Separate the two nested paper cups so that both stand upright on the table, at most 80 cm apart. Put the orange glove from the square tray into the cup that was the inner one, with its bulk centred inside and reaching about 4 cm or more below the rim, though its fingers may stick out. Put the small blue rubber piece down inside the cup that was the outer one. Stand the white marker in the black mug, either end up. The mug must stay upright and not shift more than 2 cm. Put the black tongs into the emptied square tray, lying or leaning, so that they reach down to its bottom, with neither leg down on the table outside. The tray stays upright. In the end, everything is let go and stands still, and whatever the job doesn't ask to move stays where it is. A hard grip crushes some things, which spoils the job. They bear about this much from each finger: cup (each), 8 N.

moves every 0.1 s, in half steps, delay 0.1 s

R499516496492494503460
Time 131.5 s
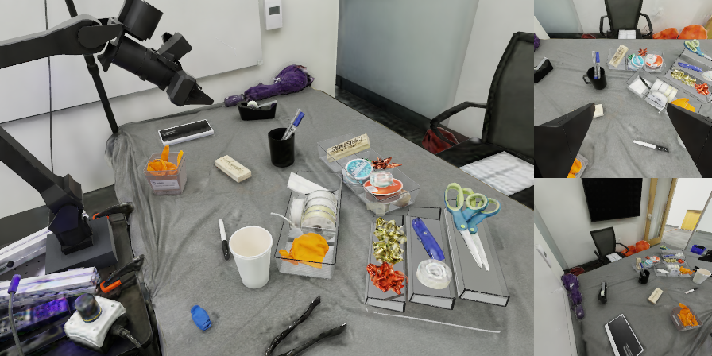C536 R460577438570564530541498409086

R501532492483488507460
R501570482461474512460
R500598474446464518480
R501620467437452523500
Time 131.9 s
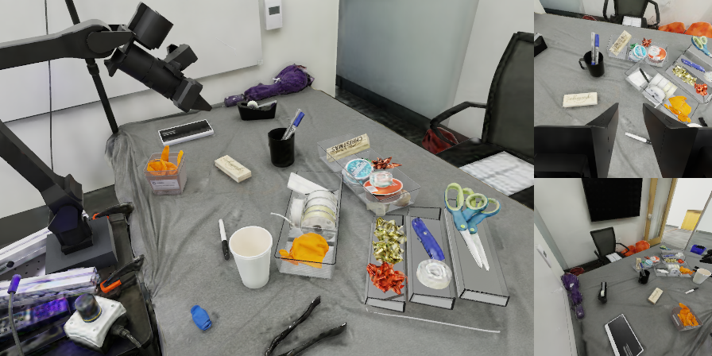C536 R460589434560576525556482419029

R501630465431446526500
R502636461433442528500
R500634462438438531500
R501632464445434536500
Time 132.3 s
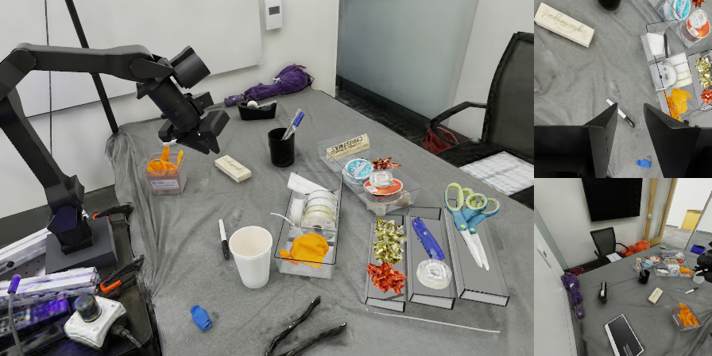C536 R460616427536593508587470460030

R501632464447432540500
R501622465453436539500
R502610469459440538500
R501576478471458526500
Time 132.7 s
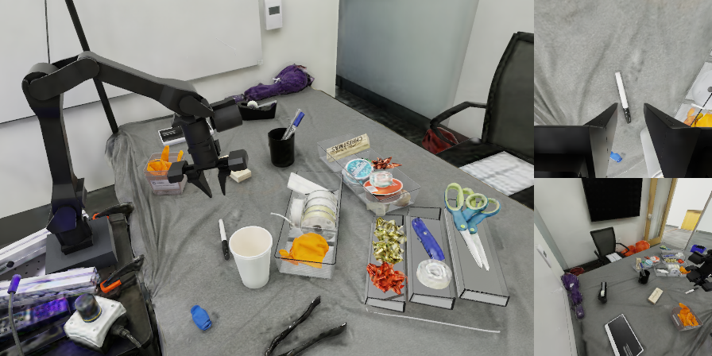C536 R460640420510599487599492511030

R502550486482474517500
R503520493493490507500
R502506498
hold
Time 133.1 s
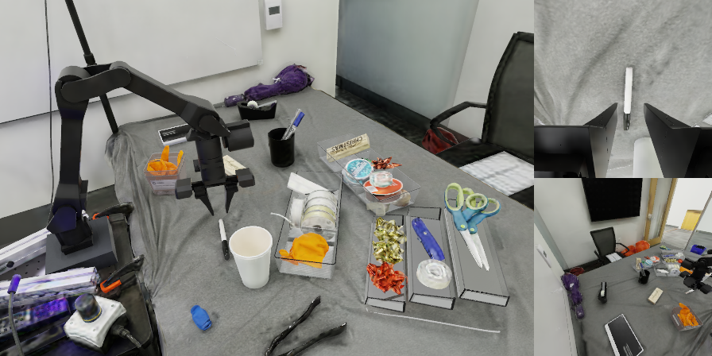C536 R460647419504598481597501523030

hold
hold
R500506498
R500512498
R497526496500502498500
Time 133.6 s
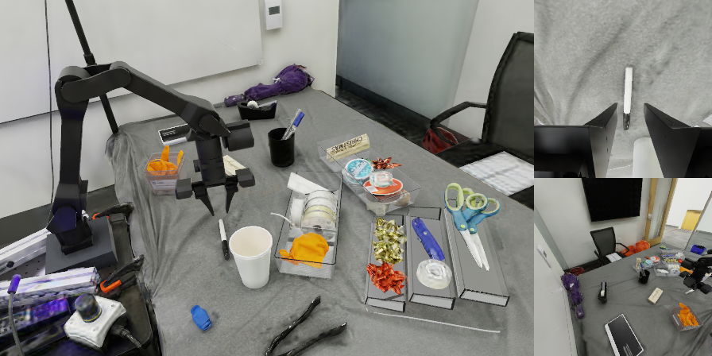C536 R460648418504598481597501523030

R498538498499502496500
R498540498
R500538498
R502532498
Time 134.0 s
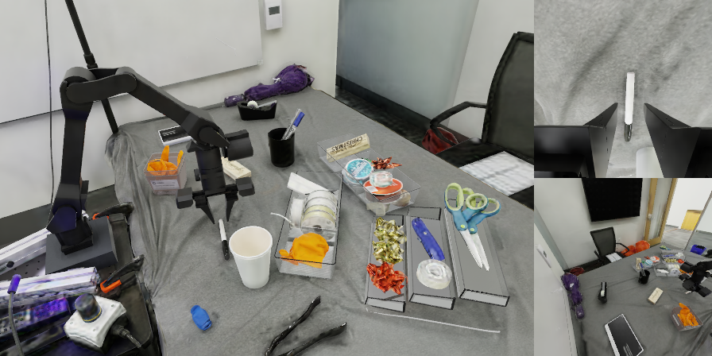C536 R459655418505598481598499522030

R500528498500502500500
R500518498
R500514500
R500506502
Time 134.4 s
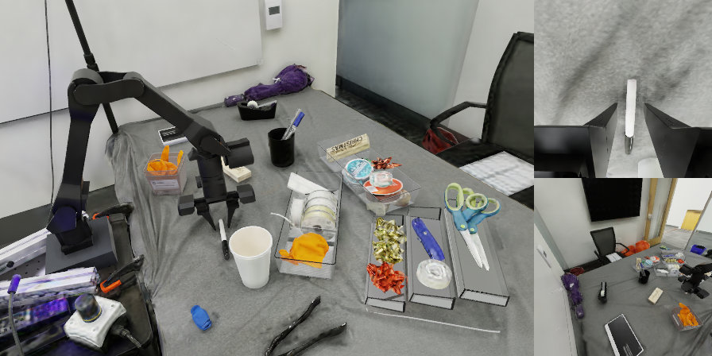C536 R459659418505598481598499521030

hold
hold
hold
R500500500500500500478
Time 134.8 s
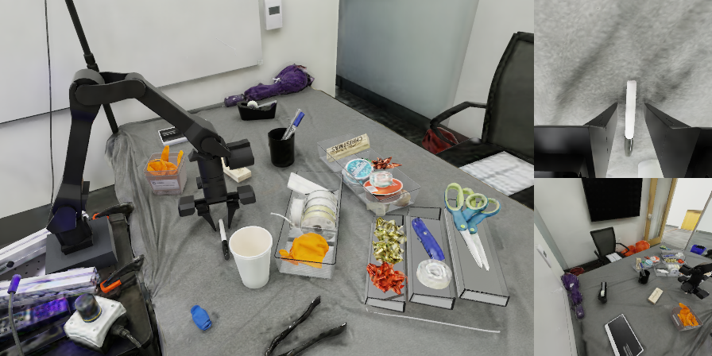C536 R459659418505598481598499521030

R500500498500500500478
R500500500500500500492
hold
hold
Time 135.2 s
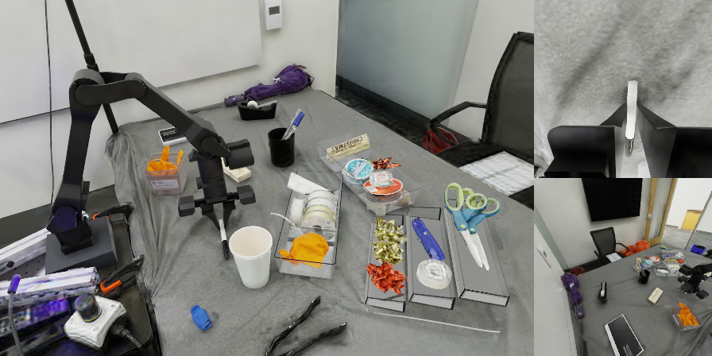C536 R459660418505598481598499521009

hold
R500490502
R503476506
R505450509
R506432511
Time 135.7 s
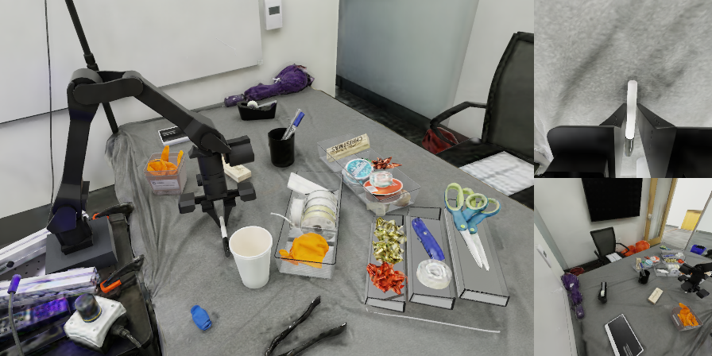C536 R460655419506598481598499521009

R508420515
R508420515
R506440513
R503462508
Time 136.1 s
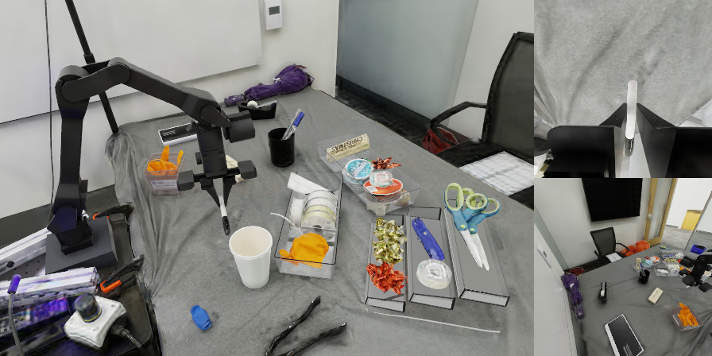C536 R462640422505598481598499521009

R500484502
R500496502
R500500500
hold
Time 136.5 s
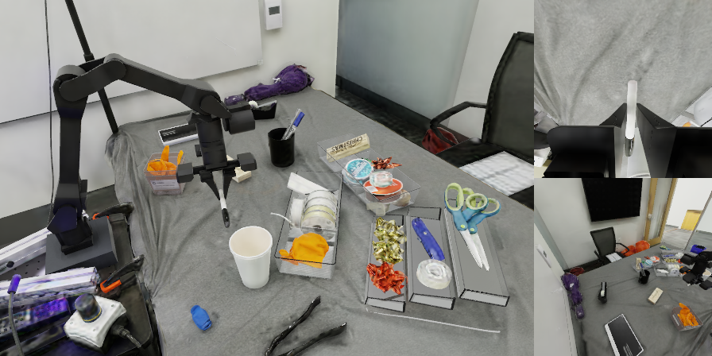C536 R462638422505598480598499521009

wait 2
R505494509506508497500
R511486519509514493500
R527470545520530483500
R538458565529542478500
R548446580539554474500
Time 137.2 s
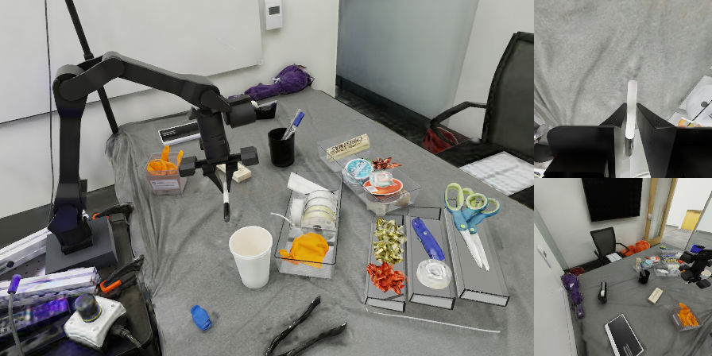C536 R467633430512599490599488501009

R553440585543558474500
R553440587547560477500
R553440589549558479500
R551440590552556484500
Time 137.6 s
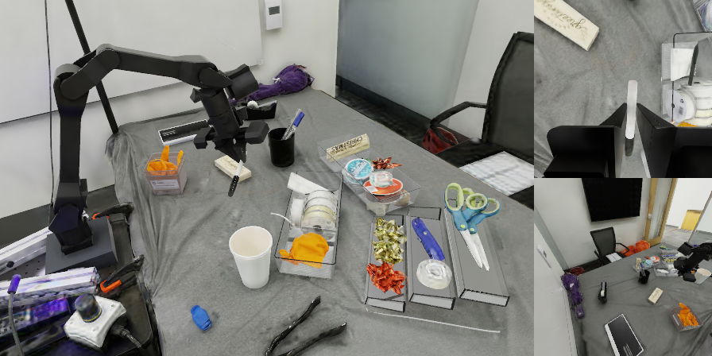C536 R477622447529595511587478456009

R551440590555556486500
R548444582553550490500
R545448574549546491500
R532462552534532495500
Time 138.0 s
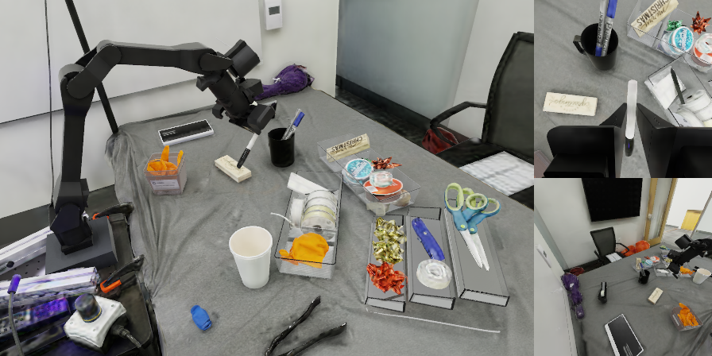C536 R488612463544585529563493423009

R521478533522520497500
R510490515510508499500
R503498506
hold
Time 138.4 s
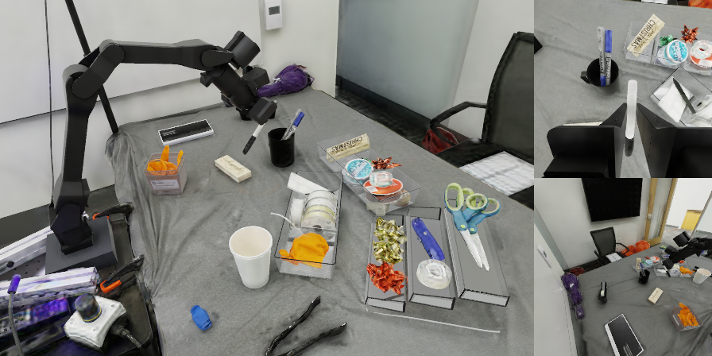C536 R491609468548581532555500417009

hold
R508496511505500493500
R518492524512500484500
R540478551527500466500
R553468575539500452500
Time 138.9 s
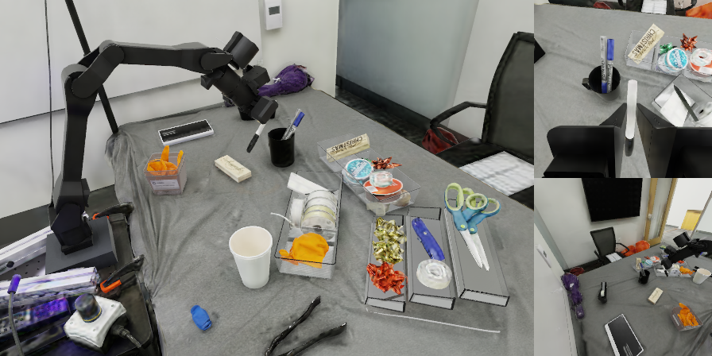C536 R494608472557573538555500417009

R558474582543500445500
R556486579541500448500
R542522554529500463500
R525548535519500479500
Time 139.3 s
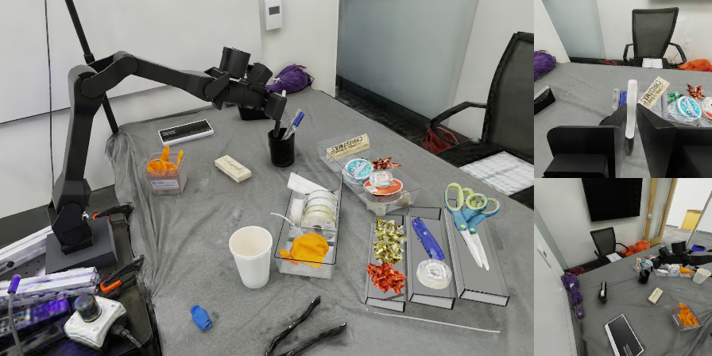C536 R505606488576536554556504418009

R512570514509500491500
R505582505
R502574500
R500558502
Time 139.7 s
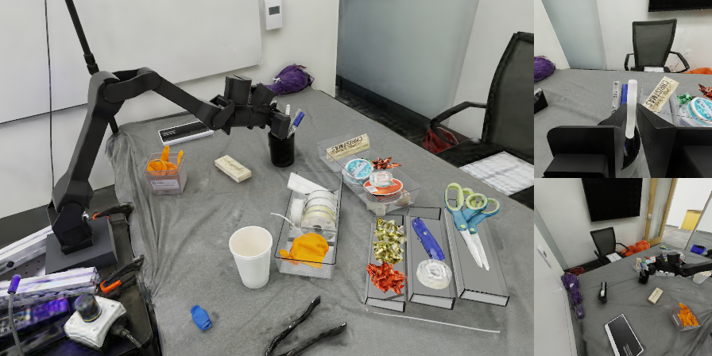C536 R507621490577532555556505418009

R500532502
R502520500
R502504500500500500516
R500502500500500500516
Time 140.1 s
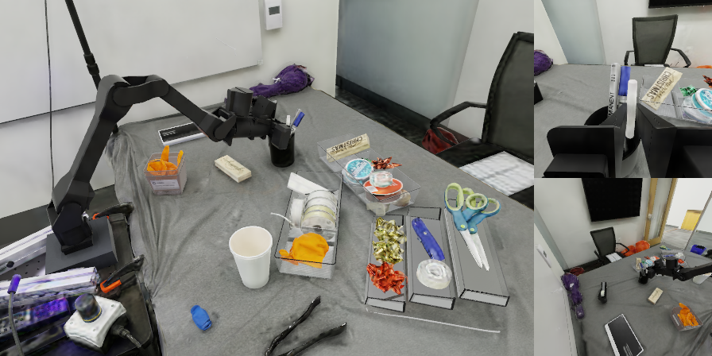C536 R507626490577532555556505418017

R500500500500500500508
hold
hold
hold
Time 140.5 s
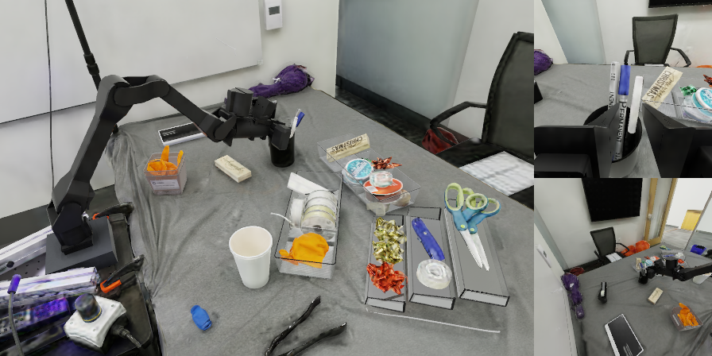C536 R507626490577532555556505418026

hold
hold
hold
R497490496
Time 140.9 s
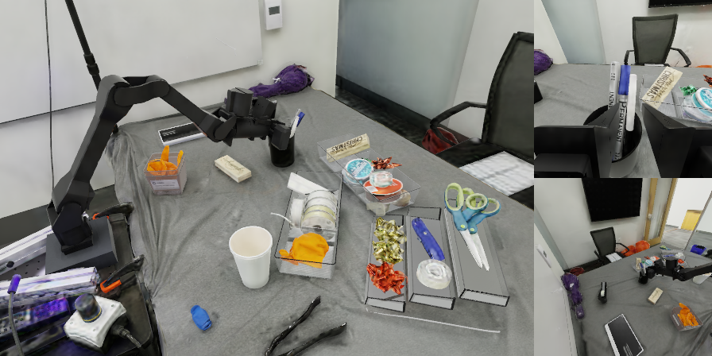C536 R507626490577532555556505418026

R491480495
R482456484
R474442477498500502500
R471444454495504509516
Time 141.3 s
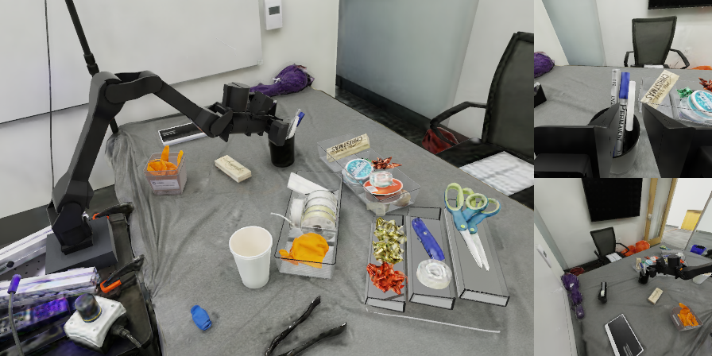C536 R504618487578532554556505417026

R470456432492508515516
R471484401486516526508
R474504378483520535500
R474516364480522541500
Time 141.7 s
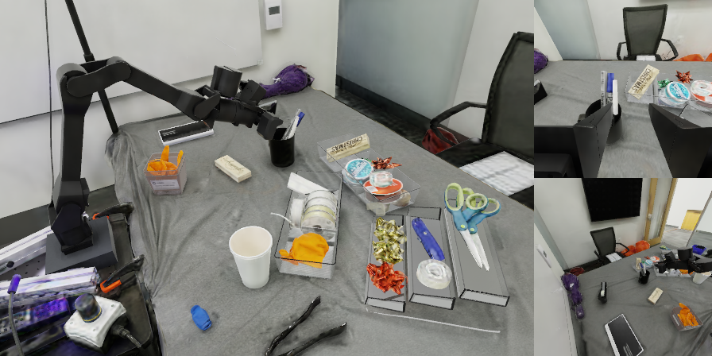C536 R498613469575549544547505412043

R473520358480524543500
R472518361482526543500
R471518359482526543500
R474518360486526544500
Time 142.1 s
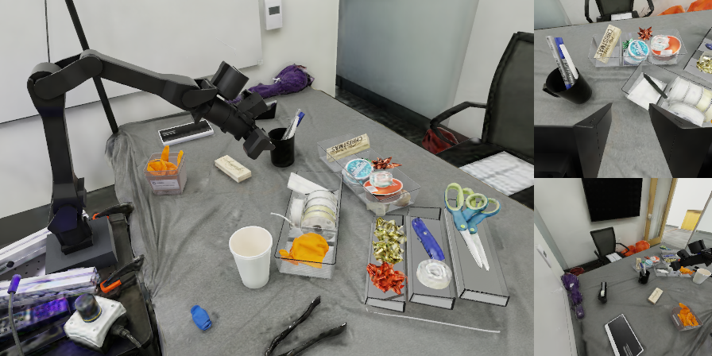C536 R492616440562575523529505404043

R473518358489528546500
R472516361490528546500
R470518361493530548500
R471518359495532547500
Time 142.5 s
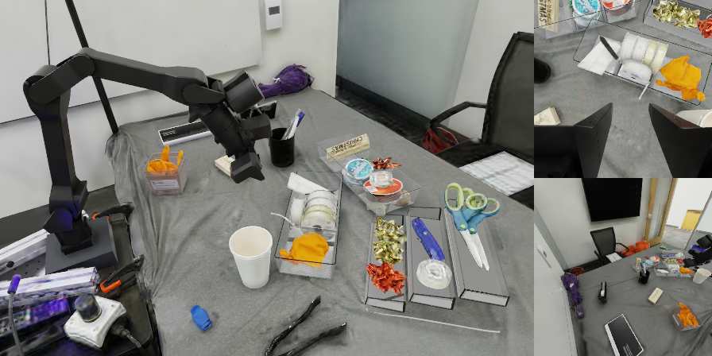C536 R486619412538592507507505400043

R471518359495534547500
R473516373496530543500
R475514382496528541500
R482512418498520529500
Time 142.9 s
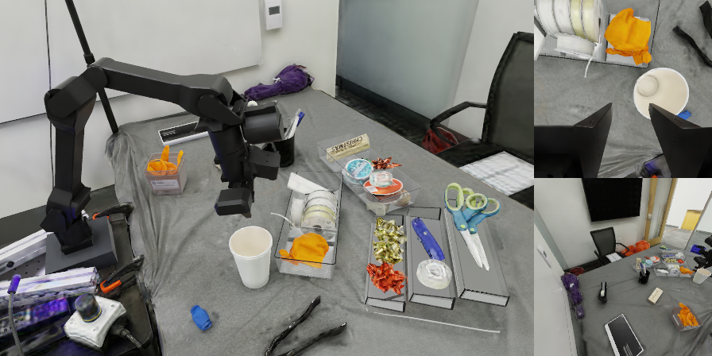C536 R481622386509600500485501401043

R488506447499514518500
R497504478499506508500
R499502494
hold
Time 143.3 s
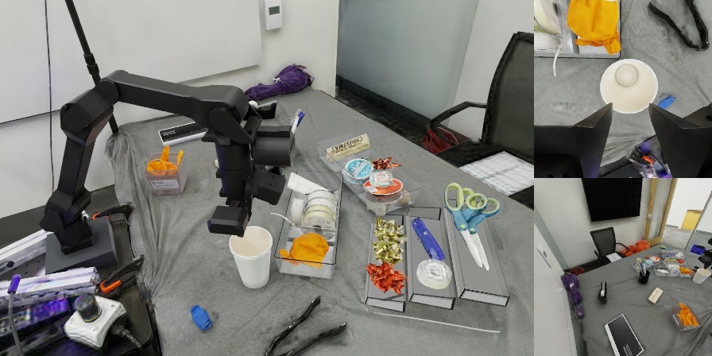C536 R479623379500600499479499402043

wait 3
R502508500
R504512499
R508528497
R510538497
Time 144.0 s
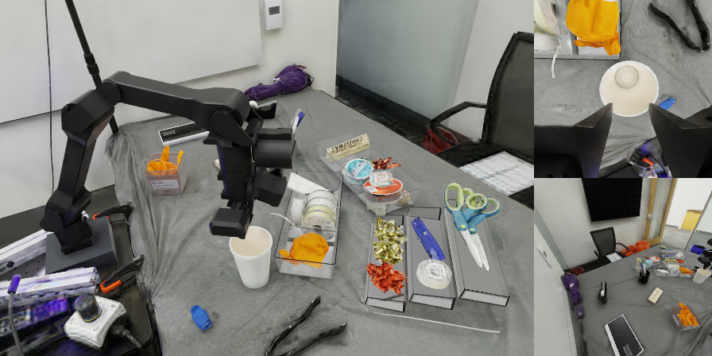C536 R480626379500600499479499402043

R510542499502498500500
R506542499
R504538499
R502534500
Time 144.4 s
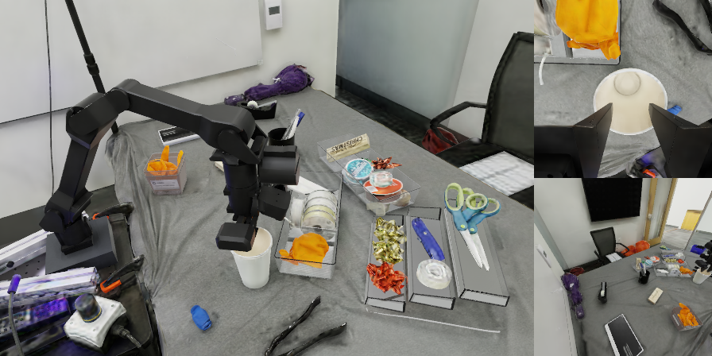C536 R481634378500600499479499402043

R500522500
R500512500
R500504502
hold
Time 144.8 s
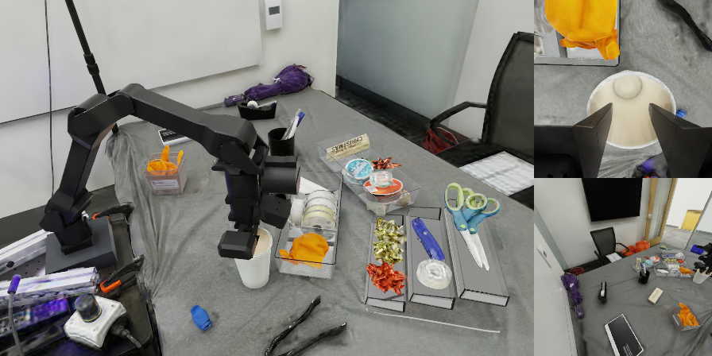C536 R481637378500600499479499402043

hold
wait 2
R500500500500500500514
R500500500500500502514
R502500500500500500507
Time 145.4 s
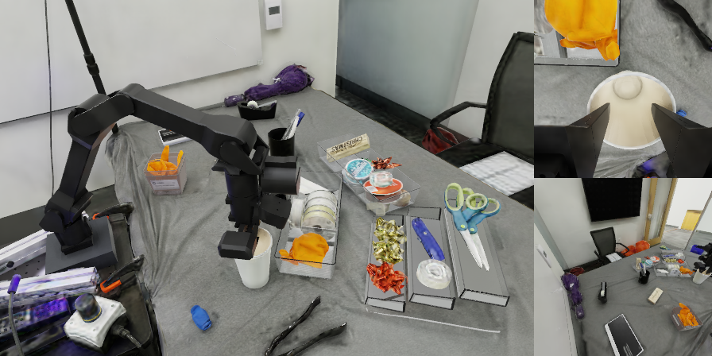C536 R482637378500600499479499402053

hold
hold
hold
R500492500
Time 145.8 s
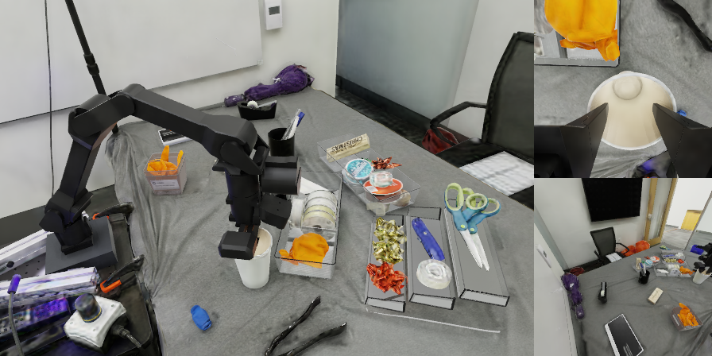C536 R482637378500600499479499402053

R500482500
R498460500
R498440500
R498418500
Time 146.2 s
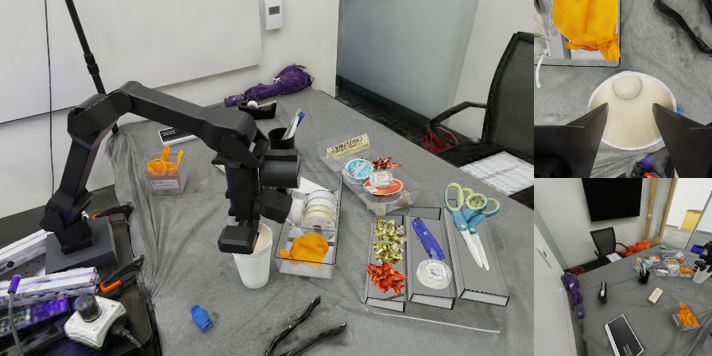C536 R482630378501600499479499402053

R494410501499500496500
R492408501499500490500
R490414503498500488500
R490436503499500490500
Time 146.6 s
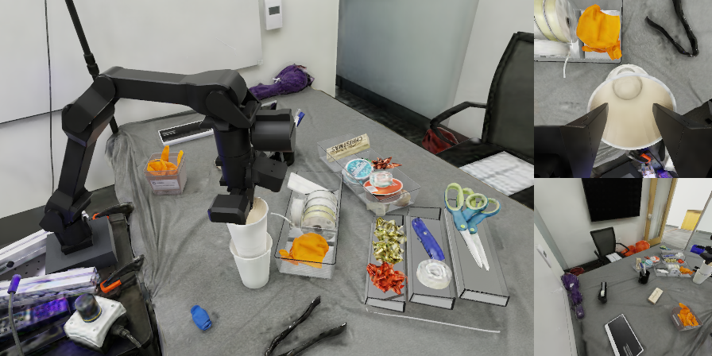C536 R481612379505600498479499402053

R492458501499500492500
R496482501
R500494500
hold
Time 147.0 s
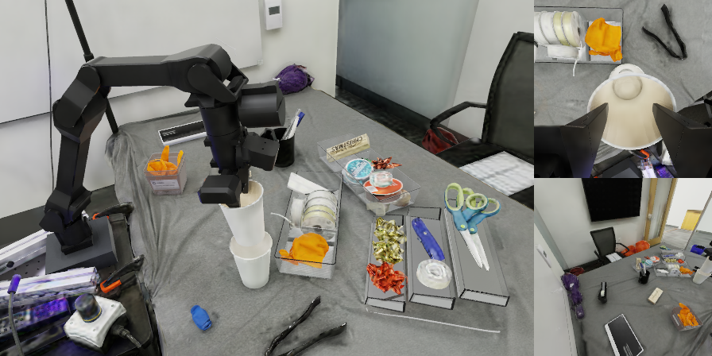C536 R480607379509600498479499402053

hold
R492500513500498502500
R481498525500494502500
R460500556501486506500
R446502576501480506500
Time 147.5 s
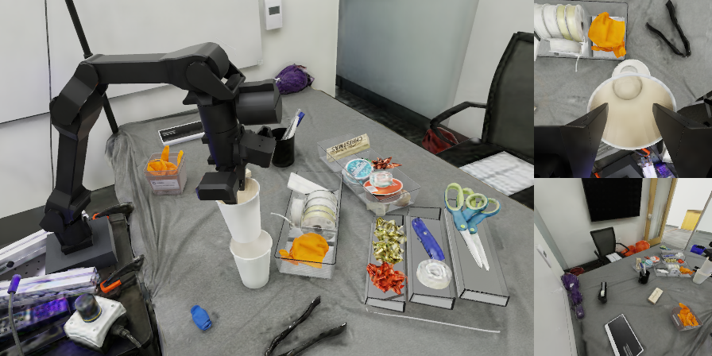C536 R476606384507600498484499401053

R435514594499472506500
R430524599499468506500
R427542597501466506500
R429554595501464506500
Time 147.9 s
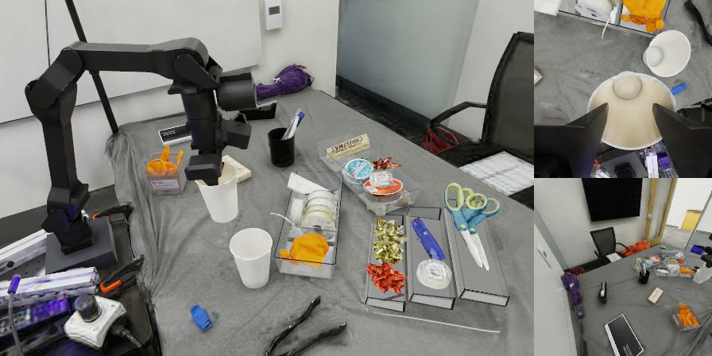C536 R462610404503600499505499400053

R431566593501462504500
R435570592498462502500
R440570586498464502500
R445568579498468502500
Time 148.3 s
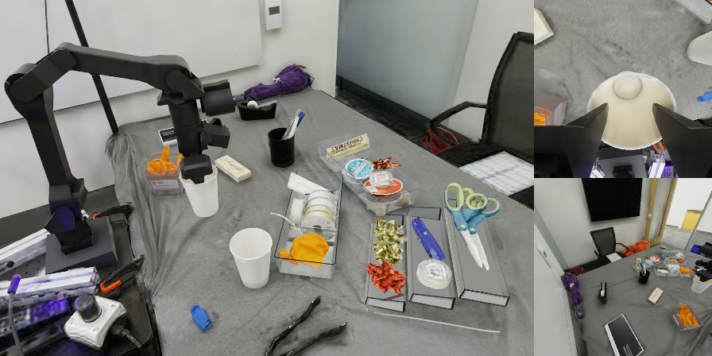C536 R449624422501600499531499405053

R459564554500478502500
R473562536500486502500
R488550514500494502500
R497538507
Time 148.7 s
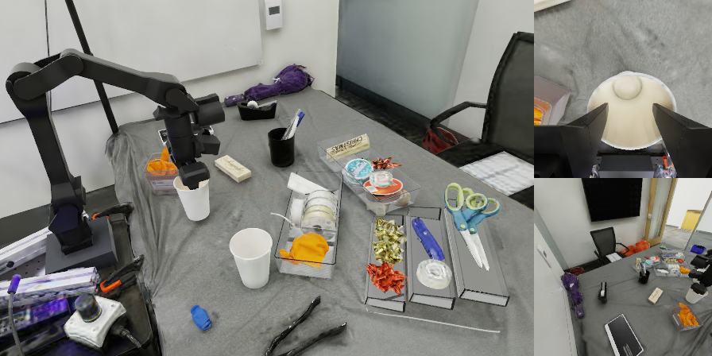C536 R443635431500600499542499409053

R500522500
R498514500
R500504500500500500496
hold
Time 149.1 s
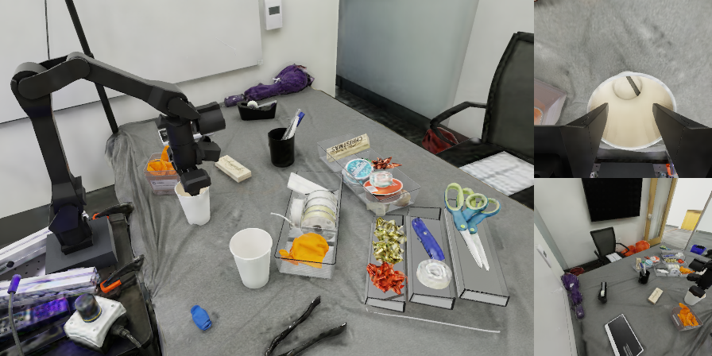C536 R443638430500600499542499409052

hold
hold
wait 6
R500488500
R500478502
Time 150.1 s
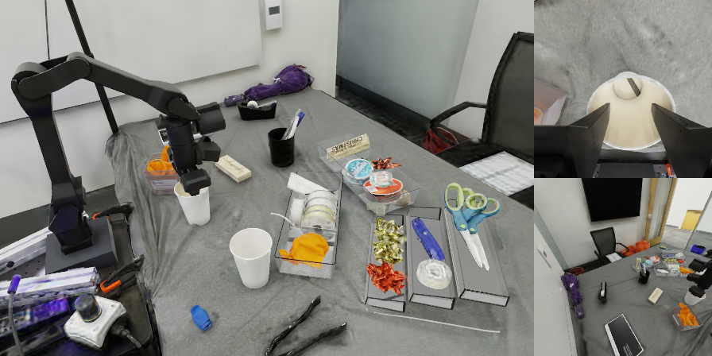C536 R443638431501600499542499409049

R493458509500486500500
R484448516500474500500
R473448536498444502513
R461460548497422505513
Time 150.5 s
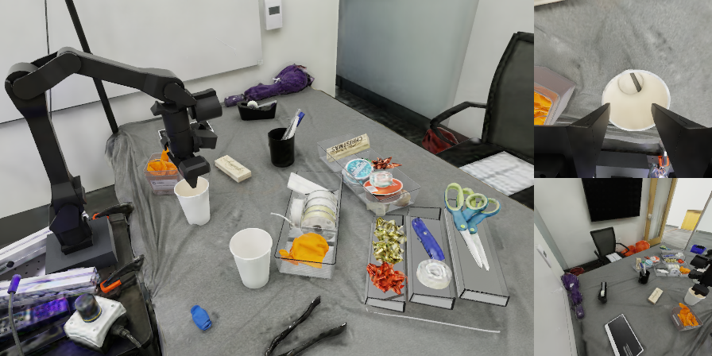C536 R440629434500600499557500418056

R453470563499400504506
R449478568499394506500
R448486570499392506500
R448492570499392506500
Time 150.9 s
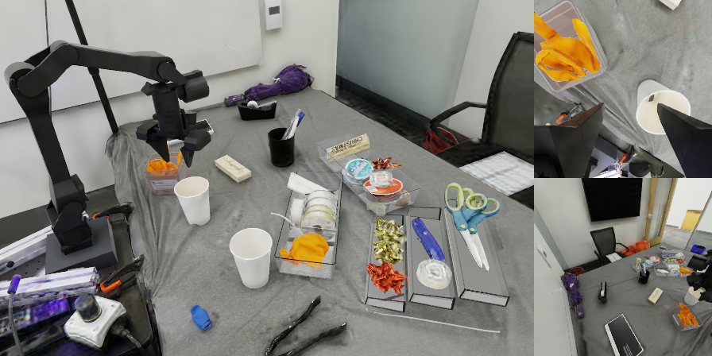C536 R431624448496600498597503477062

R450496570499392504500
R450498570499392506500
R453502565499400506500
R456504559499408506500
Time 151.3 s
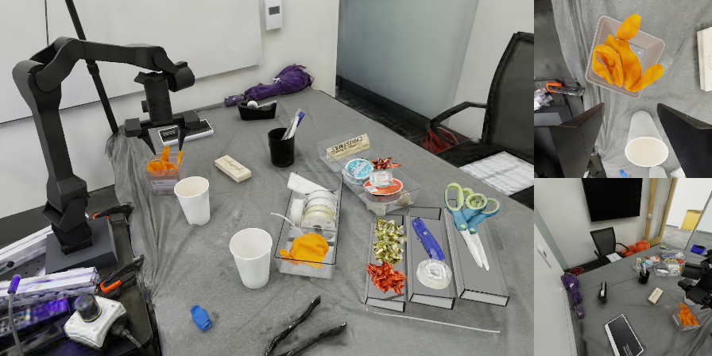C536 R421624462494600495587508549062

R468504541501436504500
R479502525500460502500
R492502511500482500500
R496502503498494500500
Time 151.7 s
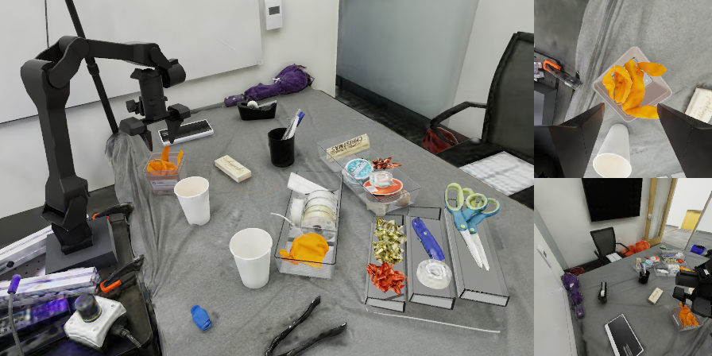C536 R416624468493600494566509575062

hold
hold
hold
hold
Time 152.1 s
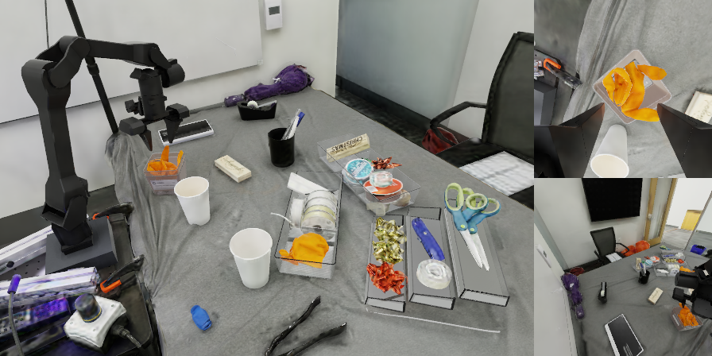C536 R416624468493600494566509575062

R500508498500502500500
R502516498500506500500
R499532496500510500500
R499544496500514500500
R499554496500512500500
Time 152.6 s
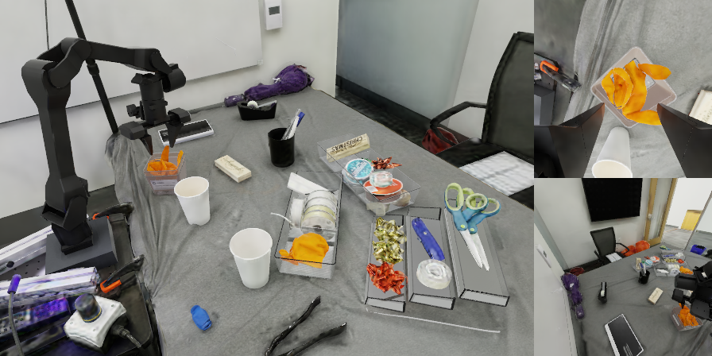C536 R416630467493600494570509571062

R500554498500508500500
R500550500
R498544498
R500530498
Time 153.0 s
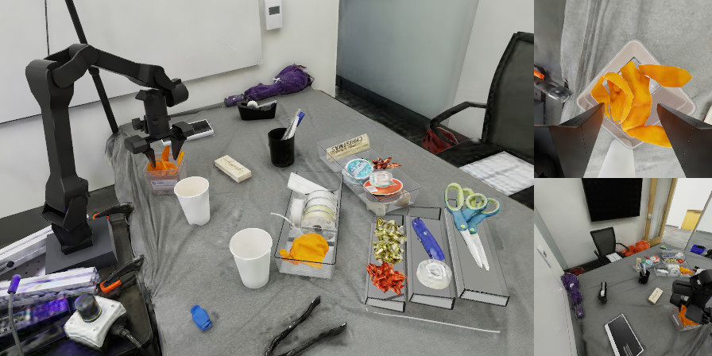C536 R416639467493600494573509568062

R498520498
R500512498498502500495
R500508498498502502495
R500504500498502502492
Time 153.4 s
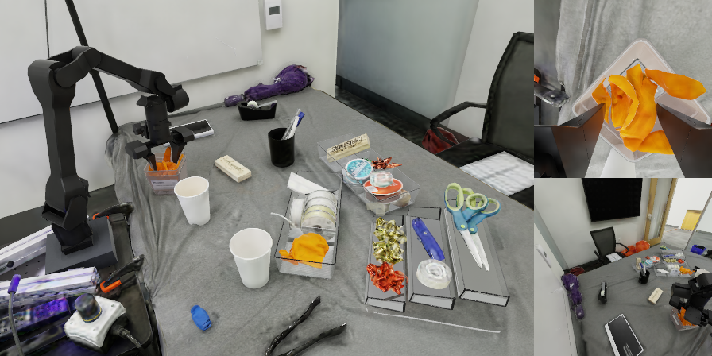C536 R415642467493600494573510568056

R502502500500500500492
R500502500500500500495
R500502498500500500492
R500502498498500500492
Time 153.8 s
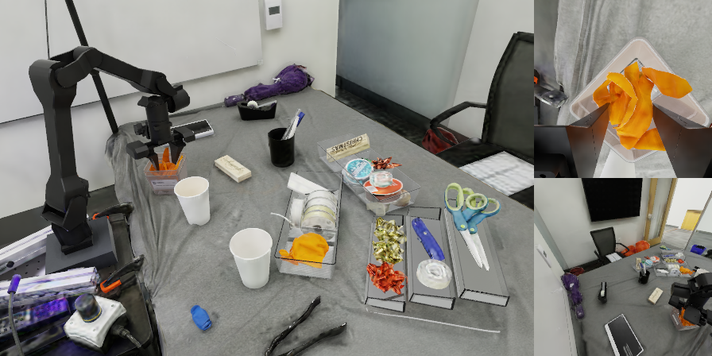C536 R416642467493600494573509567047

R500502498500500500492
R500500500500500500492
R500498500500500500492
R500498502500500500492
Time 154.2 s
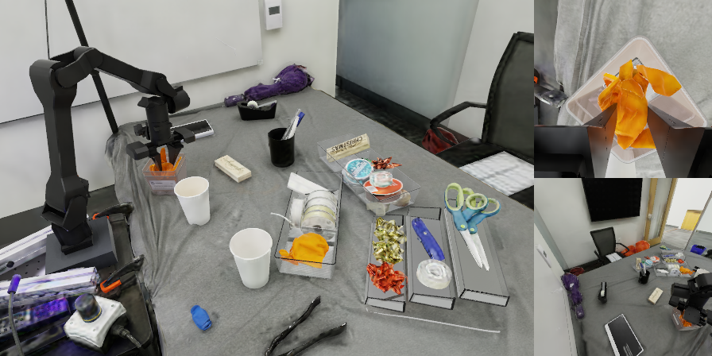C536 R416642467493600494573509567029

R500500500500500500492
R500500502500500500495
R500500500500500500492
R500498500500500500495
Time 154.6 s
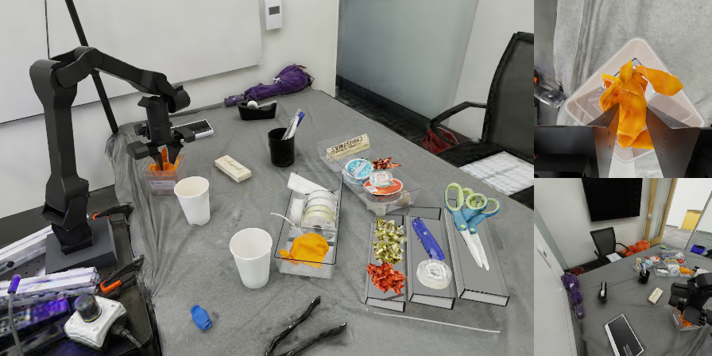C536 R416642467493600494573510567026

R500500500500500500495
R500500500500500500506
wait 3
R500490500
R500480500
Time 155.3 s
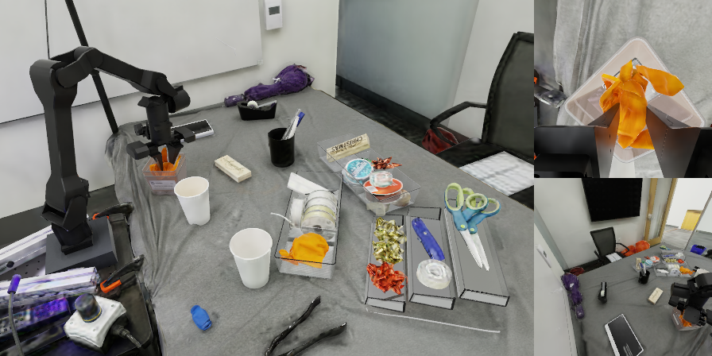C536 R416642467493600494573509567026

R500458500
R500440500
R500422500
R500416498
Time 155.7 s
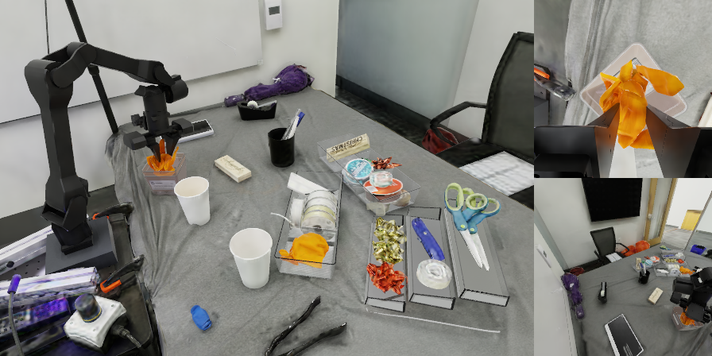C536 R416631467493600494573509567026

R508416489
R515424480
R530448457
R546468441
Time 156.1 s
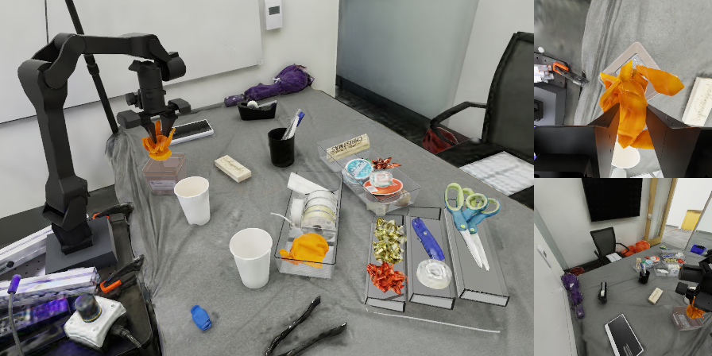C536 R418616463492600494574510567026

R562486424
R567494416498500498500
R568498413
R568498413
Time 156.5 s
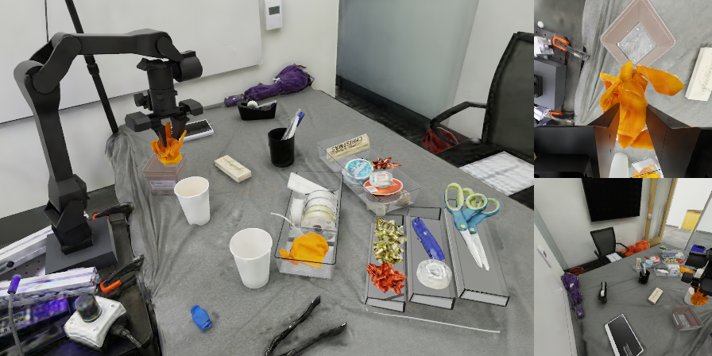C536 R432614447493600494574509567026

R563500418
R560500425
R541498448
R527498466
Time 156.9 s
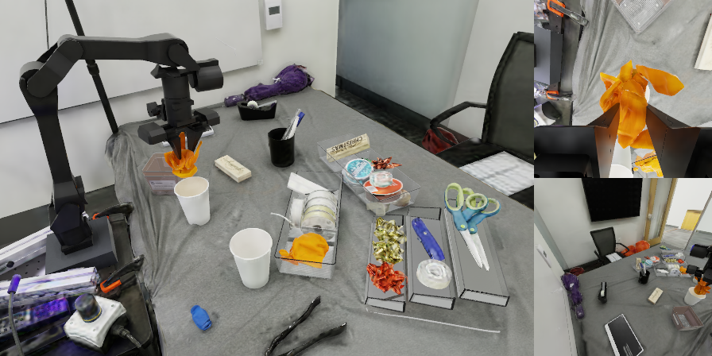C536 R443614432493600495573509567026

R512500486
R503502495
hold
hold
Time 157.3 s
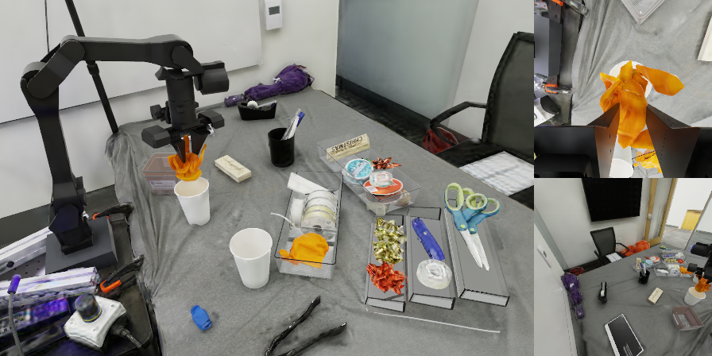C536 R444614430493600494573509567026

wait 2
R500506500498500500490
R500512500
R500526500
R500538500500500498476
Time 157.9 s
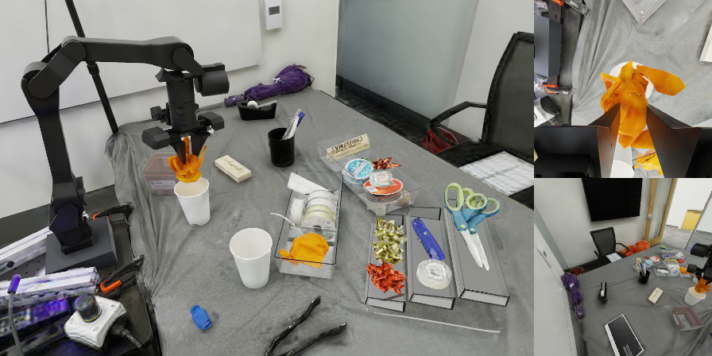C536 R444616430492599494573510567024

R500546500500500498476
R500546500502500500477
R500540500500500500477
R500538500500500500478
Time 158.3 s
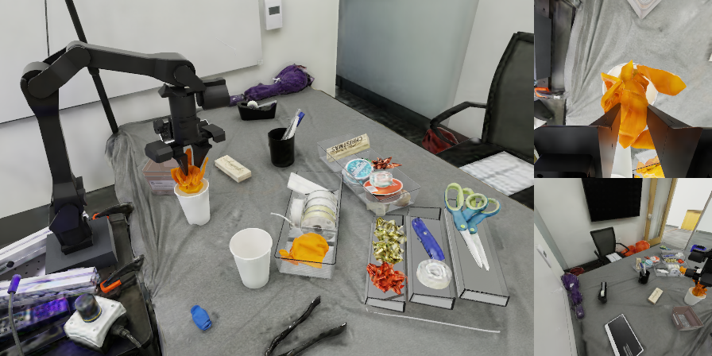C536 R444625430493600494574510567023

R502526500
R502516500
R500508500500498500522
R500504502500500500522
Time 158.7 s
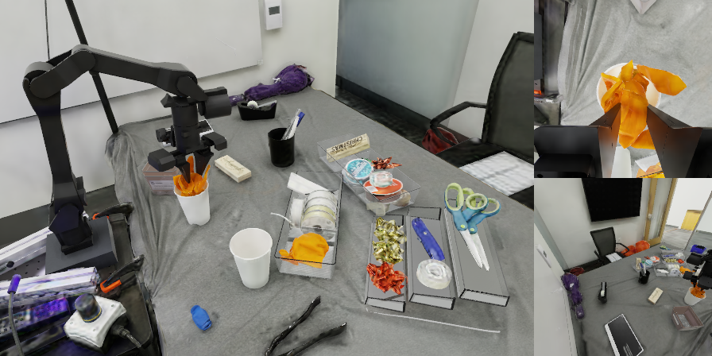C536 R444629430493600494574509567023

R500500502500500500521
hold
hold
hold
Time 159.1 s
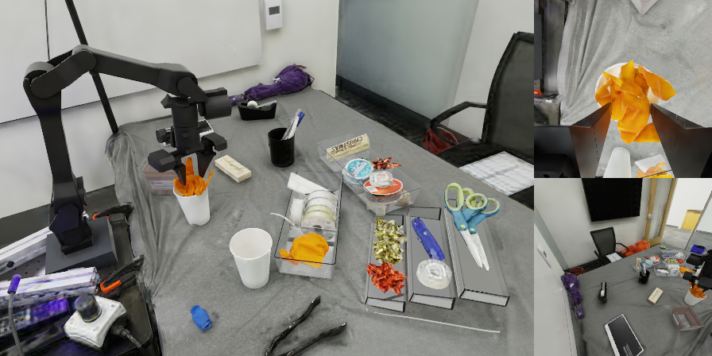C536 R444629430493600494573509567045

hold
R500490500
R500478500
R499460496
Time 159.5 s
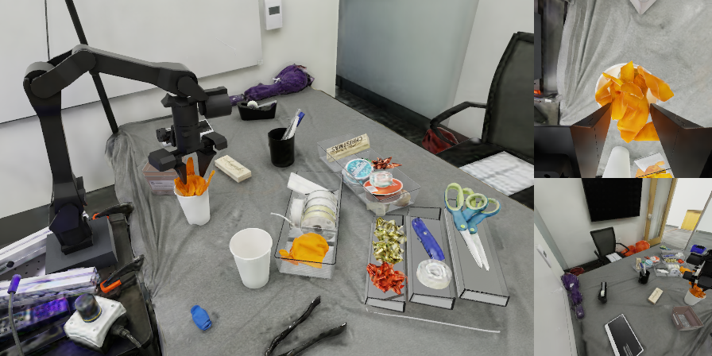C536 R444627430493600494573509567045

R497444494500504500500
R500444484498516500500
R502456473498528502500
R506482455497550505500
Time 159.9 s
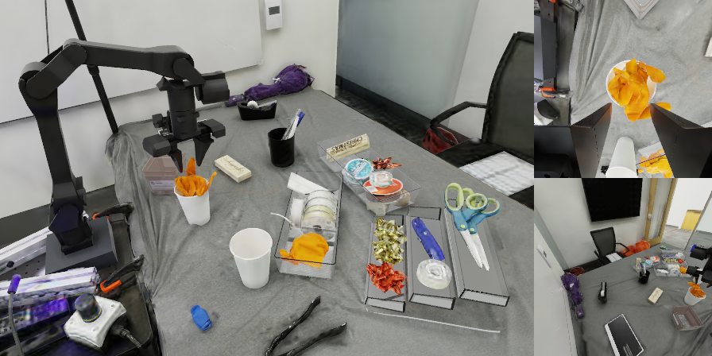C536 R444617428492599494580510560045

R508502442495568507500
R509516434495584507500
R508522432495592507500
R508524430493600509500
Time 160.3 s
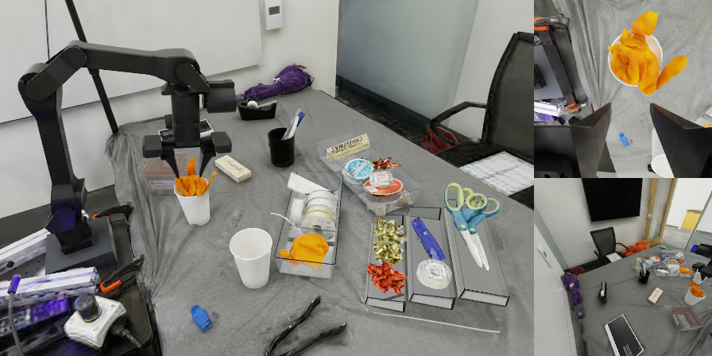C536 R446619415485599496598516509045

R508524430494602511500
R508524430494606511500
R510524430493606509500
R512524430491608509500
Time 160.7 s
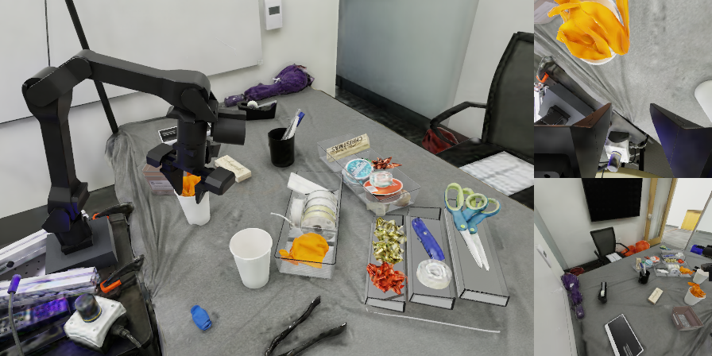C536 R448624401477597504577521440045

R512524430491608509500
R512526428493604509500
R511528426493602509500
R513528425494596511500
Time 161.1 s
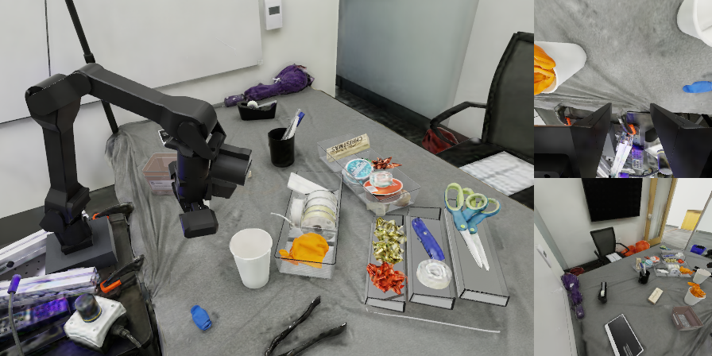C536 R450629386477596515516519403045

R513530425496590513500
R512532428496584513500
R512532432496580513500
R513534434496580515500
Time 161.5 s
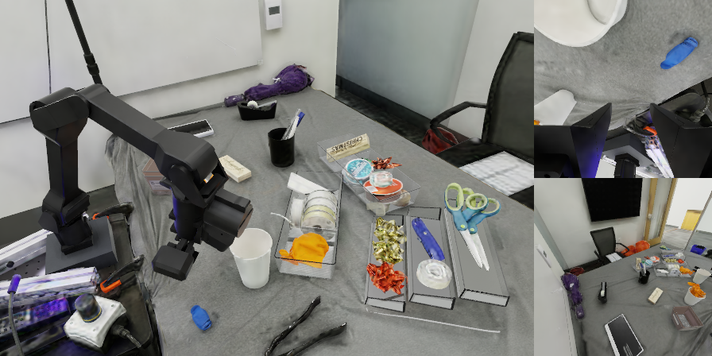C536 R452636372480595524456513411045

R510536432497582519500
R509536434497580519500
R509536438498576516500
R508526456500554512500
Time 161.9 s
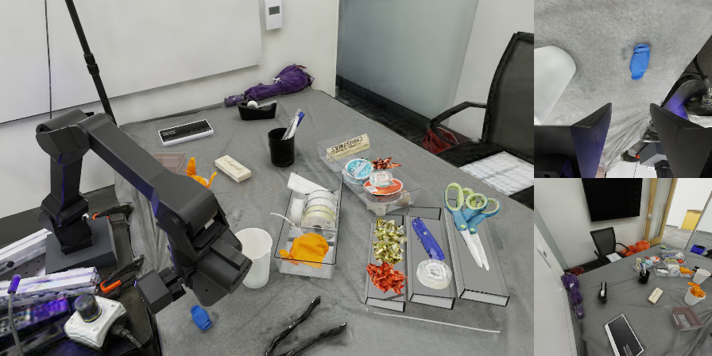C536 R454643358483594531415503447045

R506516471499534508500
R504506487498514502500
R501502496
hold
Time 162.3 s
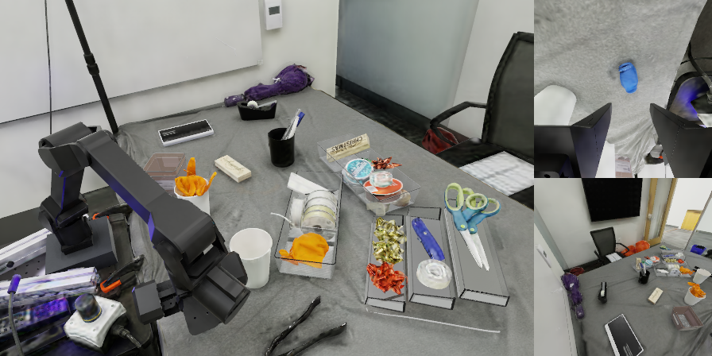C536 R455645355485593533408499461045

hold
hold
R500508502
R498516502
R498530502
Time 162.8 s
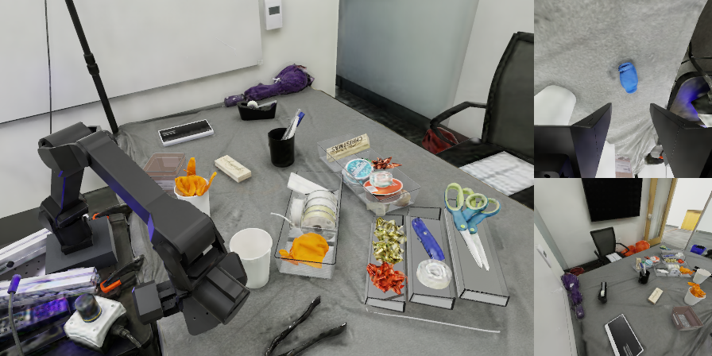C536 R455646355485593533408499461045

R501544504
R501550504
R501550504
R498540500
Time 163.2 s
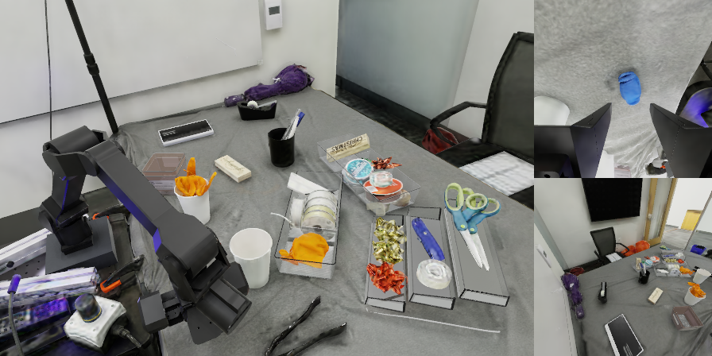C536 R455656356485593533408499460045

R500530500
R500518500
R500512500
R500506500
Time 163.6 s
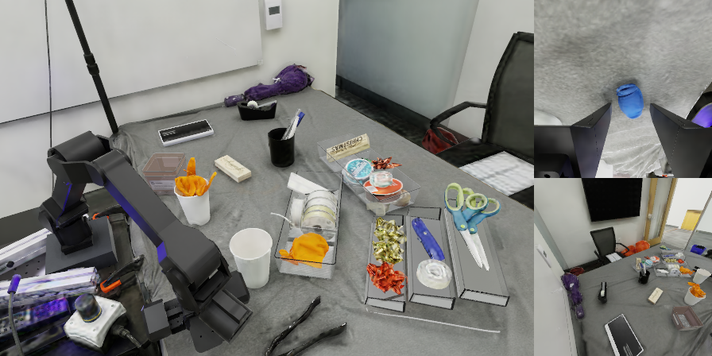C536 R455660356485593533408499460045

hold
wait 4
R500502500502500502479
R500502500502500502479
R500502500500500500491
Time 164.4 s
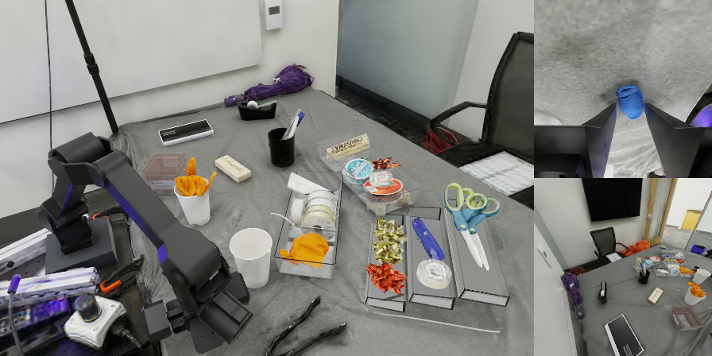C536 R454660356484593534408499461026

hold
hold
hold
R500490500
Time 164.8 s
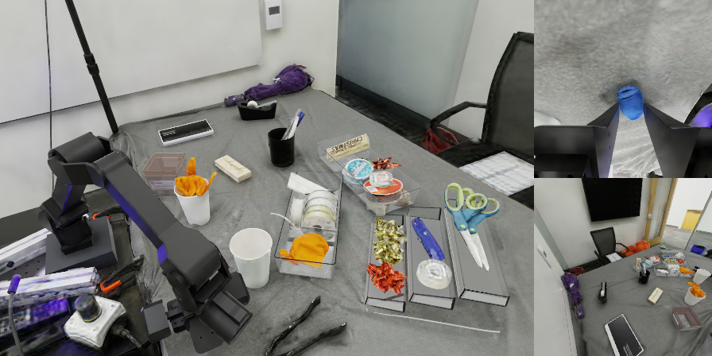C536 R455660356485593534408499461026

R500478500
R500442502497498496500
R504412501495498491500
R507380503487498482500
R511362504484496474500
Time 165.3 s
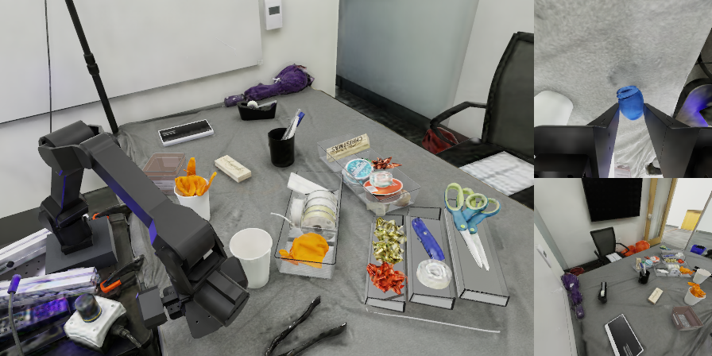C536 R456645356490595529408503460026

R516352512479492469500
R523352517477490467500
R537360529473486468500
R548370538471482468500
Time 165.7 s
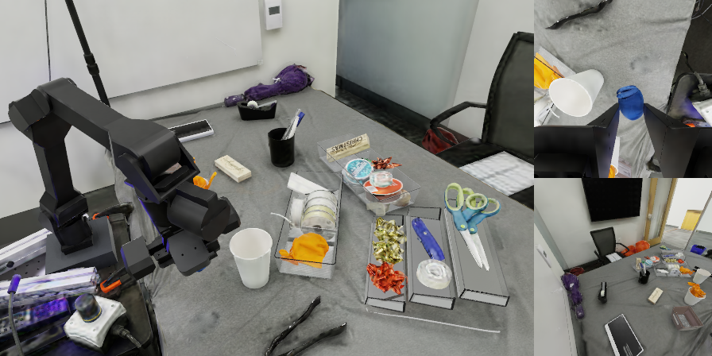C536 R461616359511598514414516452026

R558392550470478472500
R567406557470476476500
R565446559474476486500
R562476554477478493500
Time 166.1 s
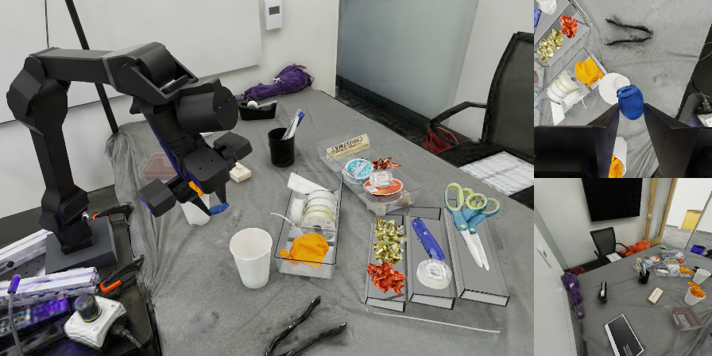C536 R474597370526596497427518434026

R546536542487482508500
R535572529492488517500
R519604517498492527500
R510612513502494530500
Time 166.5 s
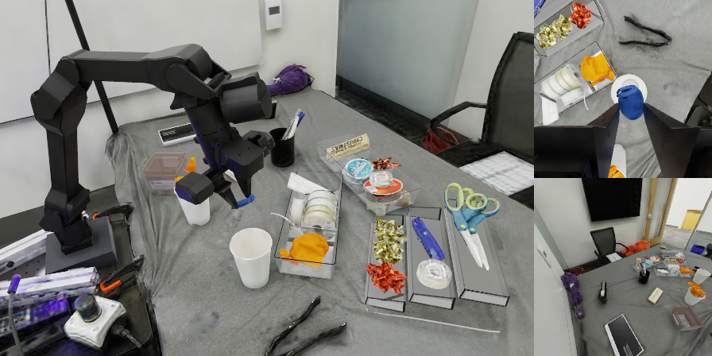C536 R481610377517598493432506427026

R503586506503498522500
R503556506502498514500
R502522502501500506500
R500506502
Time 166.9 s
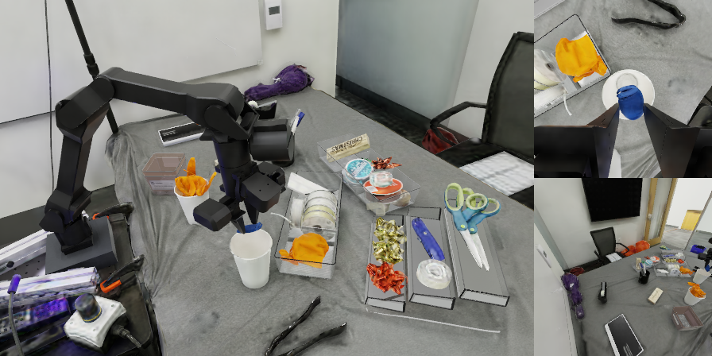C536 R482624378505600495433500426026

hold
hold
R500506498
R502514500
R502536498
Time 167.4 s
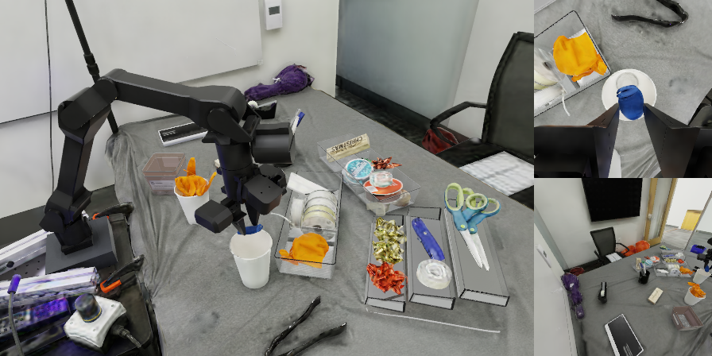C536 R482625378505600495433500426026

R502550498
R502562498
R502564500
R500562500
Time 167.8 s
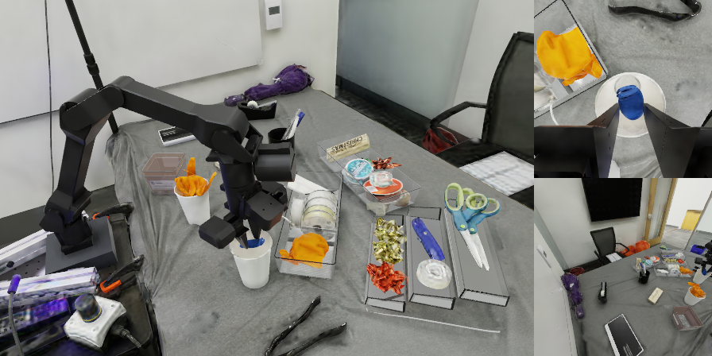C536 R482636378505600495433500426026

R500556500
R500538498
R500524498
R500510498498500500508
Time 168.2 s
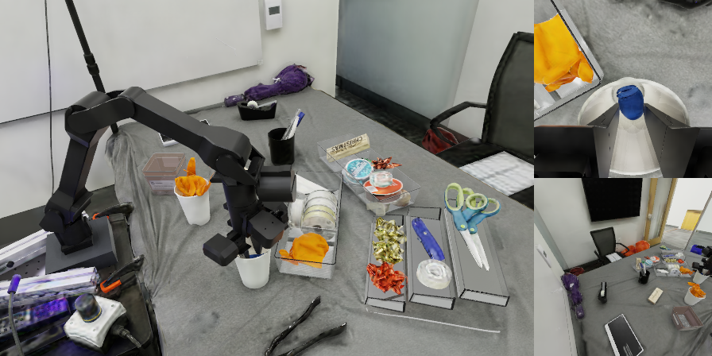C536 R482644378505600495433500426026

R500502500498500500508
R500500498500500500505
hold
hold
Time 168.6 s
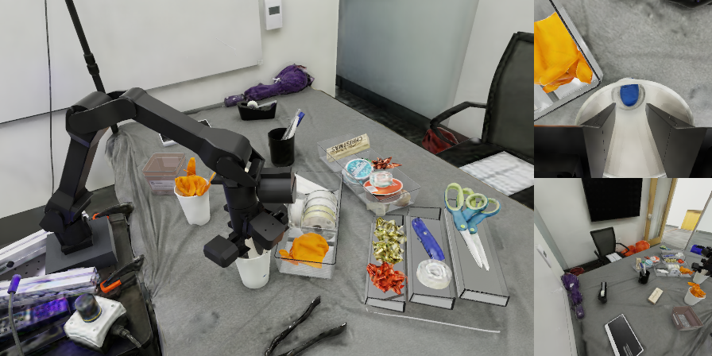C536 R482645378505600494433499426035

hold
hold
R500488500
R498480502
R500452500
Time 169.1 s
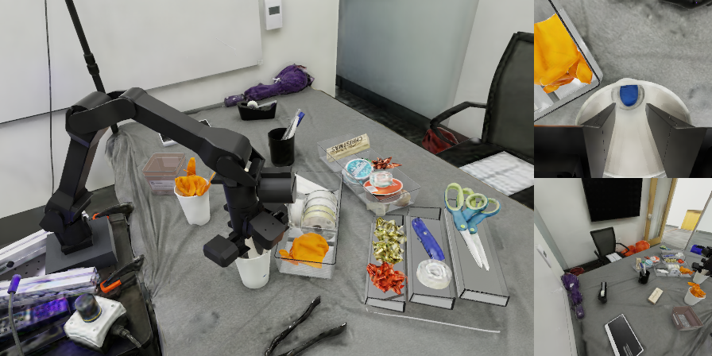C536 R482643378505600494433499426035

R500430500
R502426488500490498500
R505434479501480496500
R513468450501456490523
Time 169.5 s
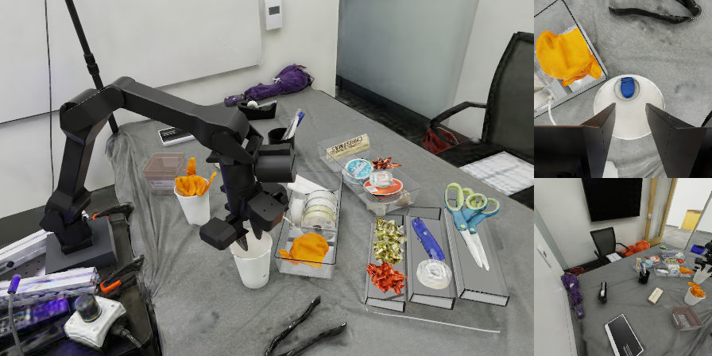C536 R483630376506600495438500422035

R522496428502436486523
R527524409499418482512
R532534402497410478500
R532540398490408473500
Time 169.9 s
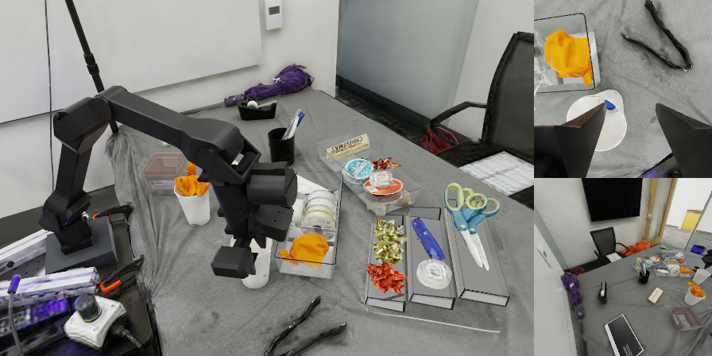C536 R488633359519598504486507401058

R532538398486406470500
R529536409484414470500
R526532417484422472500
R520522443489448479500
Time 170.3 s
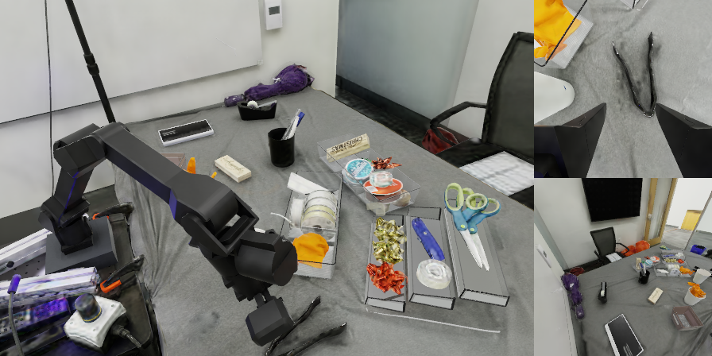C536 R493641341535593513544496410058

R513512462492466487500
R506506485497486494500
R501500496
hold
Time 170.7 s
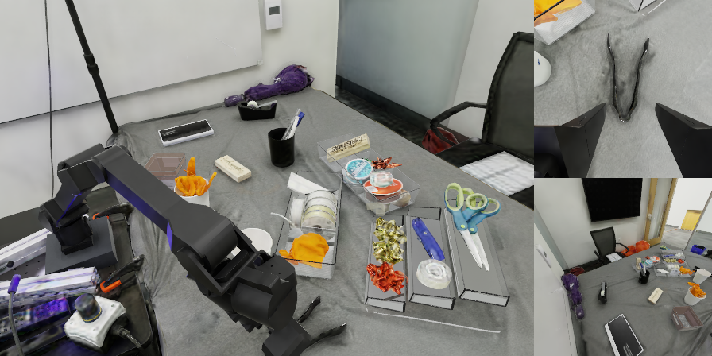C536 R494643336539591516557490418058

hold
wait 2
R502506502
R505512503500502500500
R509526507500504500500
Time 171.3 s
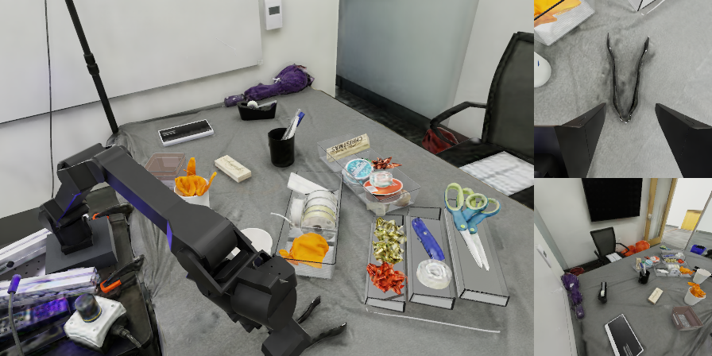C536 R495644336539591516557490418058

R513538508500506500500
R511546508502506500500
R509548507502506500500
R507542503
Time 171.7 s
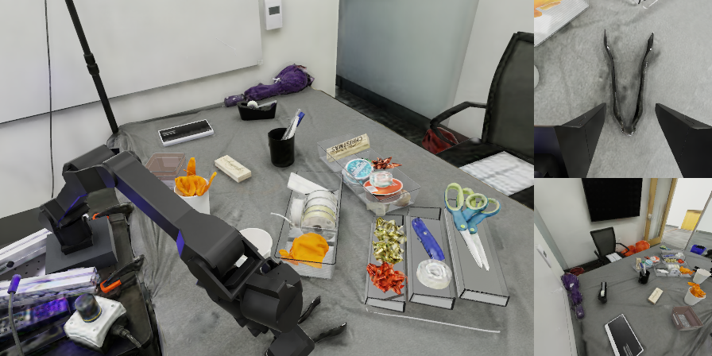C536 R497652338540591515553490416058

R504540501
R502528500
R502516500
R500508498500500502460
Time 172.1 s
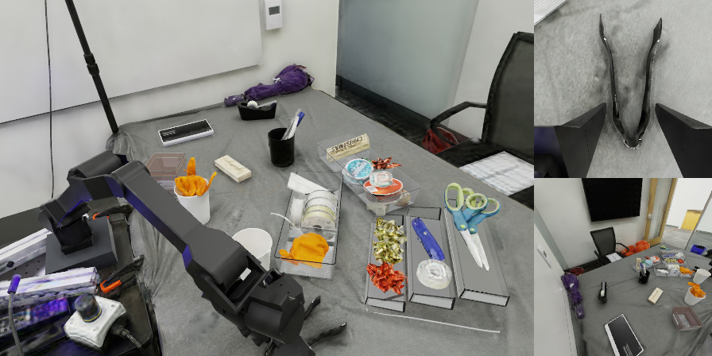C536 R497658339540591515553491416058

R500502498500500502460
R500500500500500500460
R498502500500502500474
R498502500500500500475
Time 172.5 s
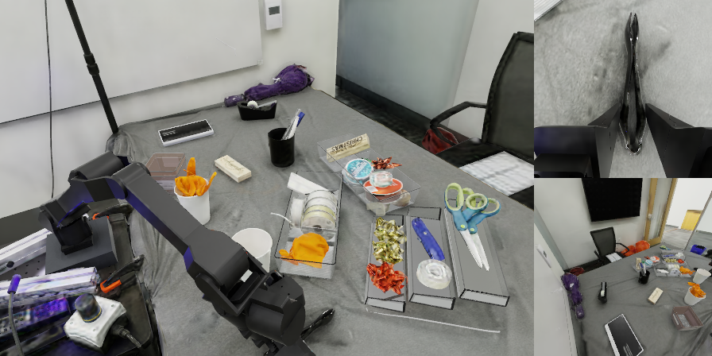C536 R497658338539591515553491416025

R500500500500500500475
R500500500500500500475
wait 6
R498488498
R495478495
R488454498
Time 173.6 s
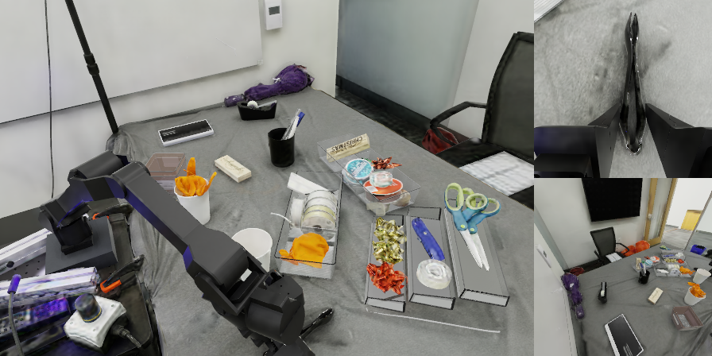C536 R497656338539591515553492415025

R482432499
R467418521498500502490
R455416539496498503490
R441420567497496505490
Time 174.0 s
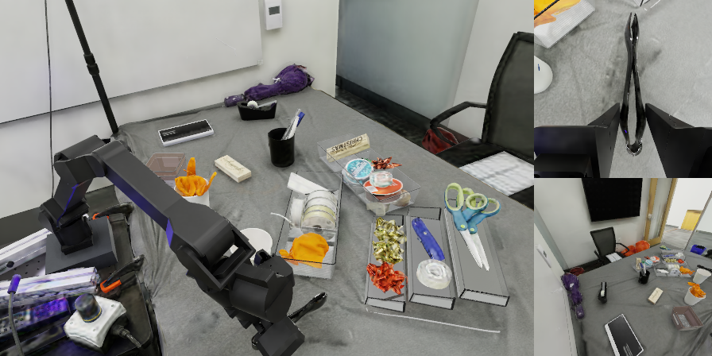C536 R491641342538591514553491416025

R433422582497496505490
R427426597495496507490
R428426601495496505490
R424430602495492505490
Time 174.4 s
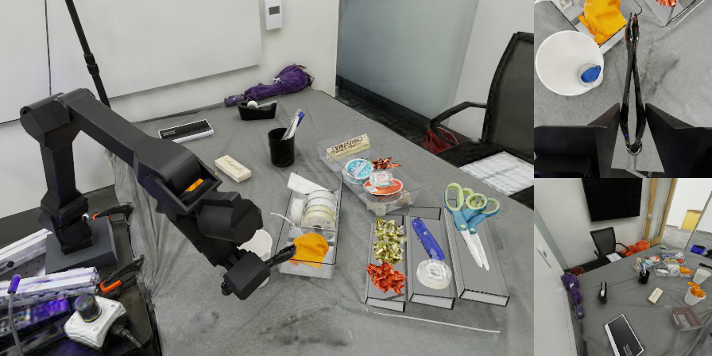C536 R477625360534593512556490418025

R424434602495490505490
R421442607493486507490
R421446609493482507490
R419452611493476505490
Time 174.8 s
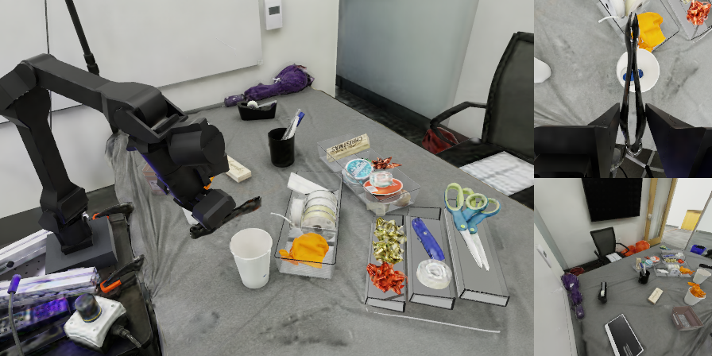C536 R462612381529595511565488425025

R417458611491472505490
R415464611489468506490
R415466613489464506490
R413472614489462508490
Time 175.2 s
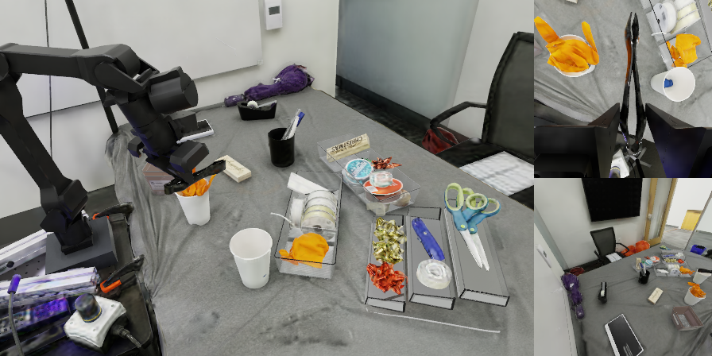C536 R446604404524597510580486442025

R412474616489460508490
R413486614489460508490
R415492613487458506490
R424518602485460506490
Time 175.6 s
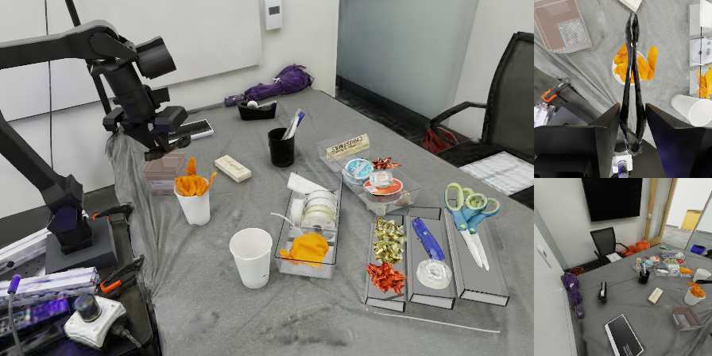C536 R428601427516598507594487469025

R432540591485462508490
R446564571485468508490
R454574559485470508490
R469562539489480506490
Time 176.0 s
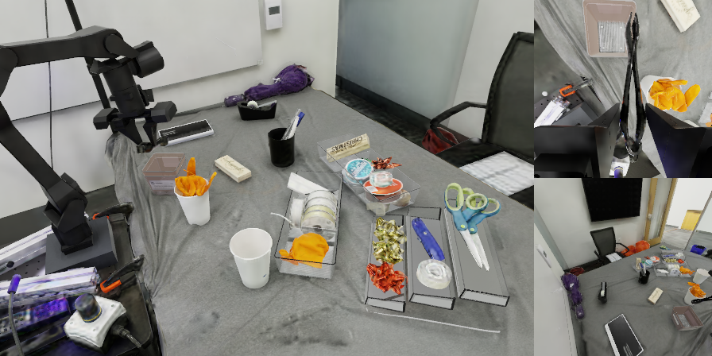C536 R417612442509600499599491494025

R481542525492486503490
R494520511
R498508502
hold
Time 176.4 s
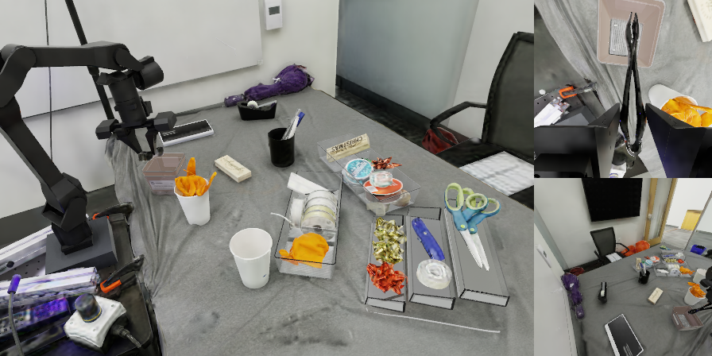C536 R414617446508600497600492501025

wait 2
R499502506492504499490
R496506513482506501490
R495518523464510501490
R494528531450512503490
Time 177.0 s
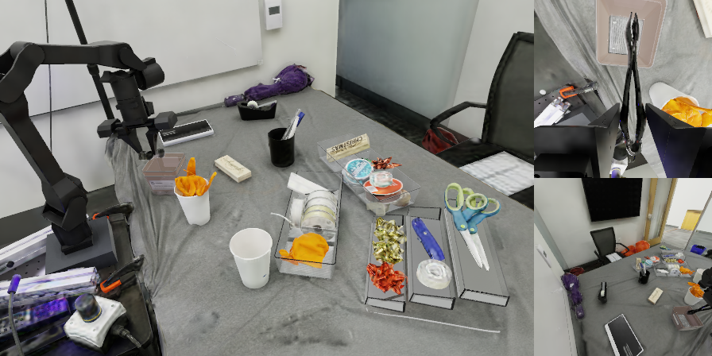C536 R414619448508598484600492498025

R496542531454510503490
R500550528464508503490
R503548518478504503490
R502542512490502501490
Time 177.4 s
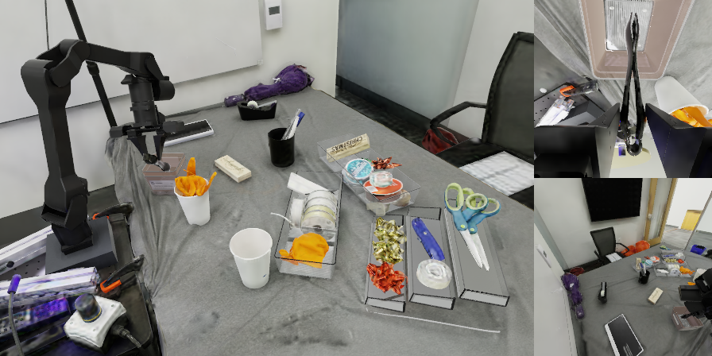C536 R414628453504591458600493494025

R501526504
R500516500
R500506500498498500537
R498502500498498500537
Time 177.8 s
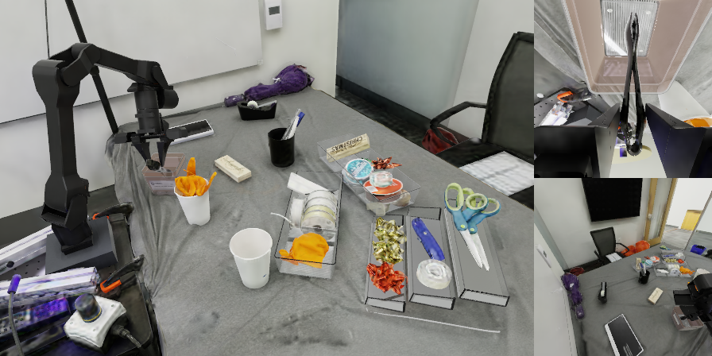C536 R414632454504590457600493494028

R500500502500500500533
R500500500500500500511
hold
hold
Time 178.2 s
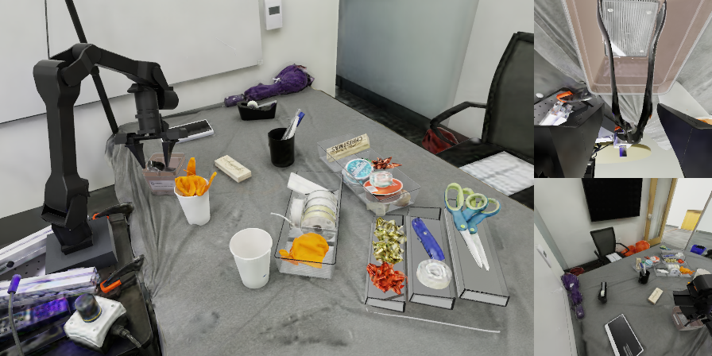C536 R414632454504590456600493495062

hold
R501492504502500500500
R499484508504500497500
R498464514511502494500
R497448519515500492500
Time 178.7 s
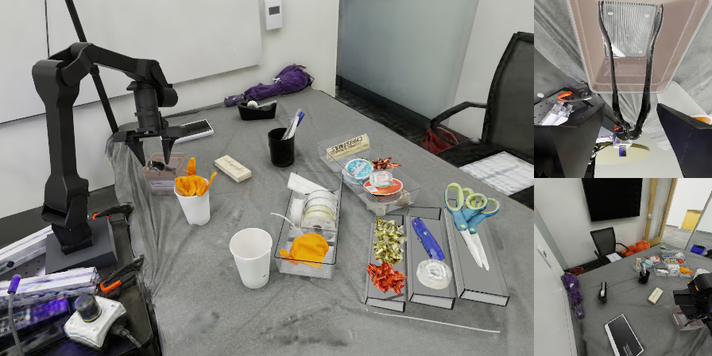C536 R414629455505591459600492495062

R494432511523500489524
R488426500524500486524
R486426488528500484513
R483430478528500484500
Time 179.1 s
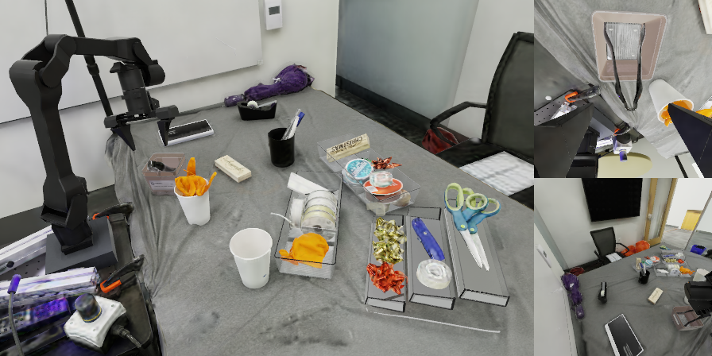C536 R412615456514596475598483493087

R487450480519500489500
R490468485513500492500
R495488493506502497500
R500496498
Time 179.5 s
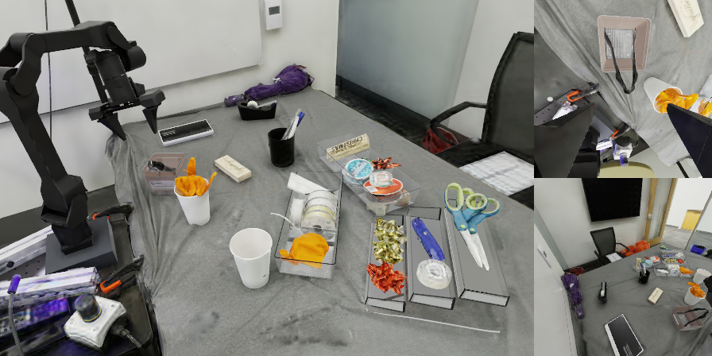C536 R409607453520597485597478491086

hold
hold
hold
hold
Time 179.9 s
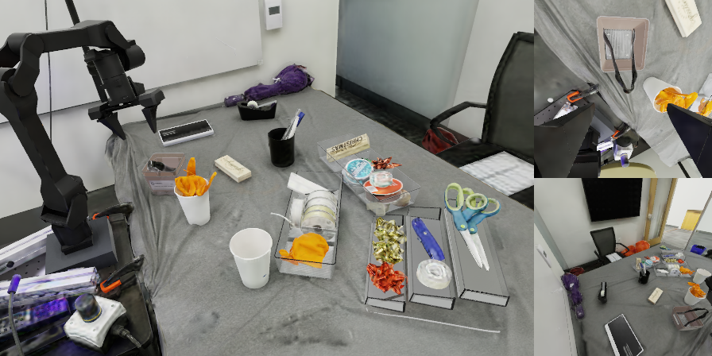C536 R410607453520597484597478490086

hold
hold
hold
hold
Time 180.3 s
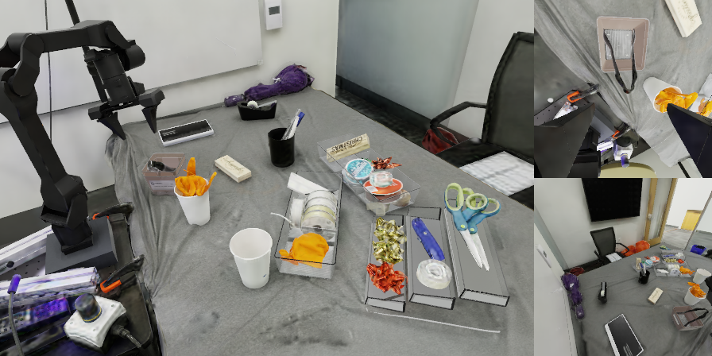C536 R410607453520597484597478490086

hold
hold
hold
hold
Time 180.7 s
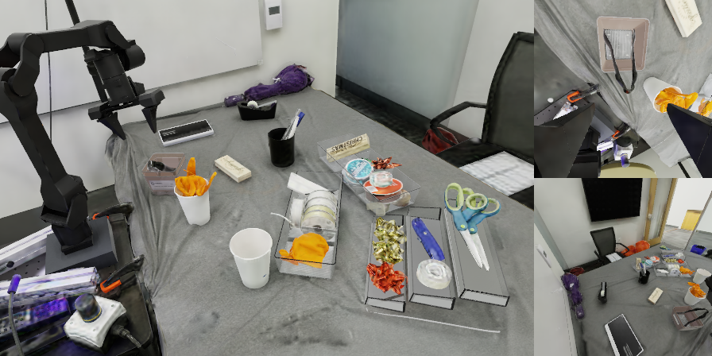C536 R410607453520597484597478490086

hold
hold
hold
hold
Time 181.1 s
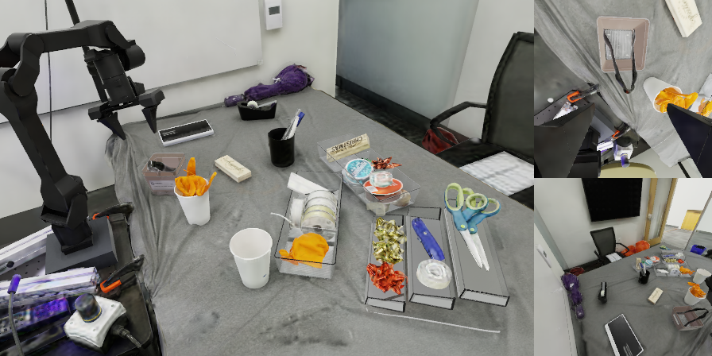C536 R410607453520597484597478490086

done
